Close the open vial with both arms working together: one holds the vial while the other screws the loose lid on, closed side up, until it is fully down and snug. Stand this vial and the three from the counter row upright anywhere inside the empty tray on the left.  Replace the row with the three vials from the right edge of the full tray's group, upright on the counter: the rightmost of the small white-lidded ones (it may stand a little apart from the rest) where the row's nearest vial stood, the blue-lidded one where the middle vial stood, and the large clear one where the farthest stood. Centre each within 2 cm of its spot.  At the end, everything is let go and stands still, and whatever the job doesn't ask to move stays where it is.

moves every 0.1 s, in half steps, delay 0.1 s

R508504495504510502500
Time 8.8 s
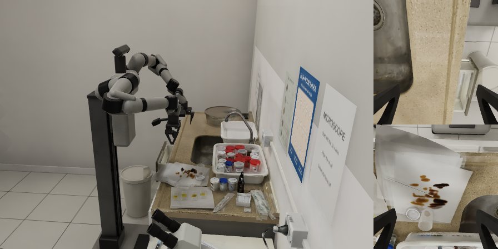C520 R484667646499600498508502600089e422599592 L495676739500600501400500507089e446589796

R515508488506522503500
R530516479515544507475
R536524476523560512475
R543532466525570514487
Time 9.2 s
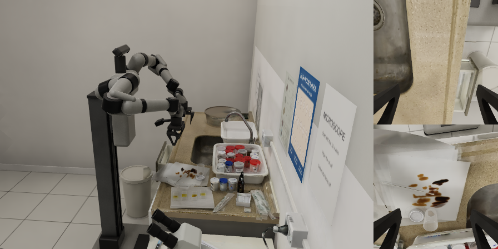C520 R489669644497600506528495596070e422599591 L495676739500600501400500507089e446589796

R545532465527572513500
R545534465528574515500
R545534465528574515500
R547534469527572513500e504510502
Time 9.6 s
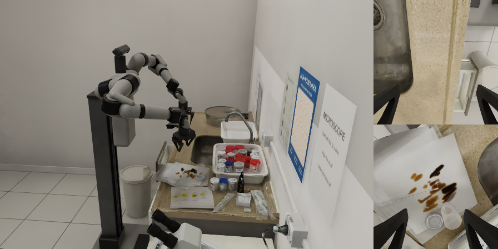C520 R499674637496596527573484567062e421601591 L495676739500600501400500507089e446589796

R547532469527572513500
R551528471527572513500
R559520470527574509500
R553528469527574511500
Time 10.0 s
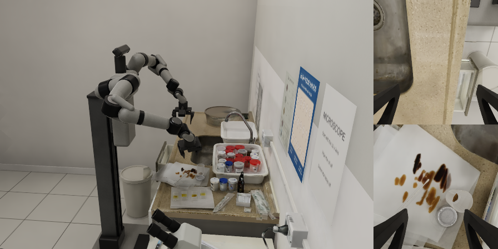C520 R508681630506589545597484518062e422604592 L495676739500600501400500507089e446589796

R549534469529572513500
R545536471527568511500
R544536476525564510500
R527540489517544508500
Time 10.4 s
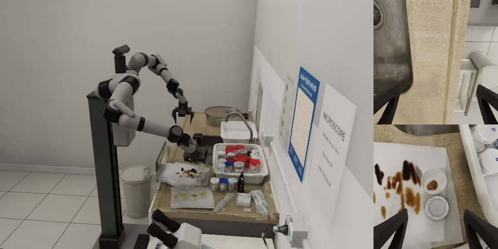C520 R518687624525581553594493466063e423609592 L495676739500600501400500507089e446589796

R514546497511528507500
R503538506508514503500
R497530506504506502500
R498516504
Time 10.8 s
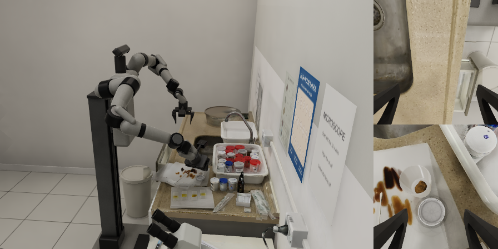C520 R520695623532578554587499450063e424615594 L495676739500600501400500507089e446589796

R502506502
hold
R500502496
R500502496
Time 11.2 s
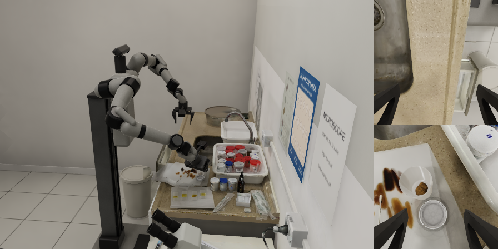C520 R521696624532578554586500449063e425616594 L495676739500600501400500507089e446589796

R500502496
R500502496
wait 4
R500506500
R498514502
R497524506
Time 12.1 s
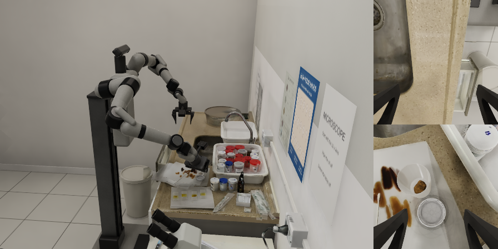C520 R521697623532578553586500449063e425617594 L495676739500600501400500507089e446589796

R497530510
R497532510
R497532508
R499528508
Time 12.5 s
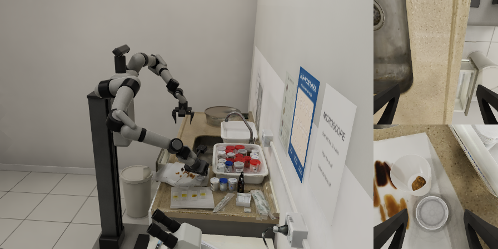C520 R520702623532578553586499449063e425620595 L495676739500600501400500507089e446589796

R499526508
R501520508
R501516508
R501508506502498498473
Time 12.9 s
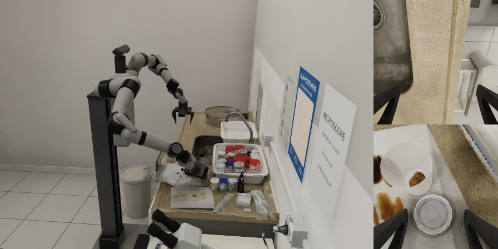C520 R520707624532578553586499448063e425624596 L495676739500600501400500507089e446589796

R501502506502498498473
R500500504500498500485
R500500504500500500495
R500498504500500500495
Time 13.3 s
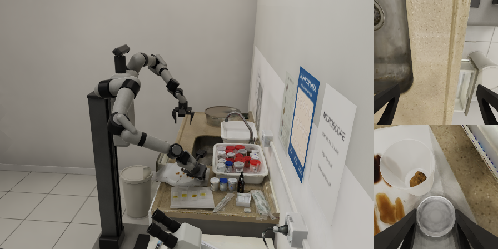C520 R520708624533578553586499449042e425625596 L495676739500600501400500507089e446589796

R502496504500500500495
R500498502500500500505
hold
R500494498 L503498494493494507474
R501486494 L505496485485490513474
R499464488 L514492475468478525486
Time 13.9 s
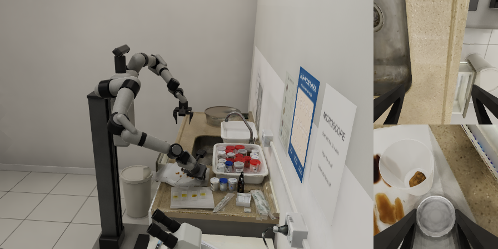C520 R520708624533578553586499449042e425624596 L496676738498600498400498505070e447589797

R498446482 L510492463457470536500
R498424484506498497500 L516492460452464543500e516516498
R498410496512498495500 L514494456448464547500e518522496
R490412537528498483500 L521484450446464543500
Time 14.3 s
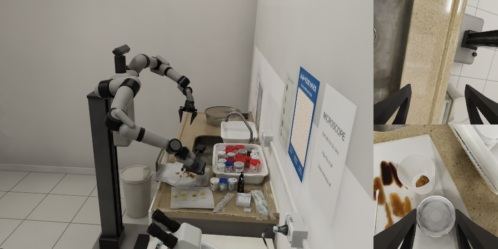C520 R519698623533576556586501449042e423618594 L499673730477591466405471487062e449592797

R483418572542496474500 L525480447446464541500
R472438601555496470500 L515488450446464545500
R461452616564496472500 L515490450446464545500
R462454624568496471500 L519484450446464545500
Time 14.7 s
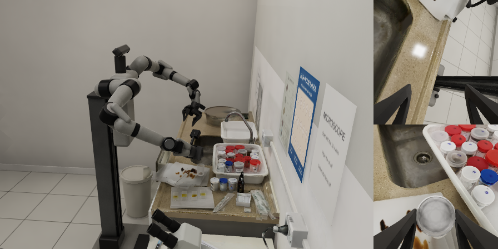C520 R517679638544546577588498452042e419613592 L503670720468562428424438481062e452600796

R466446626567496469500 L521484452444464544500
R470440627569496467500 L523484451444462544500
R470438629571496465500 L524486453446462545500
R472442623569496467500 L524486453446462545500
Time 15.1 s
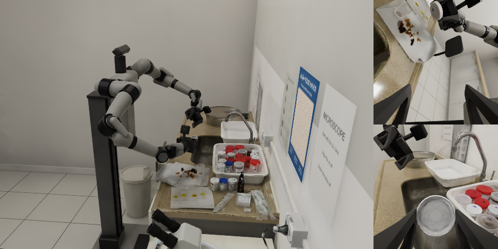C520 R510666666545488588589499454042e415632599 L508665709479513403456410497062e453613794

R473446617563494470500 L528486455448462543500
R482464582544496480500 L522490456454466539500
R489474555529498485500 L516492456459470534500
R494488523511500491500 L502492456474480523500
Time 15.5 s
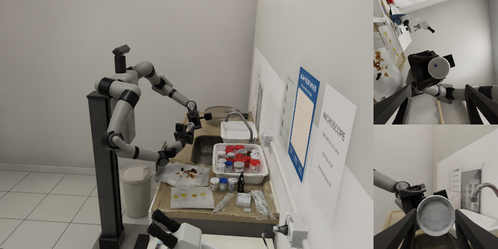C520 R506658683539454580590500457042e414651611 L513661702502480402477404519062e452623792

R499498506 L485496453485492513500
L486490461492498505500
L491494473
L495498486
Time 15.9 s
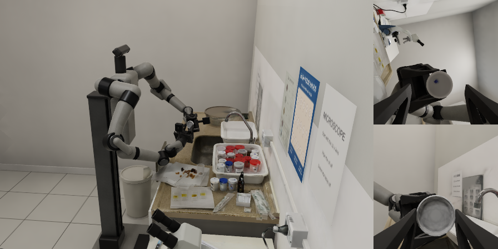C520 R506658685538452579590500457042e414654613 L512660695511472405484405526062e451628791

L495498492
L498498496
L498500496
hold
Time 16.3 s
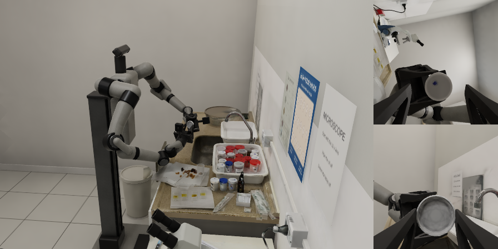C520 R506658685537452579590499457042e414654613 L512660694511471405484405527062e451628791

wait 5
L497498492
L495496486
L490494479
L487492473
L485492471
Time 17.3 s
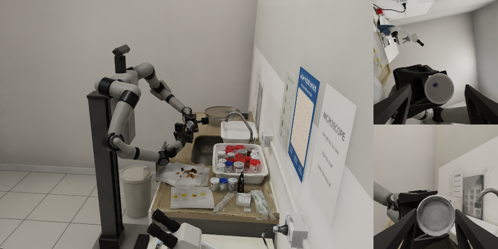C520 R506658685537452579590499457042e414654613 L510659691511472405484405526062e451629791

L488492475
L490496479
L490496479
L492496483
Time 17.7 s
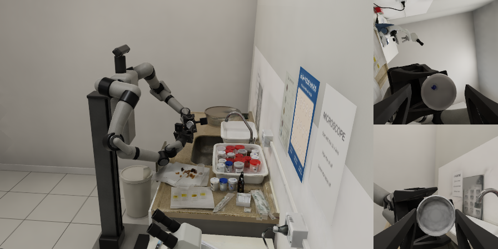C520 R506658685537452579590499457042e414654613 L507658685511472405484405526062e451630790

L495496486
L499498494500500500475
L498500498500500500475
L500500500500500500485
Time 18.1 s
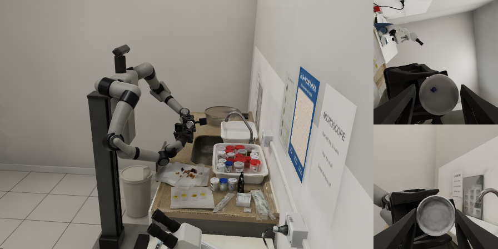C520 R506658685537452579590499457042e414654613 L507658683511471405484405527048e451630790

L500500500500500500494
L500500500500500500494
L500500500500500500494
L500500500500500500504
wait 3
R500500500500500500517
R500500500500500500517
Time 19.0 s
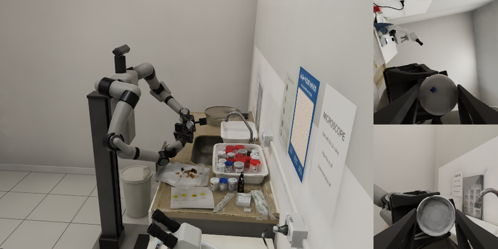C520 R506658685537452579590499457044e414654613 L507658683511471405484405527043e451630790

R500500500500500500512
hold
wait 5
R495500494
R493498487
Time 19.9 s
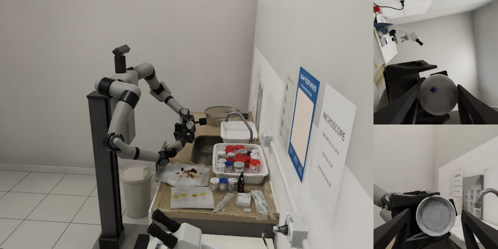C520 R506658685537452579590499457057e414653613 L507658683511471405484405527043e451631790

R491502467496500504500
R493504446490500505500
R507522423475500510500 L500502498509502491500
R517538410464500518500 L497504494517506484500
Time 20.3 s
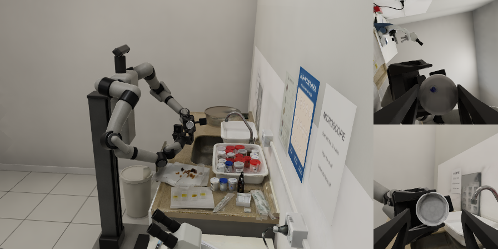C520 R504660676539458582590499456057e413647607 L506658683511473404483405525043e451629790

R530554397454500525500 L497504490533512469500
R539556388448500525500 L499504486546514457500
R543562381444500526500 L498502484553518451500
R543558383444500524500 L499506486555518450500
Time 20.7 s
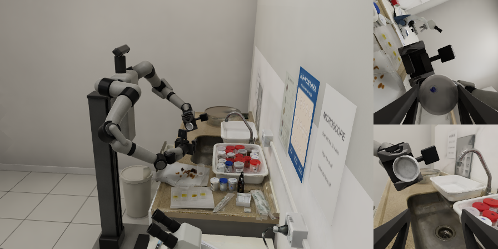C520 R510671658543491590590501457057e415634598 L506659680500495400463407505043e454625790

R540556392448500521500 L499506486557518448500
R536556400452500521500 L498504484555520448500
R527554431467500515500 L498502480555520448500
R524548455479500508500 L498504480555520448500
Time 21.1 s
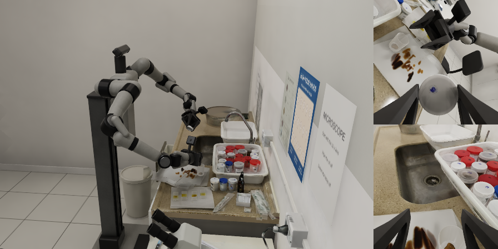C520 R516685637541529586590500457057e419626595 L506662678494537407432430477043e460616788

R513534491492500505500 L498502480555520448500
R508524501 L502500482555520448500
R506508503 L500498482553520451500
R504502500 L500498482552520453500
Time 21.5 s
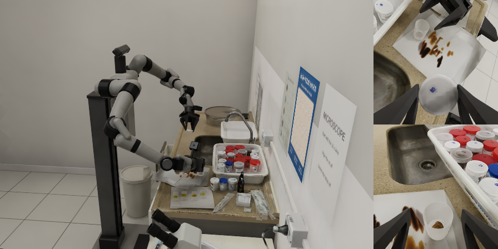C520 R518691633540536584590500457057e421629597 L505664675502571430411470467043e467609780

L500498484539514464500
L505494487524510476500
L506498497513504487500
L506502503506502495500
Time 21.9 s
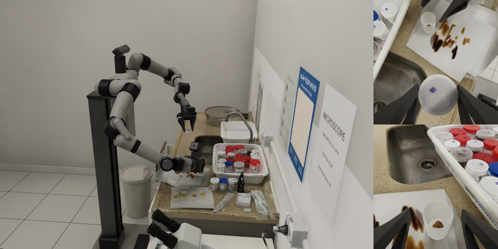C520 R519692634540536584590500457057e421630597 L504663671513584447404497472043e473605772

L505504506
L505504506
L505504506
L505504506
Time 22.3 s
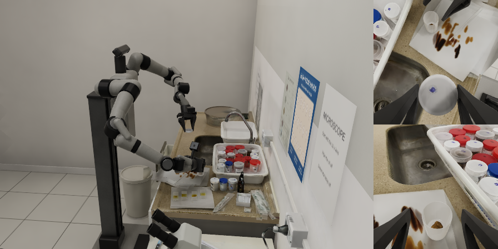C520 R519692633540536584590500457057e421629597 L505663671514584448404499472043e474605771

L503504506
L500502504
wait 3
R500510502
R503522506
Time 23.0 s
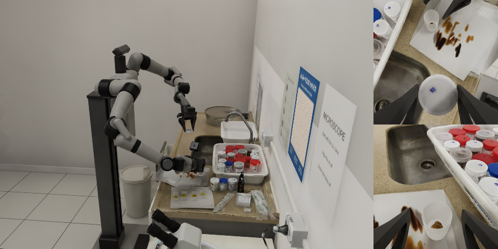C520 R519692633540536584590500457057e422630598 L505663672514584448404499472043e474605771

R503542510
R505556514
R505554514
R503548514
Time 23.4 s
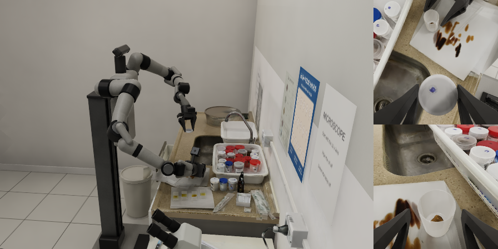C520 R520702635540537584590501457057e424637601 L505663672514584448404499472043e474605771

R503532510
R503520506
R500508504500500498465
R498504500500500498465
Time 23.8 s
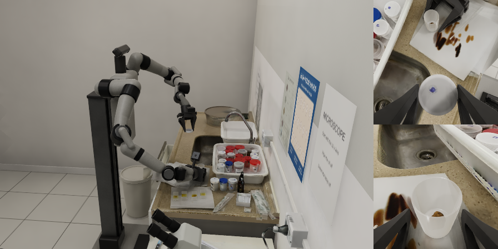C520 R520706636540536584590501457051e426641605 L505663672514584448404499472043e474605771

R500502498500500498478
R500502498500500498487
R498502500500500500487
R498502500500500500487
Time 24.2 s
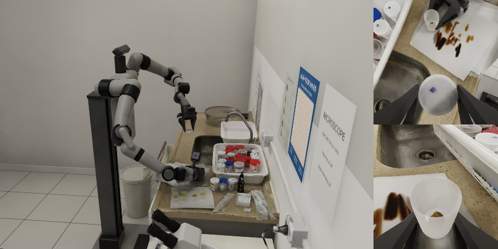C520 R521706636540536584590500457036e426641605 L505663672514584448404499472043e474605771

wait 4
R498488502 L499506488
R498476502500504500490 L498510478
R486468519500506500490 L494516458
R472470527498510502490 L493520446
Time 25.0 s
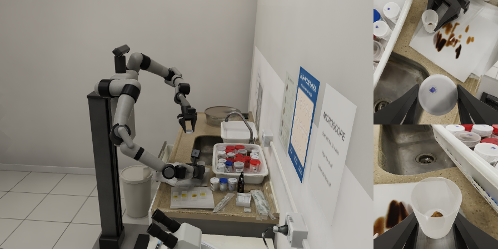C520 R521702638542535584590498456036e424639603 L505664669514585449404499472043e475606769

R454484547500508504490 L490524441
R447490551500508504490 L488524439
R447492553500508502490 L489526447
R447490555500508502490 L490530455
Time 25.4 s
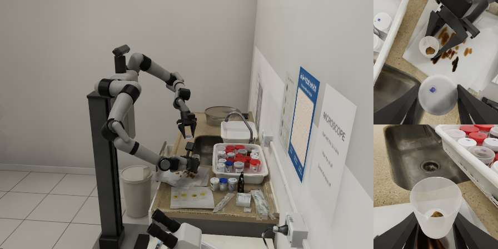C520 R513697648546535582588498452036e418632598 L504669659514585449404499472043e478612760

R456490544500508504490 L495534474
R462492538498506504490 L499536486
R479492516 L499528494
R490490505 L499518494
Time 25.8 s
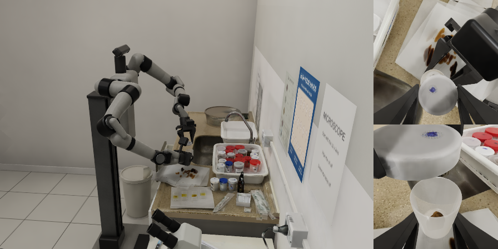C520 R506694657549534580586499448036e415626595 L504676655515585450404500472043e479616755

R498492496 L497510492
R500492498 L497508492
R500496498 L495506494
L495500494
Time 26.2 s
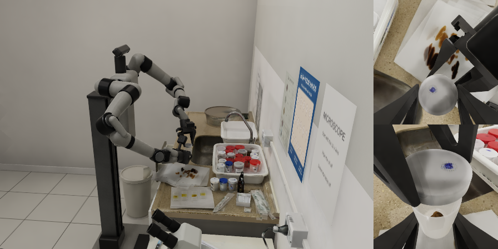C520 R505693658549536580586498449036e414624594 L504678655515585450404500472043e478617755

L497498494
L497498494
L497498494
L497500494
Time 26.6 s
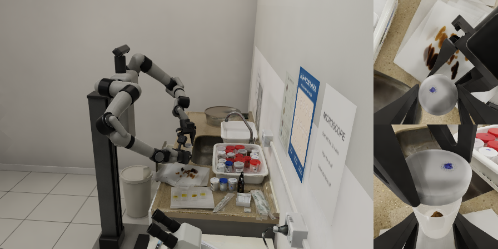C520 R504693658549536580585499448036e414624594 L504678655515585449404500472043e478617755

L498500496
hold
hold
hold
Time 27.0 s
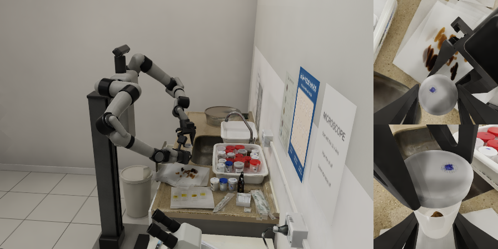C520 R504693658549536579585499448036e414624594 L504678655515585449404500472043e478617755

L500504500
L500508500
L498514500
L500520500
L502520500
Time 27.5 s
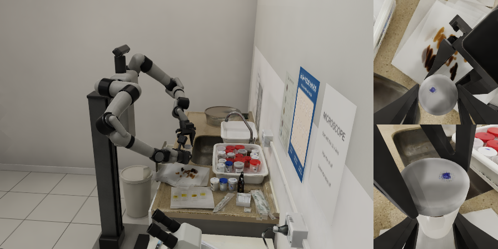C520 R504693657549536579585499448036e414624594 L503680654515585449404500472043e478618755

L502518502
L500514502e494518501
L498512500e494520501
L494512501500520502500
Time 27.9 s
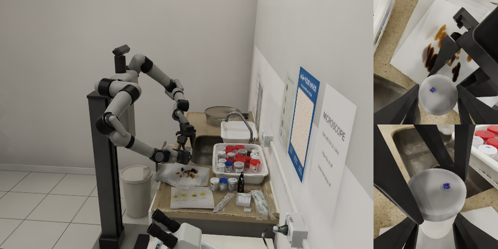C520 R504694657549537579585500448036e414624594 L504683655515584449404500472043e478619755

R502496502 L496510500500542502500
R500496504 L496506502500552502500
R500496504 L501502506502550500500
R500496504 L501502506502550498500
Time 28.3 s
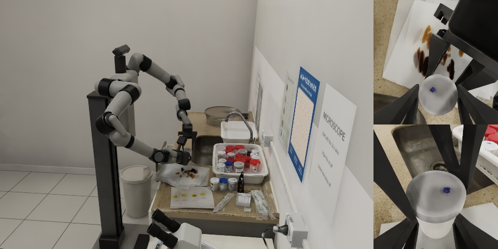C520 R504695656549538579585500448036e414623594 L503684654499584446400499501043e479613755

R500496504 L501502506502550500500
R500496504 L501502506502550500500
R500498504 L501502506502550498500
L500502504502550498500
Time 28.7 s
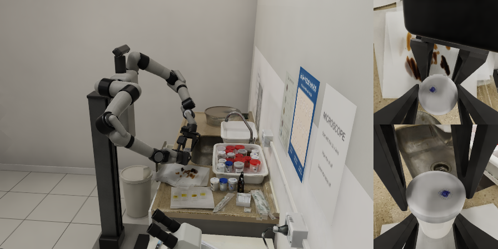C520 R503695657548538579585500448036e414623594 L502684654480584450407500537043e480606753

L502504504502550500500
L500504504502550500500
L502504502502548498500
L502504502502548498500
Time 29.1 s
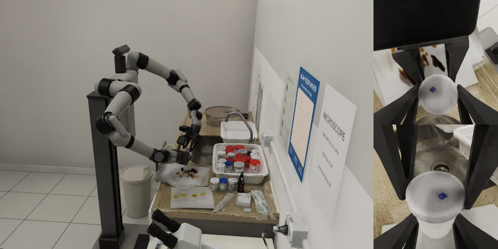C520 R503694657548537579585500448036e414623594 L502684655463584461427500569043e481605747

L502502500500550500500e504526463
L500502500500550502500e504530459
R502502496 L498504500500548502500
R500502496 L500502500500548500500
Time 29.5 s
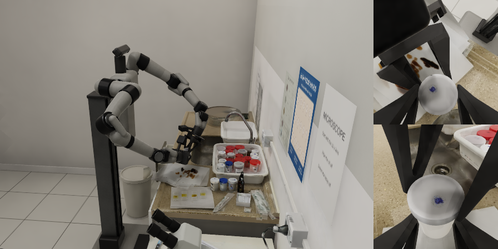C520 R503694658548537580585500448036e414623594 L502685656452585478458500591043e482609739

R500504496 L500504500500548500500
R500502496 L500504498500528500500
R500502496 L500504498500506502500
hold
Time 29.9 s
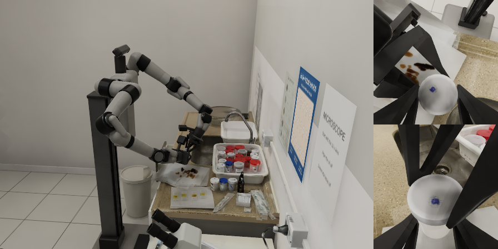C520 R504694657548537579585500448036e414623594 L501685656448585491483500599043e482612730

hold
hold
hold
L500500500500498500516
L500498502500498500516
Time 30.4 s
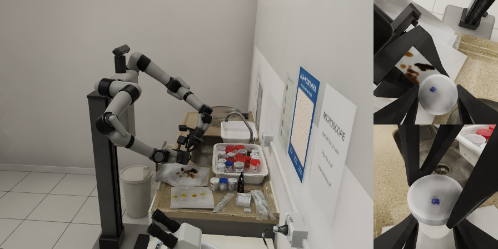C520 R504694657548537579585500448036e414623594 L501685656448585491483500599045e482612730

L500492498500480500512
L500486496500462500500e502466544
L504486496500436498500e501454570
L510482497500416496500
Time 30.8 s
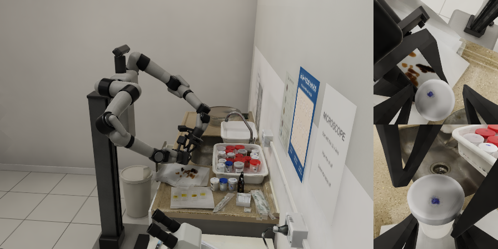C520 R504694657549537579585500447036e414623594 L500685655449584481464499593058e482609736

R498502502 L516486500500406496500
R496504502 L517492508502406498500
R496504500 L509498507502408500500
R498504500 L503498506502410500500
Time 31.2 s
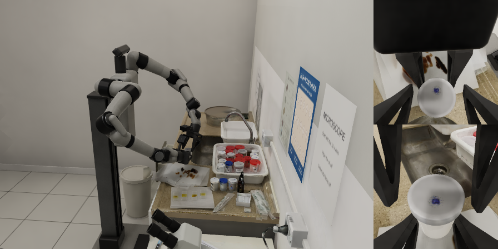C520 R505693657549537579585499447036e414623594 L502683654472584454414500551058e481605750

L502498504502410500500
L502496502500408500500
L498502500500430500500e481604508
L490512501500450504500e476604498
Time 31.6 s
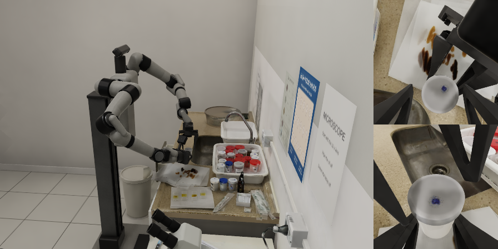C520 R505693657549537579585499447036e414623594 L504683654507585447401501489058e479614755

L492512497498474504500
L489504493498494502500
L491498495498502500483
L495494494500502498483
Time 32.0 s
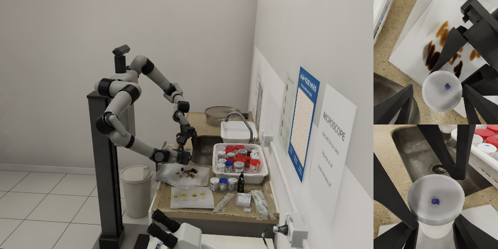C520 R504694656549537579585499447036e414623594 L504685655515585450404499471055e476626755

L495494494500502500490
L500494496e496510498
L497494494498530498500e509472505
L496498496498556498500
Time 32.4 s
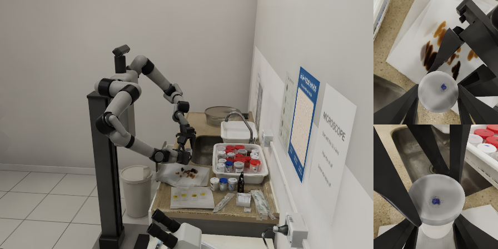C520 R504694656549537579585499447036e414623594 L504686655513585449403499475044e476625755

R500496504 L494494499500568500500
R500496504 L496492498500566498500
L496492498500568498500
L494494499500568498500
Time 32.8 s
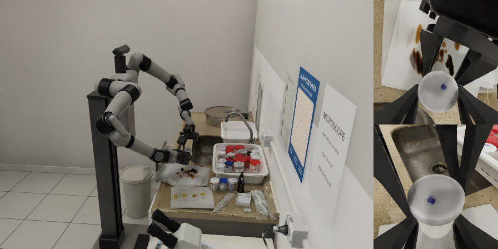C520 R504694656549537579585499447036e414623594 L503686655489584447402499519044e479612755

L492494497500568498500
L492496497500568500500
L490496497502568500500
L489496495500568500500
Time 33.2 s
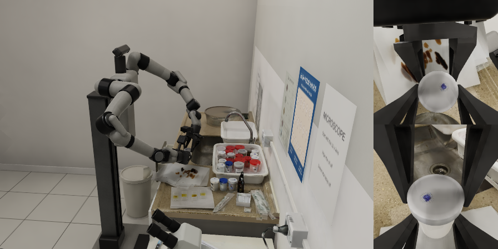C520 R504694657549537579585500448036e414623594 L503685656467584458422500563044e481608750

L491496495500568500500
R502502496 L491498495500566500500
R502502496 L489498495500566500500
R502502496 L490498497500568500507
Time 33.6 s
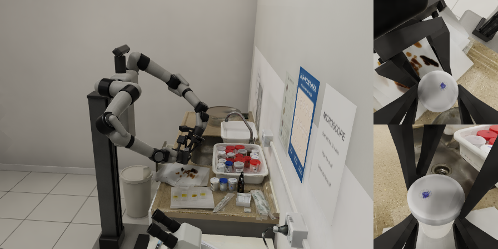C520 R503694658548536580585500448036e414623594 L503685656452585478459500591044e482610739

R502502496 L489496495500542502490
R502502496 L489496491500514502490
L491488495500504500493
L494484497500502500494e501476494
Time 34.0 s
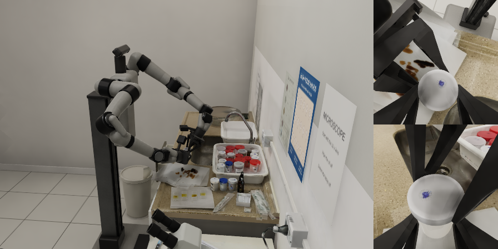C520 R504694658548536580585500448036e414623594 L503685657448585490480500598043e482612731

L491486495500502500494e501478492
R502502496 L493488493498504500504
R501506494 L493490491
R501506494 L491492491
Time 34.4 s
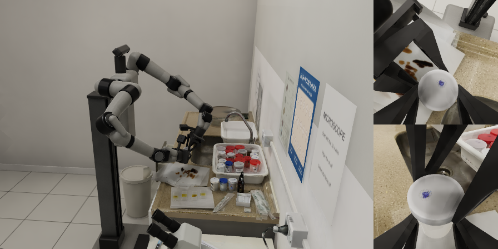C520 R503693659548535580586500449036e414623594 L503684657448585490480499598043e482609730

R501506494 L493492491
R501506494 L493492491
R501504494 L493492493
R501504494 L493492493498504500490
R499504494 L491492493
R502504496 L493492493498504500504
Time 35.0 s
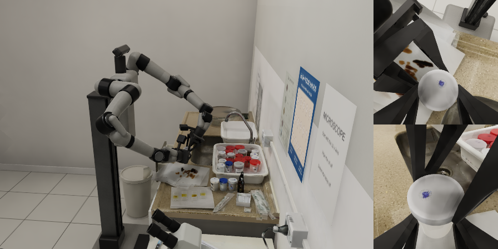C520 R503693659548535580586500449036e414623594 L503684657448585490480499598043e482609730

R502504496 L491492493
R502504496 L491494493
R502504496 L491494493
R502504496500502500523 L491492493
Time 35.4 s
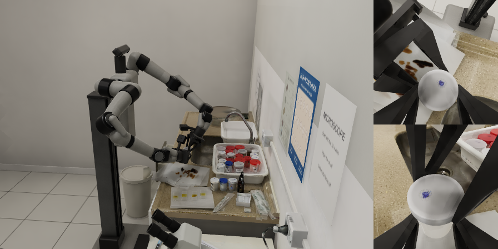C520 R503693659548535580586500449036e414623594 L503684657448585490480499598043e482609730

R499506494500502500523 L491492493
R500504496498500500517 L495494492
R497498506 L507504505
R497498506 L507506507
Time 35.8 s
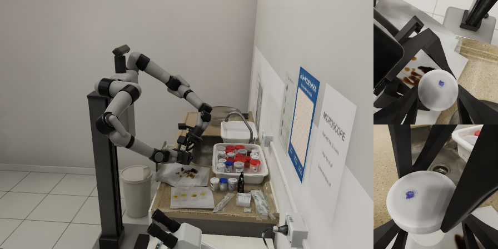C520 R504694657549537579585500447057e414623594 L500682655447584490483501599043e482609730

R498498504 L507504505
R498498504 L504502504502498500490
R496498496 L507498507502498500504
R491498491 L507492509
R483494472 L516478525
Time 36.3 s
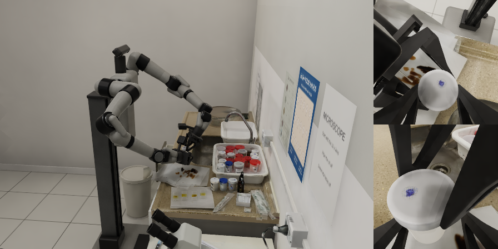C520 R504694657549536579585499448057e414622594 L501682655448585491483501599043e482609730

R475490454500502502500 L524468538500498500490
R484488439495508509500 L536466565500484500490e503456550
R495488432491512513500 L548468584498470500504e499448572
R520484434489516515506 L563480612500446498500
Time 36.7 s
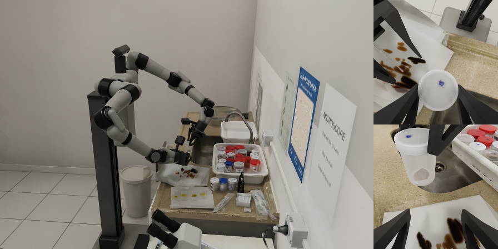C520 R502691648550538577584500445057e414615592 L506677665447584488477499597043e482604738

R540486434486522517506 L569488626500428500500
R550484437484524518500 L568494638502418500500
R550484441484524518500 L570494638502414498500
R550484439484524518500 L566492636500416498500
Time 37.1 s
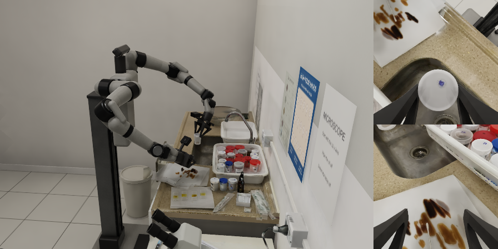C520 R508690635555553565574506433062e415607591 L518675689460584465433499574043e477594759

R552480439483524516500 L561492635500416498500
R554480438485524515500 L550494640500416500500
R552484441485524515500 L540494641500416500500e436476581
R552486441486524517500 L541494633502416500500e440482568
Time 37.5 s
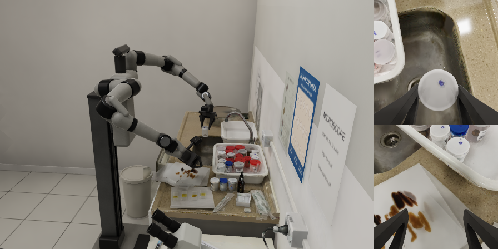C520 R517688622556568548562505421062e418604591 L530674716486585448403499524043e467587776

R555484442486524517500 L544494622500416500500
R557480442487524515500 L574496579500418498500
R555482444487524515500 L604494540500418498500
R553488447485522515500 L633498501498420498500
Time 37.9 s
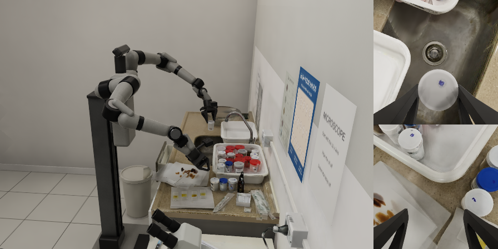C520 R526686609552580531546504411062e423608592 L542674738518585451407499464043e461585783

R551490451485520513500 L640508490498420500500
R543504468491514507500 L619528482498432502500
R534520481494510505500 L594540477498444502490
R515530492 L554540481500466502490
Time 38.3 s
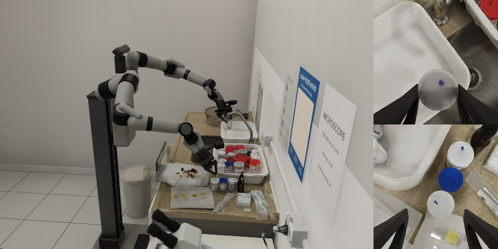C520 R534686600548586517535499406062e432614596 L570674739543584467438501421043e473594772

R508524501 L523532484498484502504
R504512502 L507516493500494502500
R500508500 L505504506502494500490
L503500506e498508504
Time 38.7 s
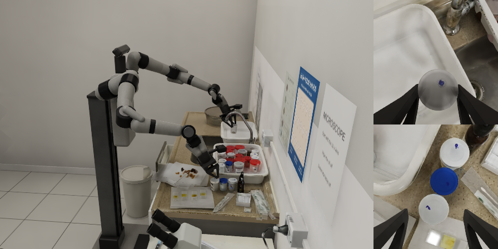C520 R536690598547587515532499405062e434617597 L575679736545585471447499415043e478600764

L502500502500498500504
hold
hold
L498500500500500500490
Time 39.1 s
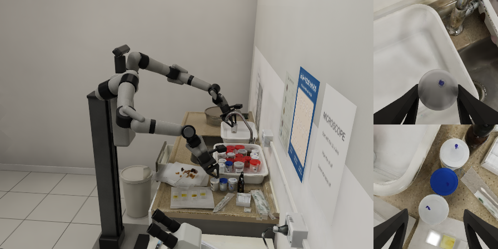C520 R536690598547587515532499405062e434617597 L575679737546584472449499414043e478600764

hold
L500500502500500500504
hold
hold
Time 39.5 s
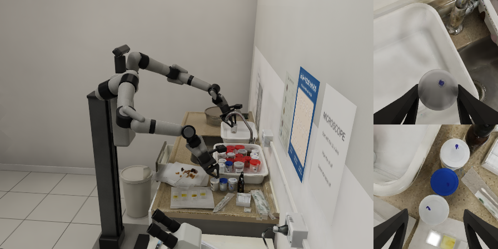C520 R536690599547587515533499405062e434617597 L575679737545585472449499414043e478600764

L502498500500500500490
hold
L500500498500500500504
hold
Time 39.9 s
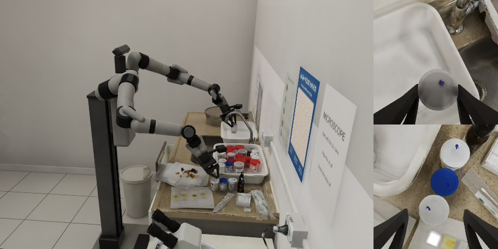C520 R536690599547587515533499405062e434617597 L575679737545585472449499414043e478601764

hold
R502506502 L500512500500500500490
R502512502 L500526500
R503524506 L500546498500500500504
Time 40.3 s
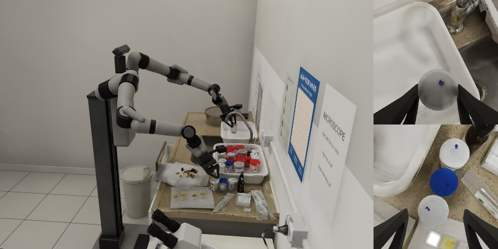C520 R537690598548587515532499405062e435617598 L575680738545585473449500414043e478601764

R503530508502498500500 L500560496
R499536508 L499564492
R497536506 L499562490498502500490
R496528504 L501546490
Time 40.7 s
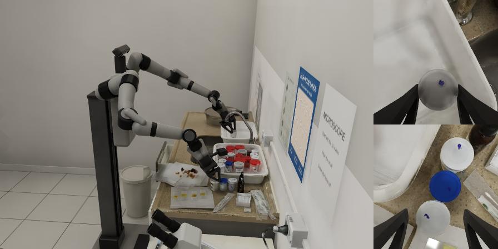C520 R538695599548586516533499406062e436620599 L575691739546585474449501414043e479607761

R496522504 L501534488498502500504
R496514502500500500473 L501520490
R496510502500500500473 L501512492
R496506500500500502485 L502506496498500498529
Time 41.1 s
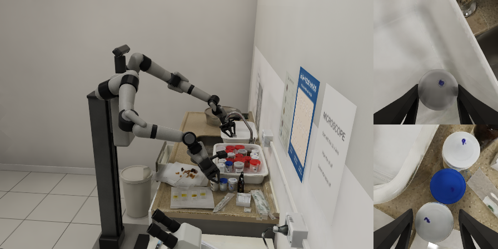C520 R538697599548586516533499406046e436622600 L575698738545585474449500414043e480611758

R496504500 L500504496498500500529
R494500501 L500504496498500500520
R494494501
R490474501500500500506 L502500496
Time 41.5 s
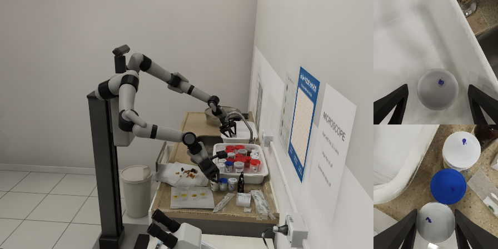C520 R538698599548586516533499406041e436621599 L575698738545585473449500414070e480611757

R490454505
R490432497
R488420497
R488412525498492498500
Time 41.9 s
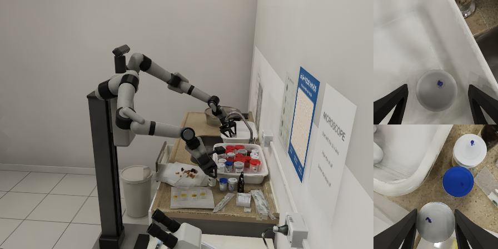C520 R535691602546587519534502406041e433617597 L575698737545585473449500414070e480611757

R487412550498484498500
R473440589498474500500
R465460614498468500500
R457486633500466500500
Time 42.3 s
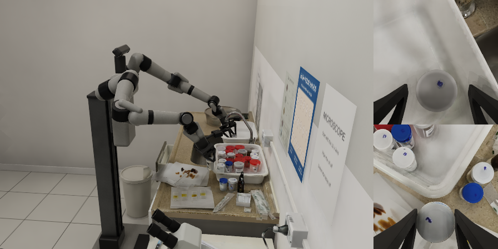C520 R532676616545586524547500412041e431609595 L575698737545585473449500414070e480611757

R459498633498466500500
R467508612498470500500
R475514593498474498500
R484514564500484498500
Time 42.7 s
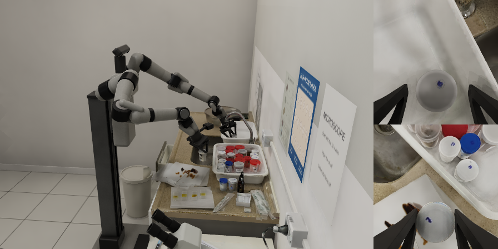C520 R524677640538586533566500425041e431609595 L575698737545585473449500414070e480611757

R491512535500492500500
R497508508
hold
hold
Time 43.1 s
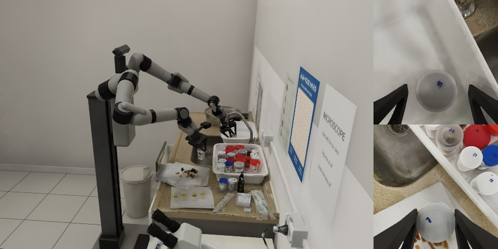C520 R522679647537586535570499429041e432612596 L575698737545585473449500414070e480611757

hold
R502512500 L500492502
R502524500 L500486502
R498546502 L500466504
R496562500 L501446506
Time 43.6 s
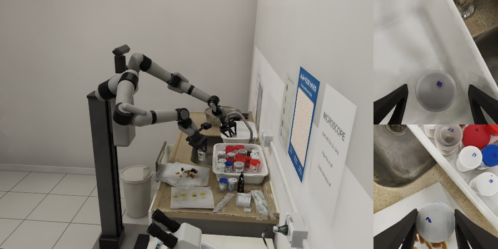C520 R523681646537586534570498429041e432614597 L575697737545585472449499414070e479610759

R498566502 L480434518502504498500
R498562504 L459434530504508498500
R499548506 L422456544504512500493
R496538504 L400470546504514500493
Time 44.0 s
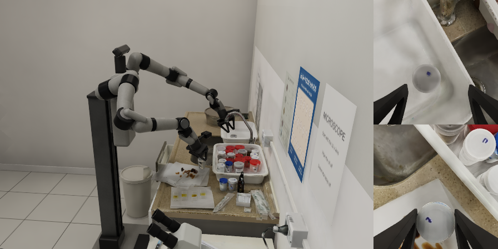C520 R523693646537587534570498428041e433620598 L569686737544584468443498418069e475603769

R498522504 L384484525502516500495
R496516502 L378492508502516500500
R496510504500500500530 L390494481502518498500
R498506502500500502530 L406494463500518498500
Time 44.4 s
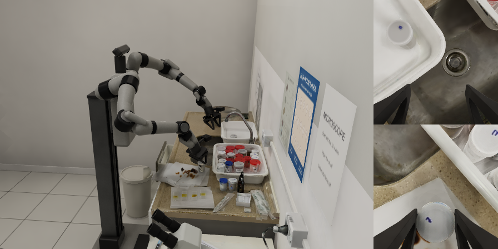C520 R523697646537586534570498428045e433622599 L546684738539584463433498426063e463594784

R498498500500500502520 L439494432500518498500e487500511
R500490498 L460496403500520498500e511516491
R498468498 L472500382500520500500
R500450496 L473504370500522500500
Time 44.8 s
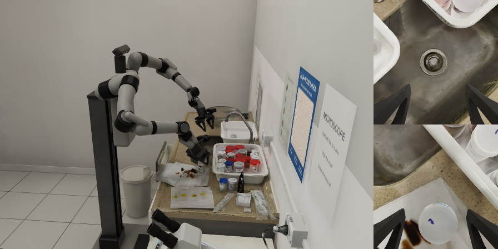C520 R523697647536587534570499428069e433622599 L535682724535583457424499435063e461594786

R514436479502504496500 L473504364500522500500
R527436451501510494500 L469504366500522500500
R536456420503516494488 L469502368500522500500
R547472401505518493488 L473500370500522498500
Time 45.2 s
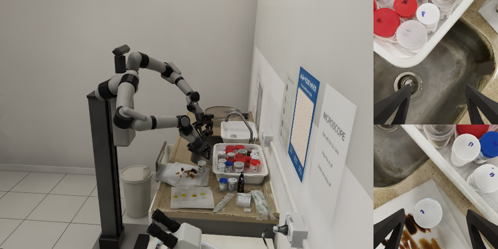C520 R526686642540585534567499426067e432617597 L529683697528583452415498447063e469599776

R551488383505522493493 L478500376500520498500
R549494387507522493500 L476502376502520498500
R552494392507522491500 L474502374502522498500e531542423
R550502393507522493500 L471500370500522498500e526542417
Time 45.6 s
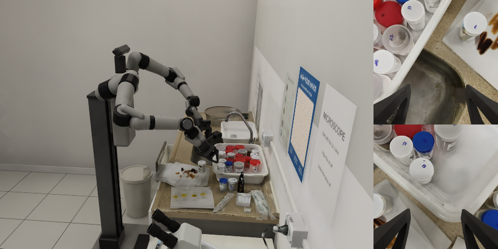C520 R537682619550581530555497417056e432615596 L525683672522582448408499460063e477605762

R547510407507518493500 L470506378498520500500
R546514415507516493500 L469512386500520502500
R535522446505512493500 L480522418500514502500
R524528476504508496500 L485532445500510500500
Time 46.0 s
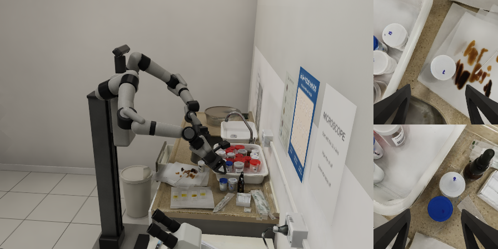C520 R545686598556579526543499410056e436619598 L521684649516582444404500473063e481611747

R514526501 L492536477
R505524510 L498532496
R500510504 L494520503
R500504502 L492510501
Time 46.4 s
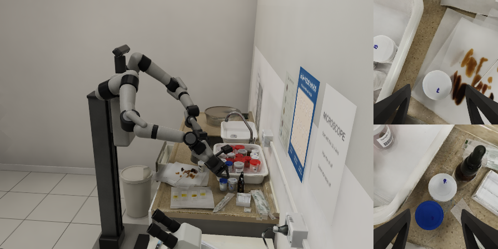C520 R548689597558577526541499409056e438622601 L521689645515581444403500475063e481614741

R498504498 L494504501
R498504498 L494504501
L494504503
L494504503
L496504500
hold
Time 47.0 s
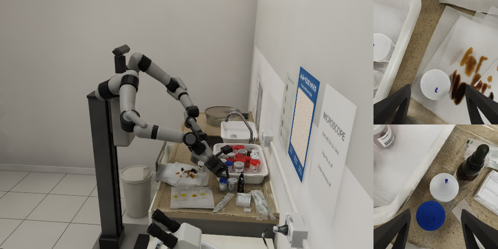C520 R548690598558577526542499409056e438623601 L521690645514582444403500475063e481615741

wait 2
R500506502500496500500 L502506498
R498512504500492500500 L504510496
R497520508502490500500 L505520493
R499524514502490500500 L507528491
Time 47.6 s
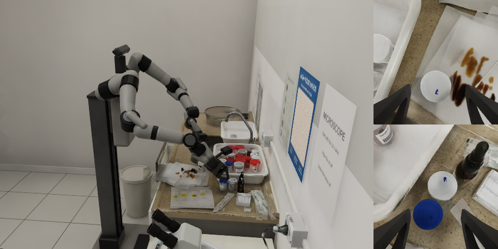C520 R548691597558576528545498411056e438624601 L521692644515582444403501475063e481616740

R499530510502494500500 L503530494
R499530510 L500528496
R499522508 L498522498
R499516508 L500516500
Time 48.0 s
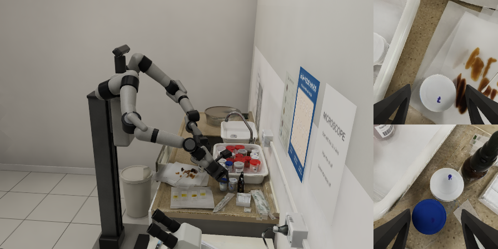C520 R548696598558576529547498412056e439626602 L522696643515582444403500475063e480618737

R501506508500498500476 L500508500500500502472
R499504508500498502476 L500504500500500502472
R499502506500498502487 L500502500500500500485
R499500506
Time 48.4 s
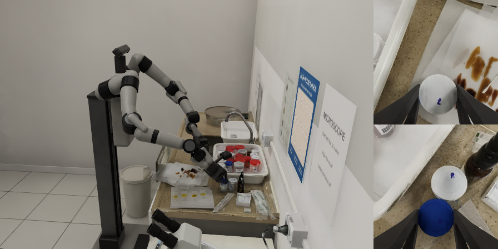C520 R548697598558576529547498412038e439626603 L522698643514582444403500476041e480619737

R499496506 L502490502500498500495
R499490506 L504476502500498500495
R496470504502500500506 L508448519500496500505
R495450507 L514426541502492500500
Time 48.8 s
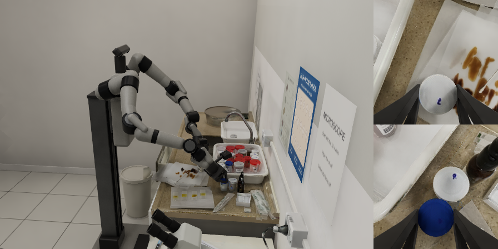C520 R547697599557576530548499412038e439626602 L520696643512582444403498476041e480617739

R496428498 L532420583502482498500
R495416492 L539426613502476496500
R494414503498498498500 L540448641504474498500
R493418513498494498500 L541460649504472498500e471472611
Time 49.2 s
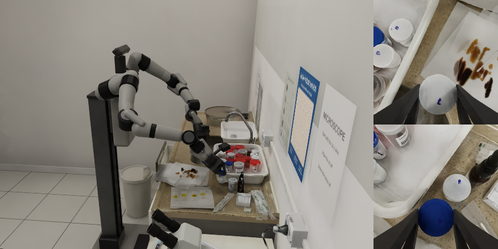C520 R545686601556576532548501413038e435620599 L523682658518582445406498466041e480610753

R483444532498490498500 L539470653502472498500e460476608
R474462547498486498500 L535480651500472500500
R468476559500484500500 L531490656502472502500
R464490562500484502500 L531486652502474500500
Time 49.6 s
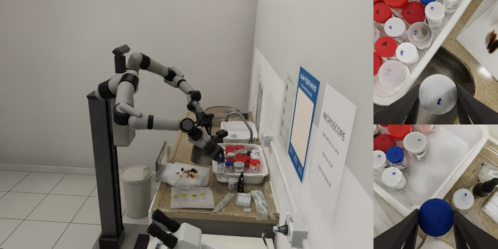C520 R543673609555576536556499417038e432613595 L531677687528582450413499450041e472603772

R462498562500484502500 L533482648500474498500
R462500564500484500500 L532482646498474498500
R462500564500484500500 L540484641500474498500
R462502566500482502500 L545484634500474500500
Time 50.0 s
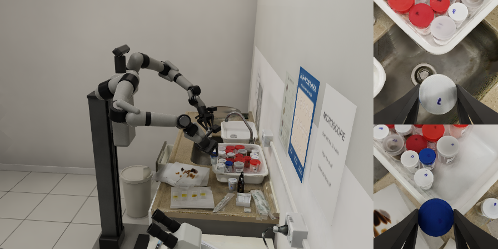C520 R535673622550576542565499424038e428609594 L536676716537583457424500435041e463597785

R464504566500482502500 L574486615498474500500
R464504566500482500500 L598488603500474498500
R464508566498482498500 L615496587500474498500
R464512564498482500500 L617506563498478500500
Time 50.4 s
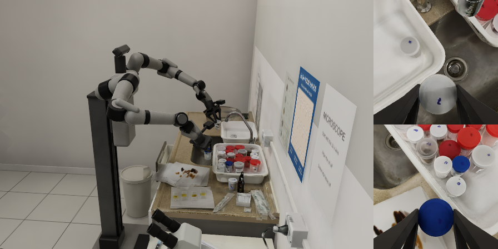C520 R528673635543576548575500433038e426608593 L553673740545582464437501422041e462595787

R469516555500486500500 L601522546498482502500
R474520547500488500500 L584532536500484502500
R483522530500492500500 L550532515498490502500
R492518517 L524526500
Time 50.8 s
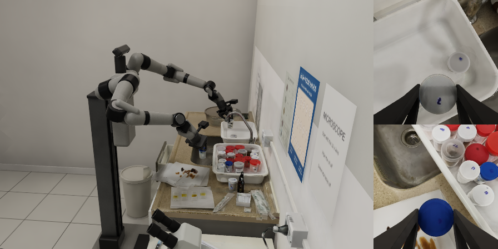C520 R522677644538577551580499440038e426609593 L573677752550582471448501415041e471602778

R497508510 L510510495
R499502506 L506498499
L504494500
L504492500
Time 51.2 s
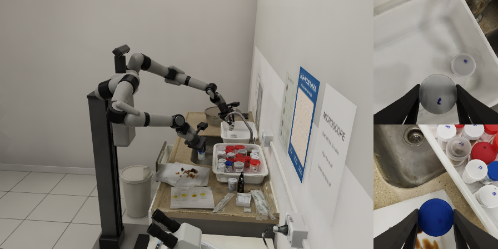C520 R522679646538577551581500441038e426610593 L574680751548583471448500414041e473604775

L504492500
L504492502
L504494502
L502496500
hold
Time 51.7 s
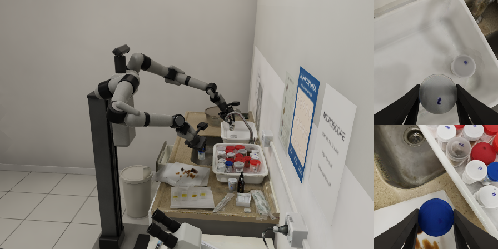C520 R522679646538577551581499441038e426610593 L574679751549582471449500414041e473604775

hold
R500512500 L502512500
R500524500 L500526500
R498546500 L498550502
R500562496 L494568501
R498566496 L494570499
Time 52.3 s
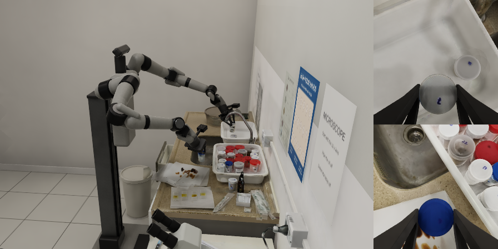C520 R522684647538577552581498442038e426614594 L575684752550582471449501414041e474607773

R498562500 L496566496
R500546498 L498550496
R500536498 L497540494
R500522500 L500524496
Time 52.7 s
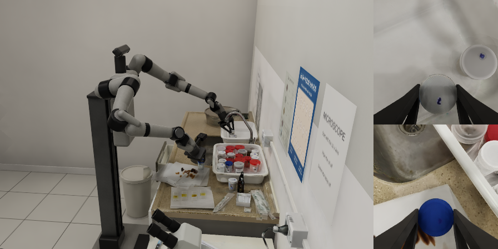C520 R522695646538577552581499442038e427620596 L575695752549582471449500414041e475613770

R500516498 L498516498
R500510498500498500530 L498510502500500500524
R500506496500500500530 L500506504500500502524
R498498496500500502520 L501500506500498502516
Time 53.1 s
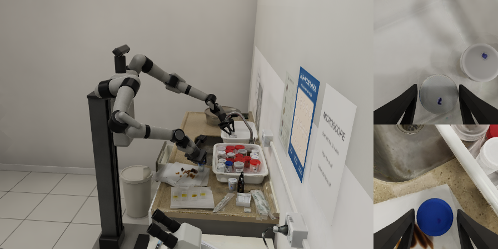C520 R522697646539576552581498442055e427622596 L575698752549582470449500414054e475614769

R498490496 L500492504
R501468494 L498470502
R502448498 L496450500
R511440485500504500500 L481436494504506498500
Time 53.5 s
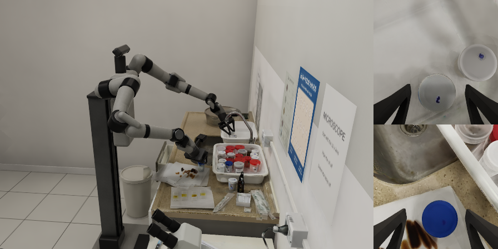C520 R521695648538576553582499442066e427621596 L575695751549582469449498414063e474613770

R520440474498508500500 L458438486504508500500
R530458461498514500492 L421460470502514502500
R538470454498516500492 L400476462502518500500
R541482448500518500495 L387492453502520500500
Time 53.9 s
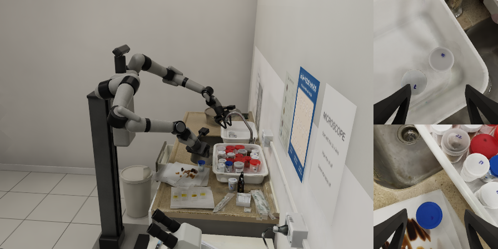C520 R524686644540576551579499438061e427616595 L565683743547581464441498419063e468605780

R543486446500520500500 L387498451502518500500
R544486454500520500500 L399502435500520500500e465490532
R546488453502520500500 L416498420500520498500e480500518
R545488451502520500500 L440502403500520498500
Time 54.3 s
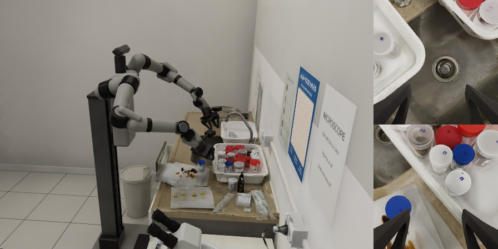C520 R532684633546577544570499429058e429617595 L544682730541580457430498429063e461601788

R545490449500520500500 L451508386500522498500
R546488453502518500500 L459510371500524500500
R546486453502518500500 L460508359500526500500
R543486452500518500500 L462506361500526500500
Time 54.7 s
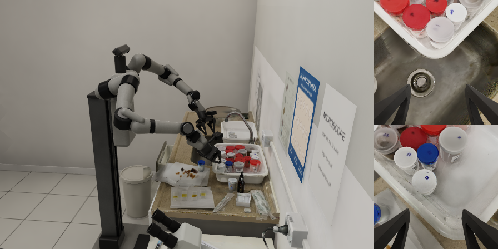C520 R541684622552577537558500419058e433619598 L535682704535579449419498442063e465605782

R546486453500518500500 L463508365500524500500
R545486451500520498500 L465508369500524498500
R545486451500520498500 L465510373500524498500
R544488454500518500500 L463510369500524498500
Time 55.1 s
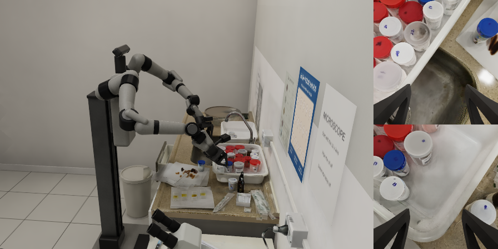C520 R548683614556577531549499413058e438621600 L529682680528577443411499455063e472611772

R543488452500518500500 L463508367500524500500e530542413
R542492458502516498500 L463512373502522500500e523540411
R538500462502516498500 L464514379498522502500
R523520472502510500500 L478524414498516500500
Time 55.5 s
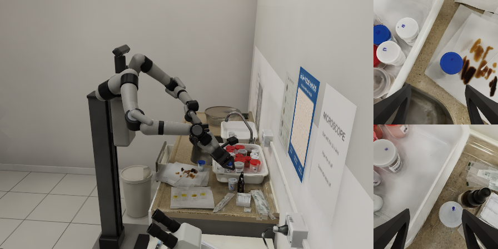C520 R556683604560577523537498407058e444623604 L523683655519577439405500469063e478618756

R514532479502506500500 L482536443500510500500
R505528487 L488542477
R501520494 L489538495
R502508496 L496522500
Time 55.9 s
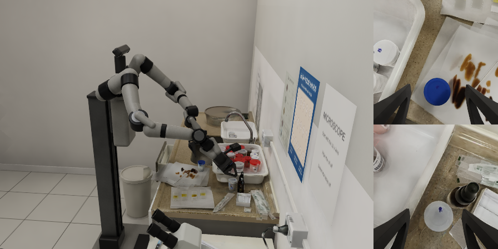C520 R558688600561577520534498406058e447625607 L521688645516576437403500475063e479622747

R500504496 L494512499
L492506499
L494506501
L494508501
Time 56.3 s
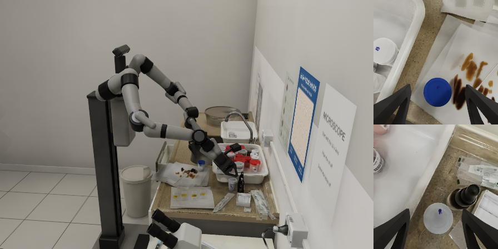C520 R558689600561576520534498406058e447625608 L521689645516576437403500475063e479622746

L494508501
L496506500
L498504500
hold
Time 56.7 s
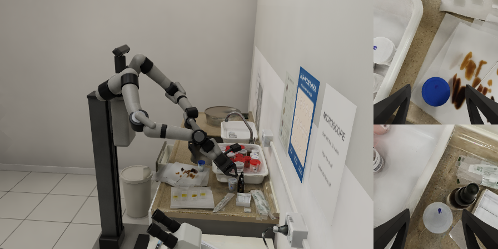C520 R558689600561577521534499406058e447625608 L521690645516576438403500475063e479622746

hold
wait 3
R498506498500496500500
R498512496500492500500
R495520492500492502500
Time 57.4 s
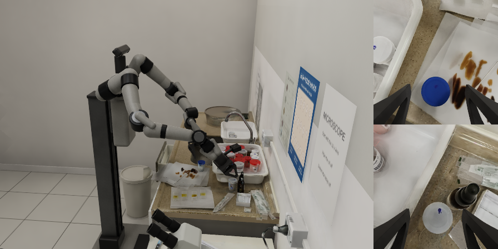C520 R558689600561576522535499406058e448625608 L521690645516577438403500475063e479622746

R497524494500492502500
R500516498
R502508502
R504502504
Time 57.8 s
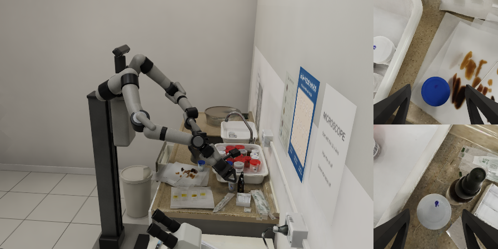C520 R557694598559577525539500408058e449626609 L521690645516577438403500475063e479623746

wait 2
R502496500
R502496500
R502496500
hold
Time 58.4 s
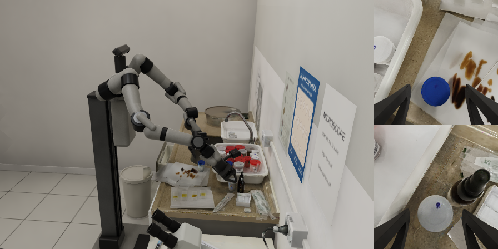C520 R557695598559577525539500408058e449626609 L521690645516577438403500475063e479623746

hold
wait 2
R500502498 L500506500
R500504498 L502512500
R498510498 L502520502
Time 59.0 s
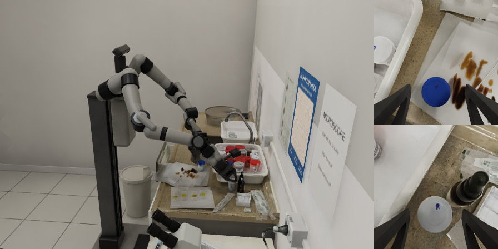C520 R557695598559577525539499408058e449626609 L521691645516576438403500475063e479623746

R500512500 L504524502
R500514500 L502526500
R498514500 L500524500
R498512500 L498518498
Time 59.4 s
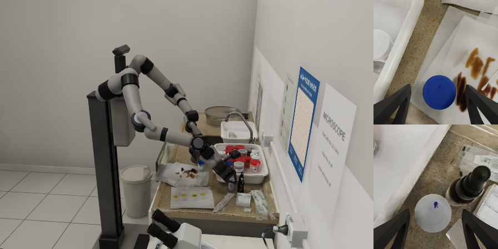C520 R557696598559577525540499408058e450627610 L522695645516577438403500475063e478625745

R500510502 L498512498
R498508502500500500477 L500506498500500500470
R497506506502500500477 L500502500500500500470
R496504504502500500488 L500500500500500500482
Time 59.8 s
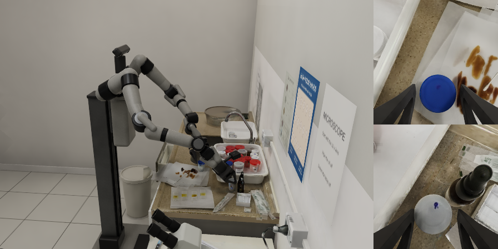C520 R558697598559577525540499408044e450627610 L521698645516577438403500475045e478626744

R496504504 L500498500500500500495
R496494504 L500486500500500500495
R496480504 L502474502500500500495
R498452498500502500506 L508450519500496500505
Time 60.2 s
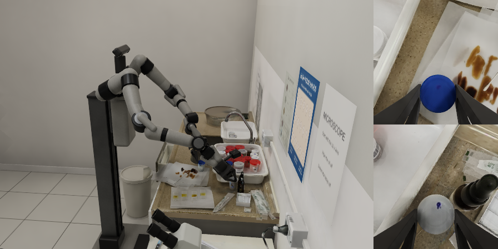C520 R558695600560576526541500409040e449627610 L521697645516577438403500475039e478625745

R495432492 L516430539500490498500
R495420494 L530426579502480498500
R501408492 L537430609502474498500
R499408494 L539448633504470498500
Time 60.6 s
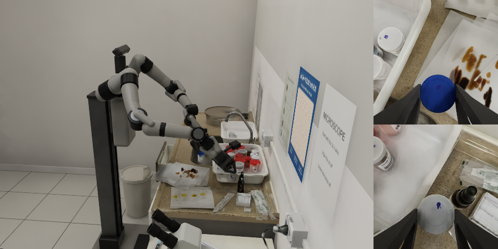C520 R557683600559576527540501408040e446622605 L522685653519576438405498469039e478620754

R496414498498500500500 L540458643504468498500e466480602
R483440514498494500500 L536470645504466500500e459482596
R474460527500490500500 L534480645502466500500
R458494544500486500500 L528492646502468500500
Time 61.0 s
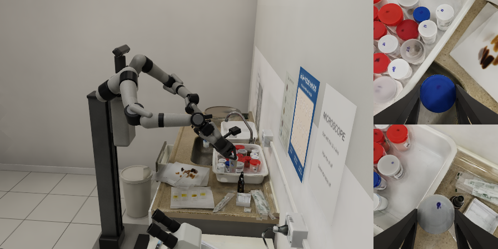C520 R556666602559576528543499410040e443615601 L529677679532576444414499450039e471615773

R449516551500484502500 L532486646500468500500
R441536556501482506500 L536482645502468498500
R443532556500482504500 L534484645502468498500
R447520557500482500500 L534490641502468498500
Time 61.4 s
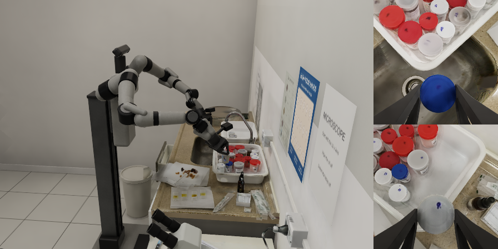C520 R548667614555576535554500416040e436613597 L535675707542577452426499433039e462608787

R445520558498482500500 L538488639502470498500
R445524558498480502500 L555486627500470498500
R445524558500480502500 L572488622500468500500
R445522558500482502500 L589492612500468500500
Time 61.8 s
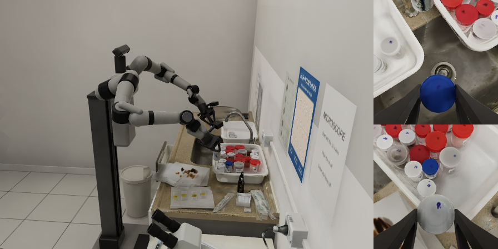C520 R538670626550576542566498425040e430611595 L544674733552577463442500419039e456603793

R446522560500482504500 L594494599500470500500
R448522559502482502500 L597502589498472500500
R448520559500480502500 L596506581498472500500
R453526549498484502500 L585514572500476500500
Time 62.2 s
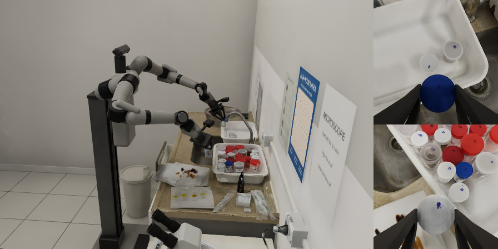C520 R528672639543576549576499435040e427609593 L563674755559577475461500408039e460605790

R460528542500486500500 L570522557498480500500
R474526525500492500500 L543518526498490500500
R485526512 L525512510498494500500
R494516503 L512500499
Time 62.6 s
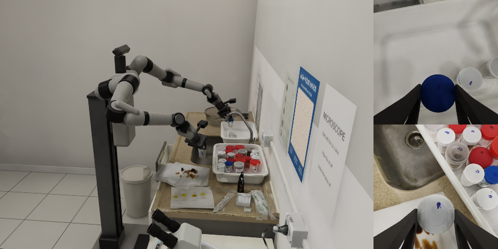C520 R522677646538576552581499442040e425610593 L575680766561577483473501404039e467611783

R496510500 L508494499
R498506500 L504490502
R498506500 L504490504
R498506500 L504490504
R496504500 L504490504
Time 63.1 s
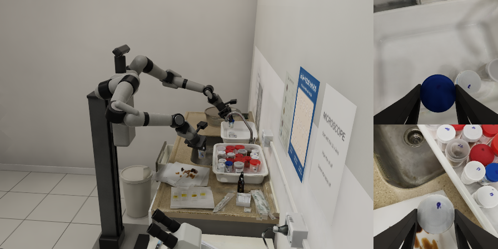C520 R521678645538577552581499442040e425610593 L576681766561577483473500404039e468611781

L502492502
L502494502
hold
hold
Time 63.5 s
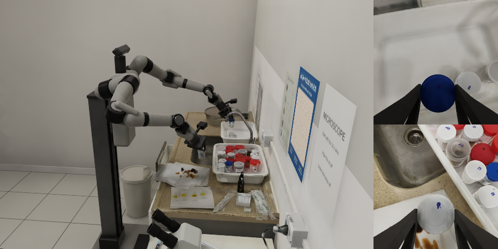C520 R521678645538577552581499442040e425610593 L576680766562577483473500404039e468611781

hold
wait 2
R500514500 L500514500
R500526500 L500526500
R500546498 L498548500
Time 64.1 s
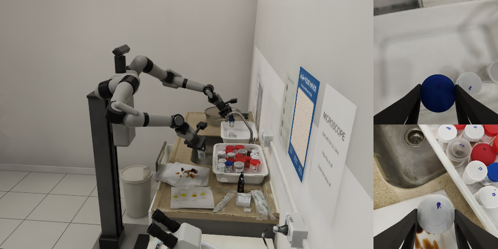C520 R521679646538576552581499442040e425611593 L576680766562577483473500404039e468612781

R502560498 L498564496
R500564498 L495572494
R498562500 L497566494
R500546500 L497548492
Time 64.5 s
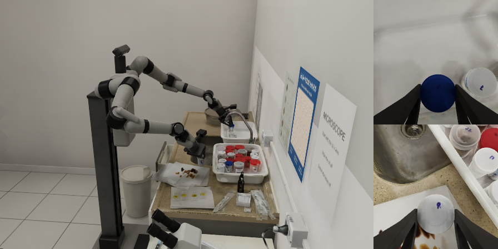C520 R521690646538577551581498442040e425617595 L576691767561577484474500404039e469616778

R500534500 L495538492
R502520500 L498526496
R500516498 L498520498
R500510498500500502531 L500510500500502498518
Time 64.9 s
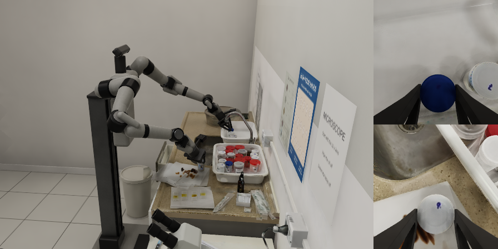C520 R521696646539577552581498442040e426622596 L575697766561577483473500404039e470620776

R500506498500500502531 L500506500500502498518
R502496498500500500520 L500500502500500500512
R502490498 L500492504
R503468494 L500470504
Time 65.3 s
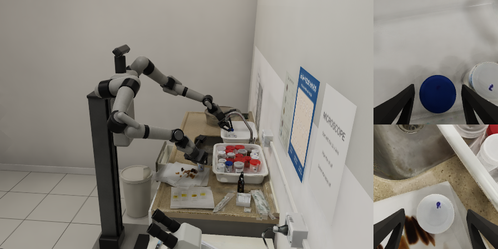C520 R521697646539576552581499441069e426622596 L575698766562577483473500404054e470620777

R504446498 L498452502
R522440494498504500500 L486436483502508498500
R543438486498508500500 L470440465502514498500
R567452489500514498500 L441464435502522502500
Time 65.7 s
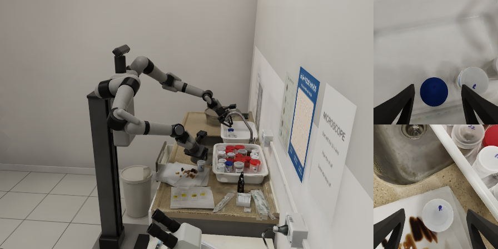C520 R522689646538577551580500440069e427619596 L574687763562576479470499405054e467615781

R586466494500518498500 L424480423504526504500
R592480495502522500500 L413492410504532504500
R598476494500522498500 L412492406502532502500
R602474492500522496500 L416492406502530500500
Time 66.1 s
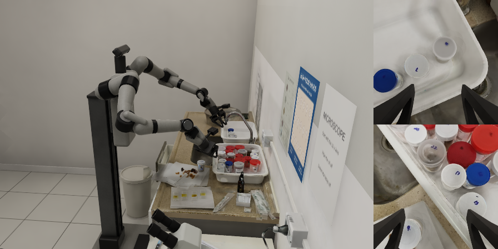C520 R537685644544577546572501430069e435623600 L559683746555577468451499413054e462610788

R602474496500522496500 L420492399502532500500
R600474494500522498500 L427494391502532500500
R598474496500522498500 L433494388502532500500
R594476497502520498500 L437494386502532500500
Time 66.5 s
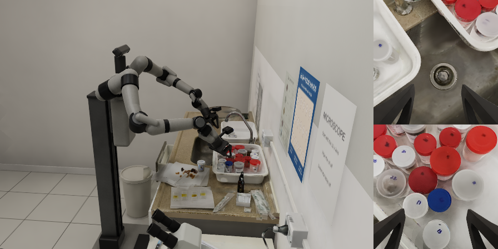C520 R558682641551577537558500419069e449627611 L542681723545578457431500427054e460608789

R586482498502518498500 L435494374500534500500
R562502498500512498500 L440492377500534500500e523528472
R542516498500508498500 L442494383500532500500e527530467
R520522498 L455496410500524502500
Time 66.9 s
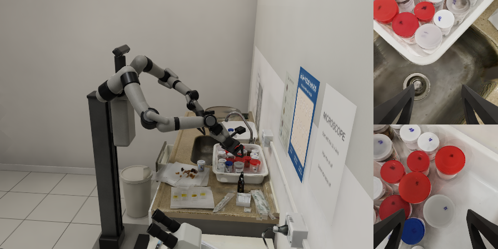C520 R570683640556577531550499413069e458627620 L533679703536579450418501442054e463610785

R508518495 L466500435500518502500
R504506498 L479500468500510500500
L489500487
L491502495
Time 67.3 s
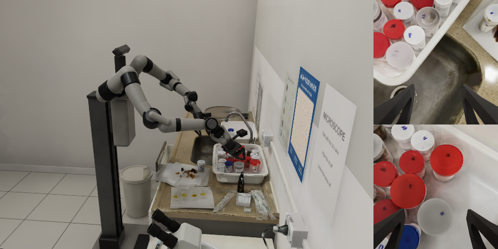C520 R571686639556577530549499413069e460627622 L528679693531579447413500450054e466612781

R504496498 L492504497
R504496500 L492504497
L491504495
L493502495
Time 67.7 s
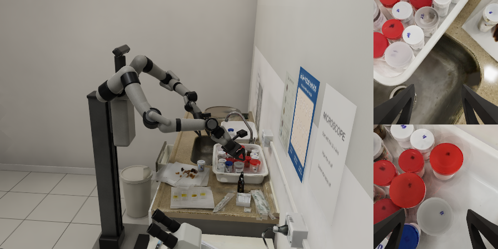C520 R571686639556577531549499413069e460627623 L528679692531579447413500451054e466612781

hold
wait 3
R500504500
R498510500
R498520502
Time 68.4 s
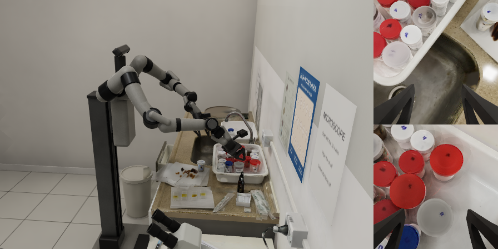C520 R572686639556577531549499413069e461627623 L527679692530579446413500451054e466612781

R498528502
R498530502
R496530500
R494526501
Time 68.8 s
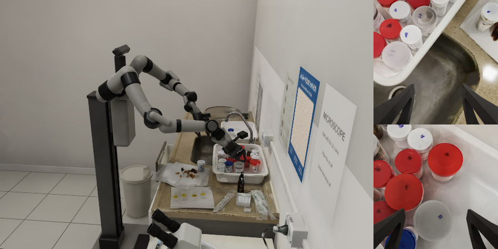C520 R572689639557576530549498413069e461628624 L527679692530579446413500451054e466612781

R494520501
R496512502
R496510502
R496508500
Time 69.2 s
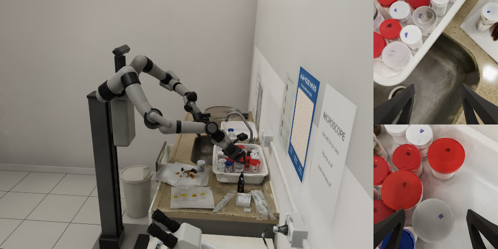C520 R572691639557577530549499413069e461629625 L527679692530579446413500451054e466612781

R496508500
R496508500
R496508500
R498504500
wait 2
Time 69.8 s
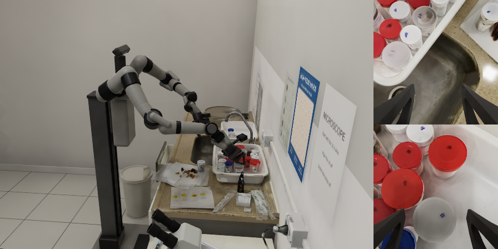C520 R572692639556577531549499413069e461629625 L527679692530579446413500451054e466612781

hold
R500502500
R500504498
R498508498
R498512498
R498516500
R498516500
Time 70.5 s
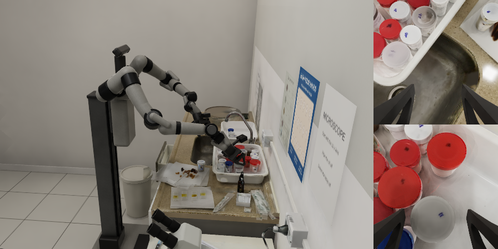C520 R572693638557577530549499413069e461629625 L527679692530579446413500451054e466612781

R498512502
R500508502
R498504504502498500478
R497502506502498500478
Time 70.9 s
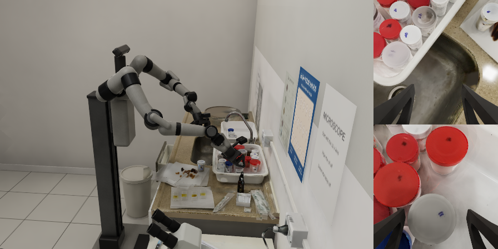C520 R571696638556577531549499413064e461630626 L527679692530579446413500451054e466612781

R496500504500500500488
R496502504500500500495
R498500502500500500495
R500498500500500500495
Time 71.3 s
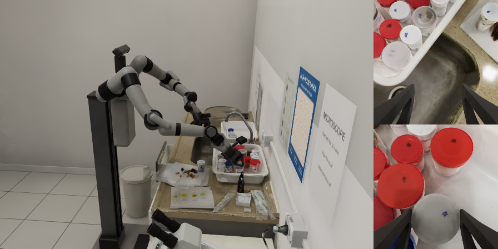C520 R571696640556576532550499413052e461631626 L527679692530579446413500451054e466613781

R500498502500500500505
R502494500 L499500488
R504488498 L498502476500504500500
R504470496 L495504452498508500509
R505454493 L494508436500510500509
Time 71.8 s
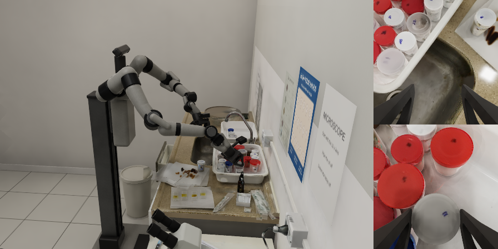C520 R571695640556576532550500413052e461630625 L526679687529578445412500453056e468614779

R509426487 L490510423500512502505
R509410485 L488510415498514502500
R497412468 L492508414498514500500
R485424447 L490508415500512500500
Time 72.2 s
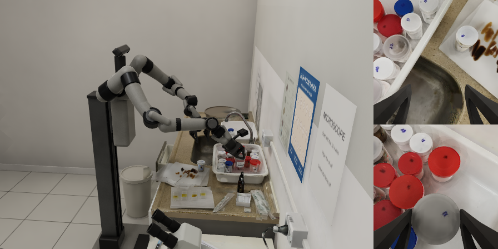C520 R572682638556576532549500413052e460626621 L524680672524577442408499461062e473618769

R467446409 L487508413498514500500
R455460386 L489508411498514500500
R451474370 L492512418498512500500
R447494371 L490512423498512500500
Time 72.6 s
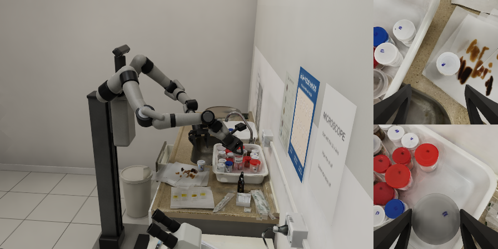C520 R566671621557576532550499413052e453620611 L522682655519577439405500470062e477622757

R449522394 L491526445500510500500
R457532412 L494536462
R474528444 L500534484e494524482
R483526470 L500534498
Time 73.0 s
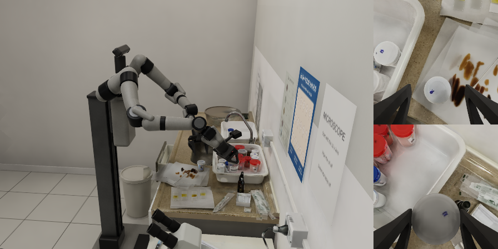C520 R558674601557576531550499413052e446618604 L521686645517577438403501475062e478625748

R493512489 L500520504
R497502494 L505508506
R502498496 L504500502
L506502503
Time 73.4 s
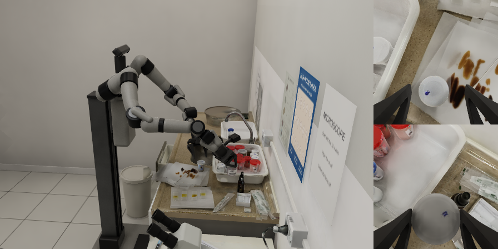C520 R556676600556576532550500413052e445619604 L520690644516577438403501476062e477627747

R500498496 L506502503
R500496496 L504502504
L504502504
L504500502
L504500502
hold
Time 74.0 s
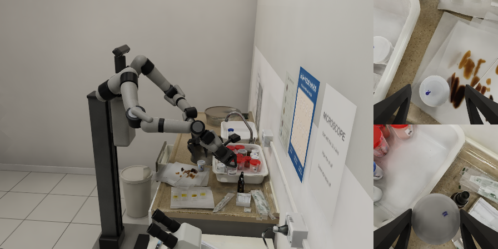C520 R556676600556577532550500413052e445619604 L520690645516577438403500476062e477627747

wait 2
R502512498 L502506500
R504526498 L504512500
R503548492 L504522502
R504564502 L502526498
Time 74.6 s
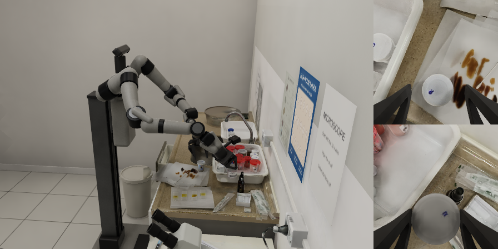C520 R557679597557577530549498413052e446620604 L521692645516577438403500475062e477628746

R504572502 L498528498
R504568502 L496526498
R509550505 L496520496
R511534509 L493516495
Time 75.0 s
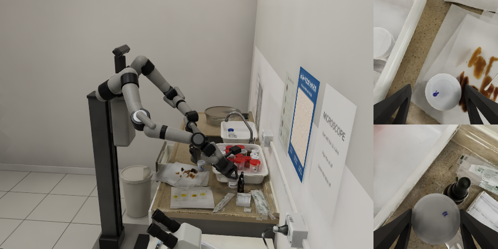C520 R558691596556577530549498413052e450624609 L523696645517577438403500474062e476629746

R509522509 L491510495500504500473
R509510507 L492506497500504500473
R510500503502500500520 L494504499500502500485
R506500499502502500520 L494504501500500500495
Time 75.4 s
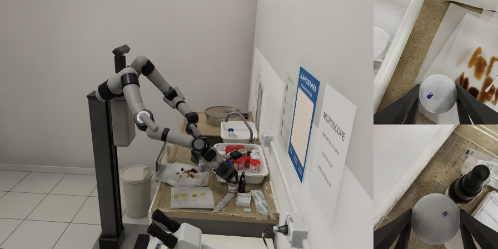C520 R558696596556577531549500413055e453626613 L522697645516576437403500475041e476630745

R504492502500500500514 L496492500500500500495
R504484502 L496478500500502500495
R504462500 L502450516502498500505
R506442503 L509426533502492500500
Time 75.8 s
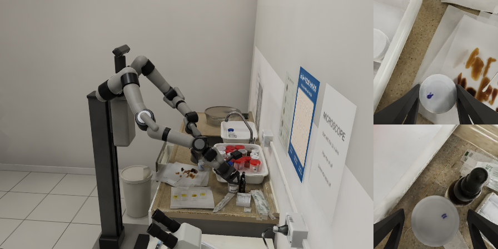C520 R559695597556577532550500413070e453626613 L521695645515576437403499476041e476629747

R504430502498502500500 L523418568502482498500
R500430504496504504500 L532422597502474498500
R502446520495506507484 L532448625504470500500
R503460528495506509484 L531466636504470500500
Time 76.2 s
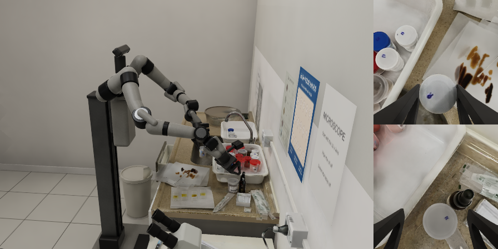C520 R559683599554578531549501413067e451621609 L524680658522576439407498464041e475624759

R502480542495504511492 L530482642504470500500e457494595
R502490546495506511500 L528490644504470500500e451496591
R505496552495506511500 L522500645502470502500
R506498562497504510500 L522500645502470502500
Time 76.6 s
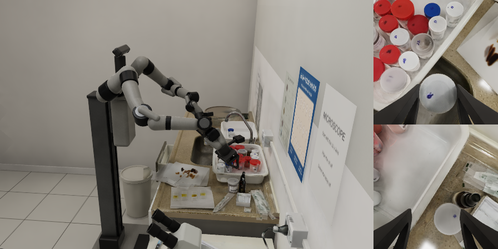C520 R559679604549584524544500410054e452619609 L531675684534576445416499446041e468621776

R506498566497504510500 L528494642502468498500
R506498562495504511500 L528492640502470498500
R506498562495504511500 L526496638502470500500
R506498560495504509500 L528498640502470502500
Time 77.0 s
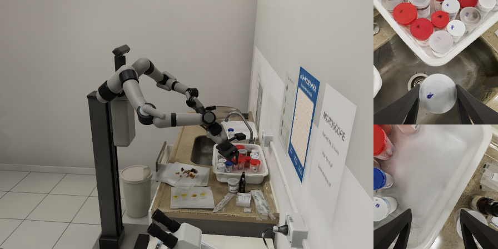C520 R559680615543588520541501409054e456618614 L537674712545576454429499429041e459615790

R506498558495504511500 L539496633502472500500
R503502556495504513500 L551496628502472500500
R506500558493504511500 L566498622500470500500
R503500556493504511500 L576496615500470502500
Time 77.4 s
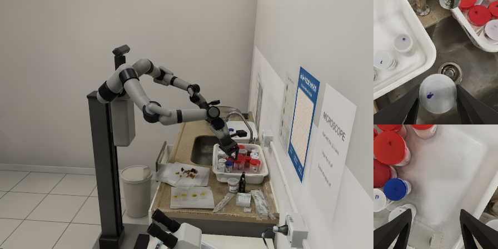C520 R560680626536592517538502408054e462618620 L546673738554576465445500416041e453609795

R501502556493504511500 L579498609500470500500
R503500554493504511500 L578498599498472500500
R503504552495504511500 L580502599498474500500
R503506550495504511500 L582506602500472500500
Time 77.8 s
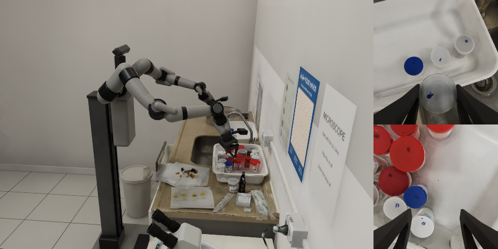C520 R560681638529595512535501406054e468617629 L564675765561577478467500406041e458611792

R502520538495502507500 L570516582500476500500
R501530526496502504500 L558524561498482500500
R499532510 L537522529498490500500
R500528502 L521514510
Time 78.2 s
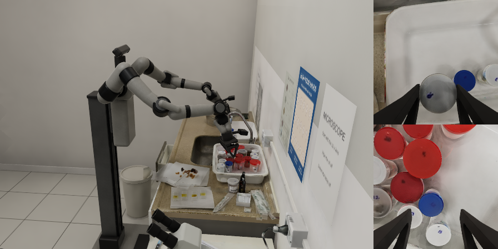C520 R560685643525596509533501406054e471617636 L574679781562577488481500402041e464614786

R500516502 L514500495
R496510502 L510492495
R496506500 L506490499
R496504500e502492502 L504492502
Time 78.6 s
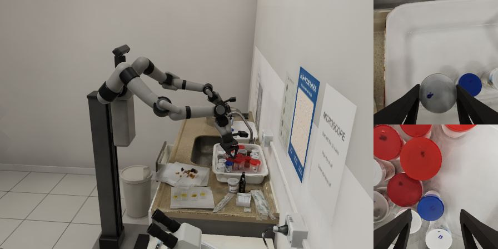C520 R561688643525596509533500406054e472617637 L576681781562577488481500402041e466616783

R496504498e502490502 L504494500
R498504498
R504496498
hold
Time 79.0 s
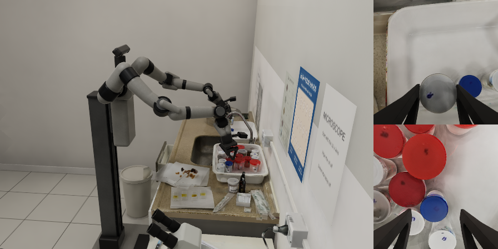C520 R560689644524597510533501406054e472617637 L577680781563577488481500402041e466615783

hold
hold
hold
hold
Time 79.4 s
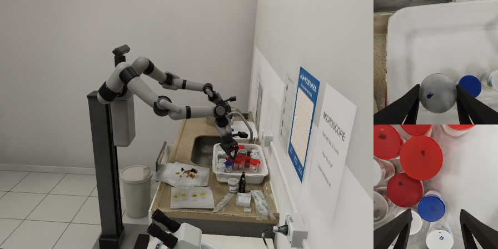C520 R560688643525596509533501406054e472616637 L577680780563577488481500402041e466615783

hold
hold
R498508500500508500500
R498514500498516500500
R494524505500520502500
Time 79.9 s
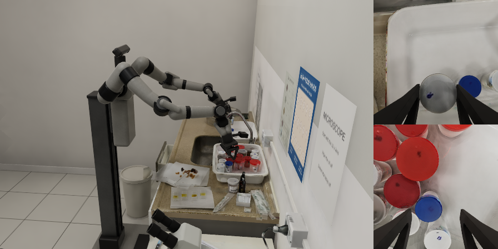C520 R561688642527596506529498404054e472617638 L577680780563577488481500402041e466615783

R487540515502518504500
R487536513502510504500
R491526511
R497514506
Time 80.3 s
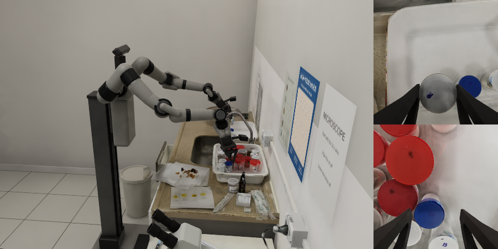C520 R560692643526596504520498402054e472620640 L577680780563577488481500402041e466615783

R498506504
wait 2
R498504502
R498506504
R499510506
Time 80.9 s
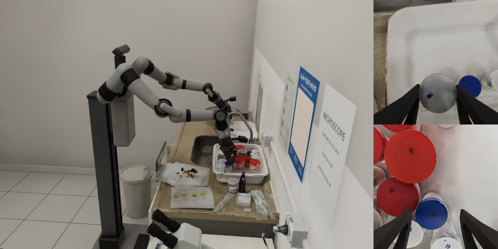C520 R560694643525597504520499402054e472620641 L577680780563577488481500402041e466615783

R499514508
R499514508
R496516504
R496516502
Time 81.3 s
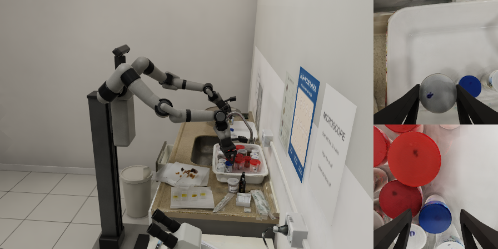C520 R560695644526596504520499402054e473621642 L577680780563577488481500402041e466615783

R496514500
R496510500502500500479
R498506502500500500479
R498506504500500502489e502490502
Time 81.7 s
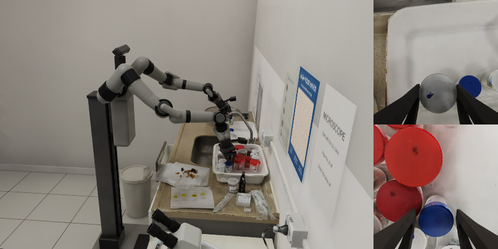C520 R560696645526597504520499402041e473621643 L577680780563577488481500402041e466615783

R498504502e504488502
R496504500
hold
R498502502502500500506
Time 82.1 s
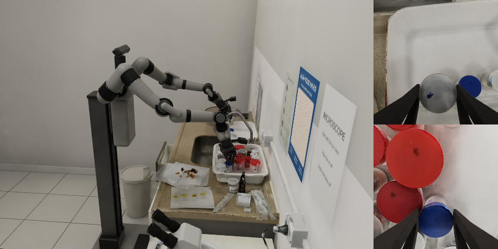C520 R560697645526597504520499402038e473620643 L577680780563577488481500402041e466615783

hold
hold
hold
hold
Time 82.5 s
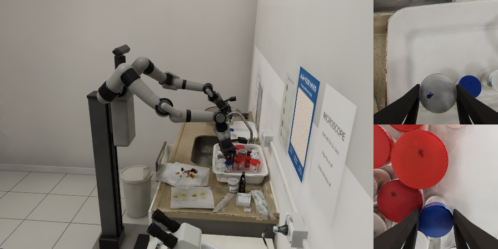C520 R560696646526596506520500402038e473620643 L577680780563577488481500402041e466615783

R500498496 L498512500
R501494494 L498524500
R503474490 L496546500
R507454487 L492564499
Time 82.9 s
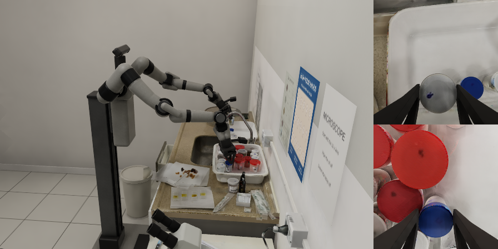C520 R560696646525597506520500402038e473620643 L577682781564576488481501402041e467616783

R509430485 L490574497
R515408488 L491570495
R512410477500502496500 L495550492
R503424466 L497538492
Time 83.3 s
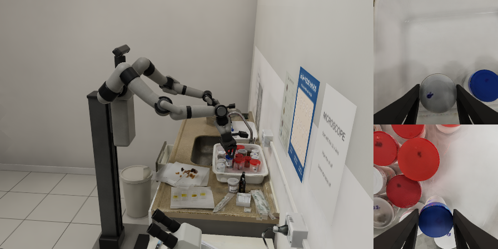C520 R560685644525597506520501402038e472617639 L576694781563577489481501402041e468621780

R489450445498506498500 L500522496
R483464431498510498500e481482450 L500514496
R478474422498510498500e479480448 L496514496498500502517
R475482412498512500500 L496514498498500502517
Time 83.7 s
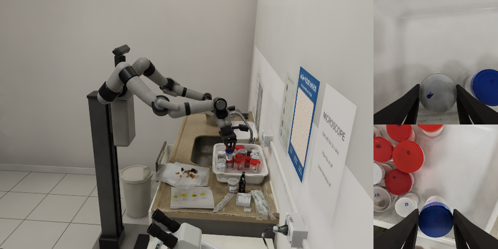C520 R558676635526596506516501401038e470614631 L576697781564576488481501402044e468623778

R479476412498512498500 L496504498498500502512
R478478424500510498500 L498492500
R473488424498510500500 L498466502
R472494422500512500500 L494446505
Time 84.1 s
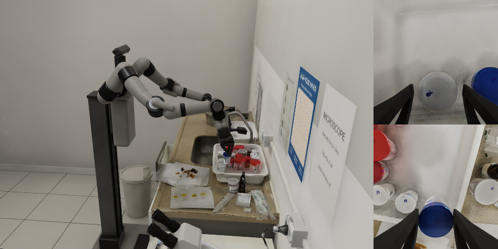C520 R553673620527596502510500400038e465613622 L576697781563577487482499402057e468623779

R475504426500510500500e477476466 L475422516
R475508424500510500500e479472468 L452414525
R477514430498510500500 L422416542
R486508439500510498500 L401430554504498504500
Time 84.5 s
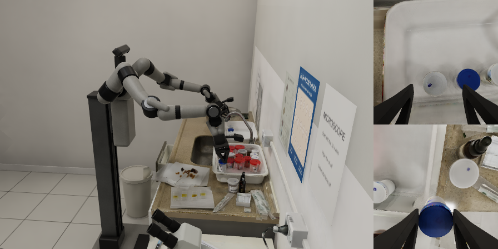C520 R547676606525597500503499400038e461611616 L572679782565575485481497402057e461615789

R493514467 L412460547505500506500
R496514480 L437474534504500504500
R501506490 L467492513
R499500492 L484504500
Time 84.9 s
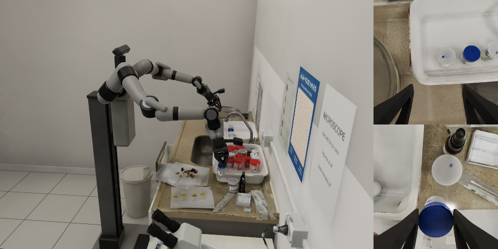C520 R546678600526597500500500400038e459610614 L558669790564576488481499402057e449603799

R501498494 L492510497
R501496494e500488498 L493510495
R504496496 L493510495
R502494496 L493510493
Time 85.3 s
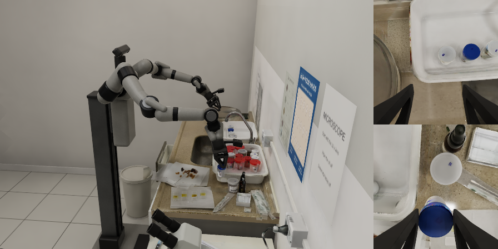C520 R545680600525597500500500400038e459610614 L558669790564576487481500402057e448602800

R508486497 L495506494
R504492498
hold
hold
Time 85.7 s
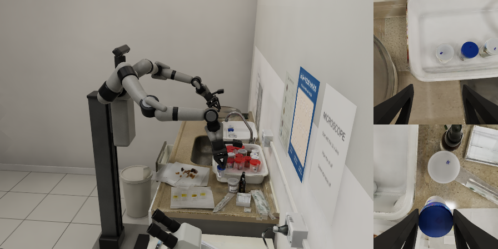C520 R545679599525597500499500400038e459610614 L557670789563576487481499402057e448602800

hold
hold
hold
hold
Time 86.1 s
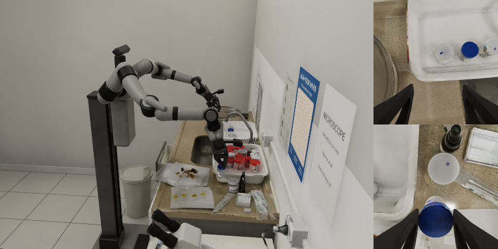C520 R546678599526597500499500400038e459610614 L557670789563576487481499402057e448602800

hold
R500514502
R502526504
R501550506
R501566506
R500576518
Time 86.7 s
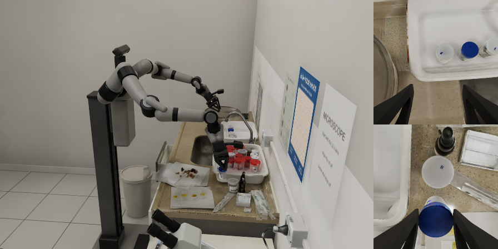C520 R547682597528596498498499400038e460610616 L557670789563576487481499402057e448602800

R500574516
R505556512
R509540511
R509526509
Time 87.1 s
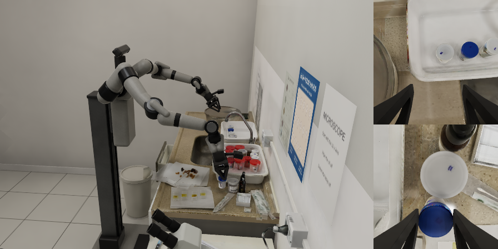C520 R547695598526597499499499400038e464614621 L557670789563576487481499402057e448602800

R507516509
R507506507500500498519
R500506504500500500519
R498498502500500500512
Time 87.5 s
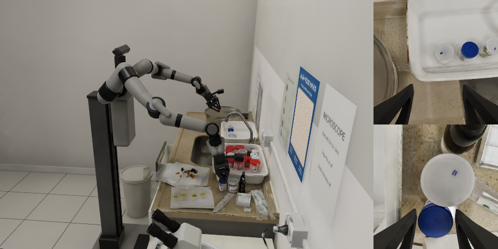C520 R548697599526597499499499400048e466614624 L557670789563576487481499402057e448602800

R498492502
R500470504
R498454504
R500444524500490500500
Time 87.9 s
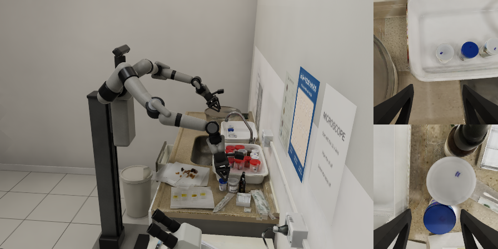C520 R548694600526596500499501400054e464614622 L557670789563576487481499402057e448602800

R502440542500482500500
R497460573498474500507
R495478591498466500507
R495496609500460502500
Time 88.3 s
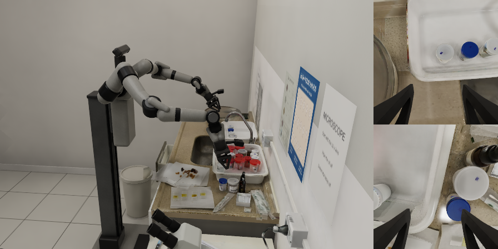C520 R550682611528596503514499401058e461611617 L557670789563576487481499402057e448602800

R491506615500460504500
R494508607500462502500
R502504598498464500500
R505516570500474498500
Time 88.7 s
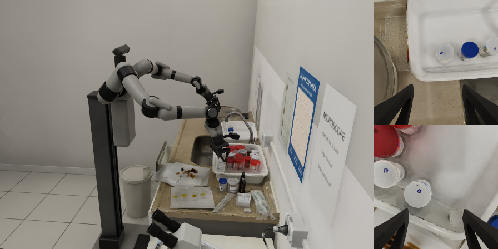C520 R547684631523597510539500408060e461611618 L557670789563576487481499402057e448602800

R505528548502482498500
R502532516500492500500
R498530502
R498522496
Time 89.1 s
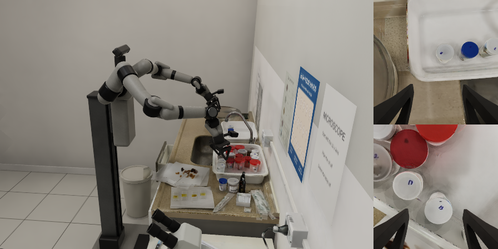C520 R549687639524596512549499413060e462612620 L557670789563576487481499402057e448602800

R496514504
R496508504
R496508504
R496508504
R496508504
R498506504
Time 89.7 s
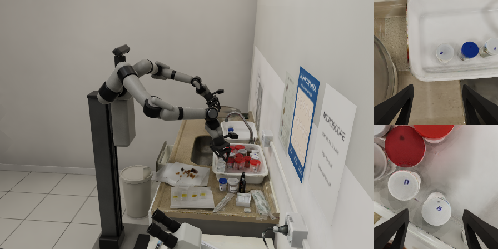C520 R549689639524596512549499413060e462612620 L557670789563576487481499402057e448602800

R498504502
hold
hold
hold
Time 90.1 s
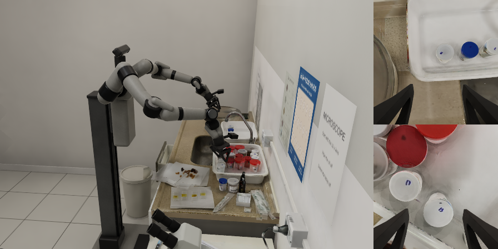C520 R549689639524596513549499413060e462613620 L557670789563576487481499402057e448602800

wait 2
R500508496
R497514494
R495524490
R495530490
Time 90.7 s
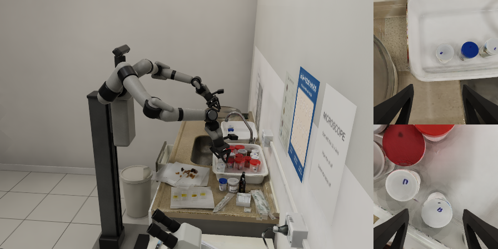C520 R549691639524596513549499413060e462614621 L557670789563576487481499402057e448602800

R497532490
R497530494
R500522504
R501516506
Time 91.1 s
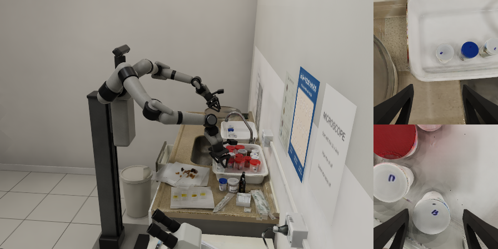C520 R548697636523597512549499413060e462616621 L557670789563576487481499402057e448602800

R501508506500500500475
R499504506500500500475
R498502504500500500486
R500500504500500500495
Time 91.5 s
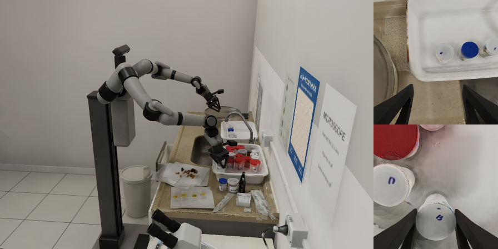C520 R548698637523596512549499413041e462617621 L557670789563576487481499402057e448602800

R500488502500500500495
R500474504500500500495
R502444502500500500505
R506418501
R506400481
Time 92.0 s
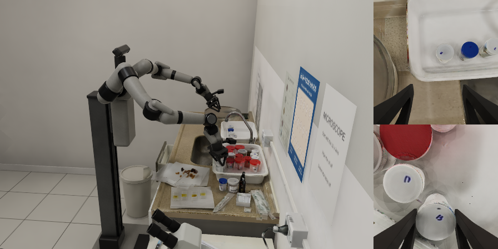C520 R546694639521597513550501413041e462615620 L557670789563576487481499402057e448602800

R501402474
R486424435500506498500
R475440406500508498500
R461466371498510498500
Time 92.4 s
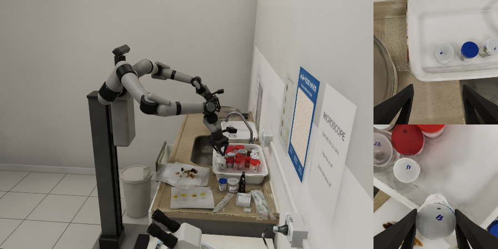C520 R545678632522597513549500413041e458606614 L557670789563576487481499402057e448602800

R456480358500512498500
R458502374500510500500
R465518393500508500500
R477524434
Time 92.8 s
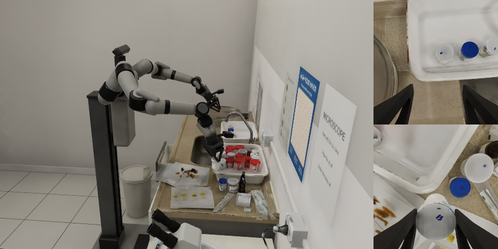C520 R537675606525596511543499410041e448600605 L557670789563576487481499402057e448602800

R483526468
R495510488
R502500496
hold
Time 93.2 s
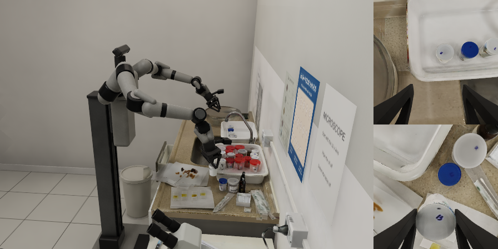C520 R535679600524597511542500409041e446600603 L557670789563576487481499402057e448602800

R502498498
R502496498
R502496500
R502498500
hold
R502512502
R502524502
R496550500
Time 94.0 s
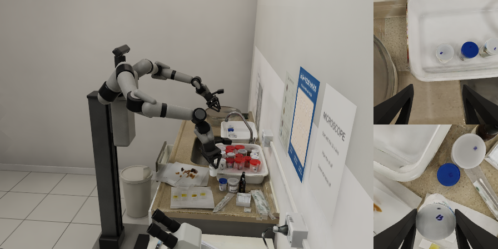C520 R535680600524596511542500409041e446601603 L557670789563576487481499402057e448602800

R496566502
R498570504
R500564502
R508546503
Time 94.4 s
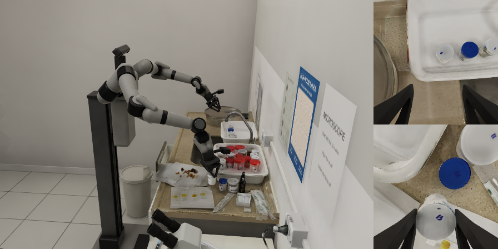C520 R534694600523597511542500409041e448607605 L557670789563576487481499402057e448602800

R512534503
R512520503
R508514503
R504508504500500498530
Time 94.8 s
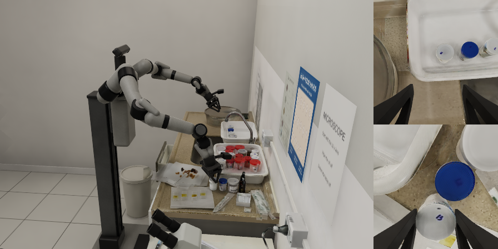C520 R536698599524597510542499409041e450611607 L557670789563576487481499402057e448602800

R500506502500502500530
R500502502500502500520
hold
hold
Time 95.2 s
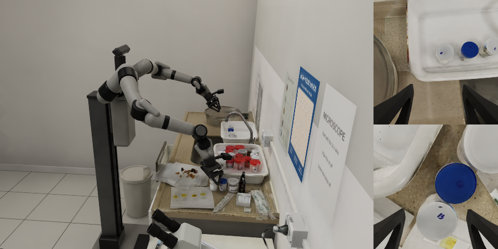C520 R536699599524597510541499409069e450611607 L557670789563576487481499402057e448602800

hold
hold
R500496502
R500490502
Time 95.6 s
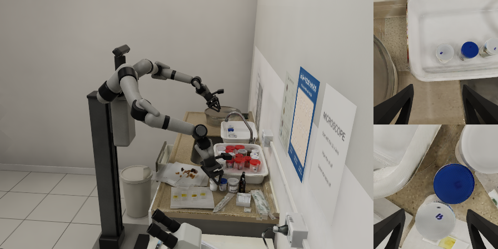C520 R536699599524597510541499409069e450611607 L557670789563576487481499402057e448602800

R498466498
R498444498
R483420490
R462408480
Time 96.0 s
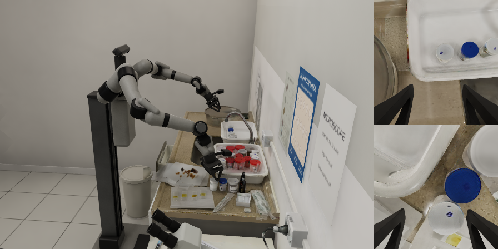C520 R535693603524596512542501409069e448608605 L557670789563576487481499402057e448602800

R433412472
R414418466
R426440467
R447456471
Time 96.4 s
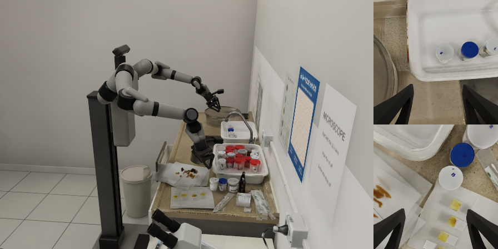C520 R523677600524596512542501409069e436596598 L557670789563576487481499402057e448602800

R474478482
R492490497
R500496498
R500496500
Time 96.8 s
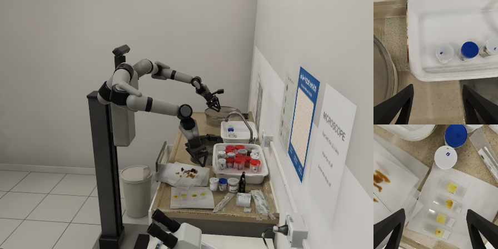C520 R518674596524597510540499409069e431591596 L557670789563576487481499402057e448602800

R500496500
R500496498
hold
hold
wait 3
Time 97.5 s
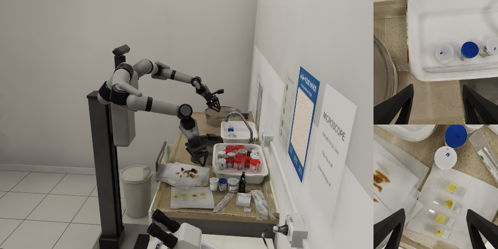C520 R518673596524597510541499409069e431591596 L557670789563576487481499402057e448602800

hold
hold
hold
hold
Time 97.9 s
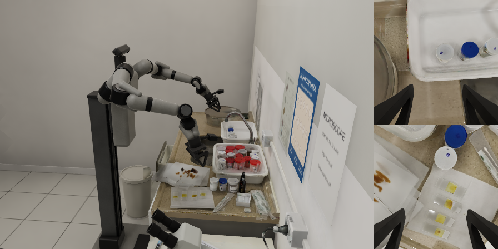C520 R518673597524597510541499409069e431591596 L557670789563576487481499402057e448602800

hold
hold
hold
hold
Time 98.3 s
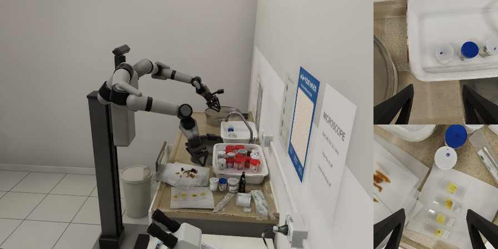C520 R518673597524597510541499409069e431591596 L557670789563576487481499402057e448602800

done
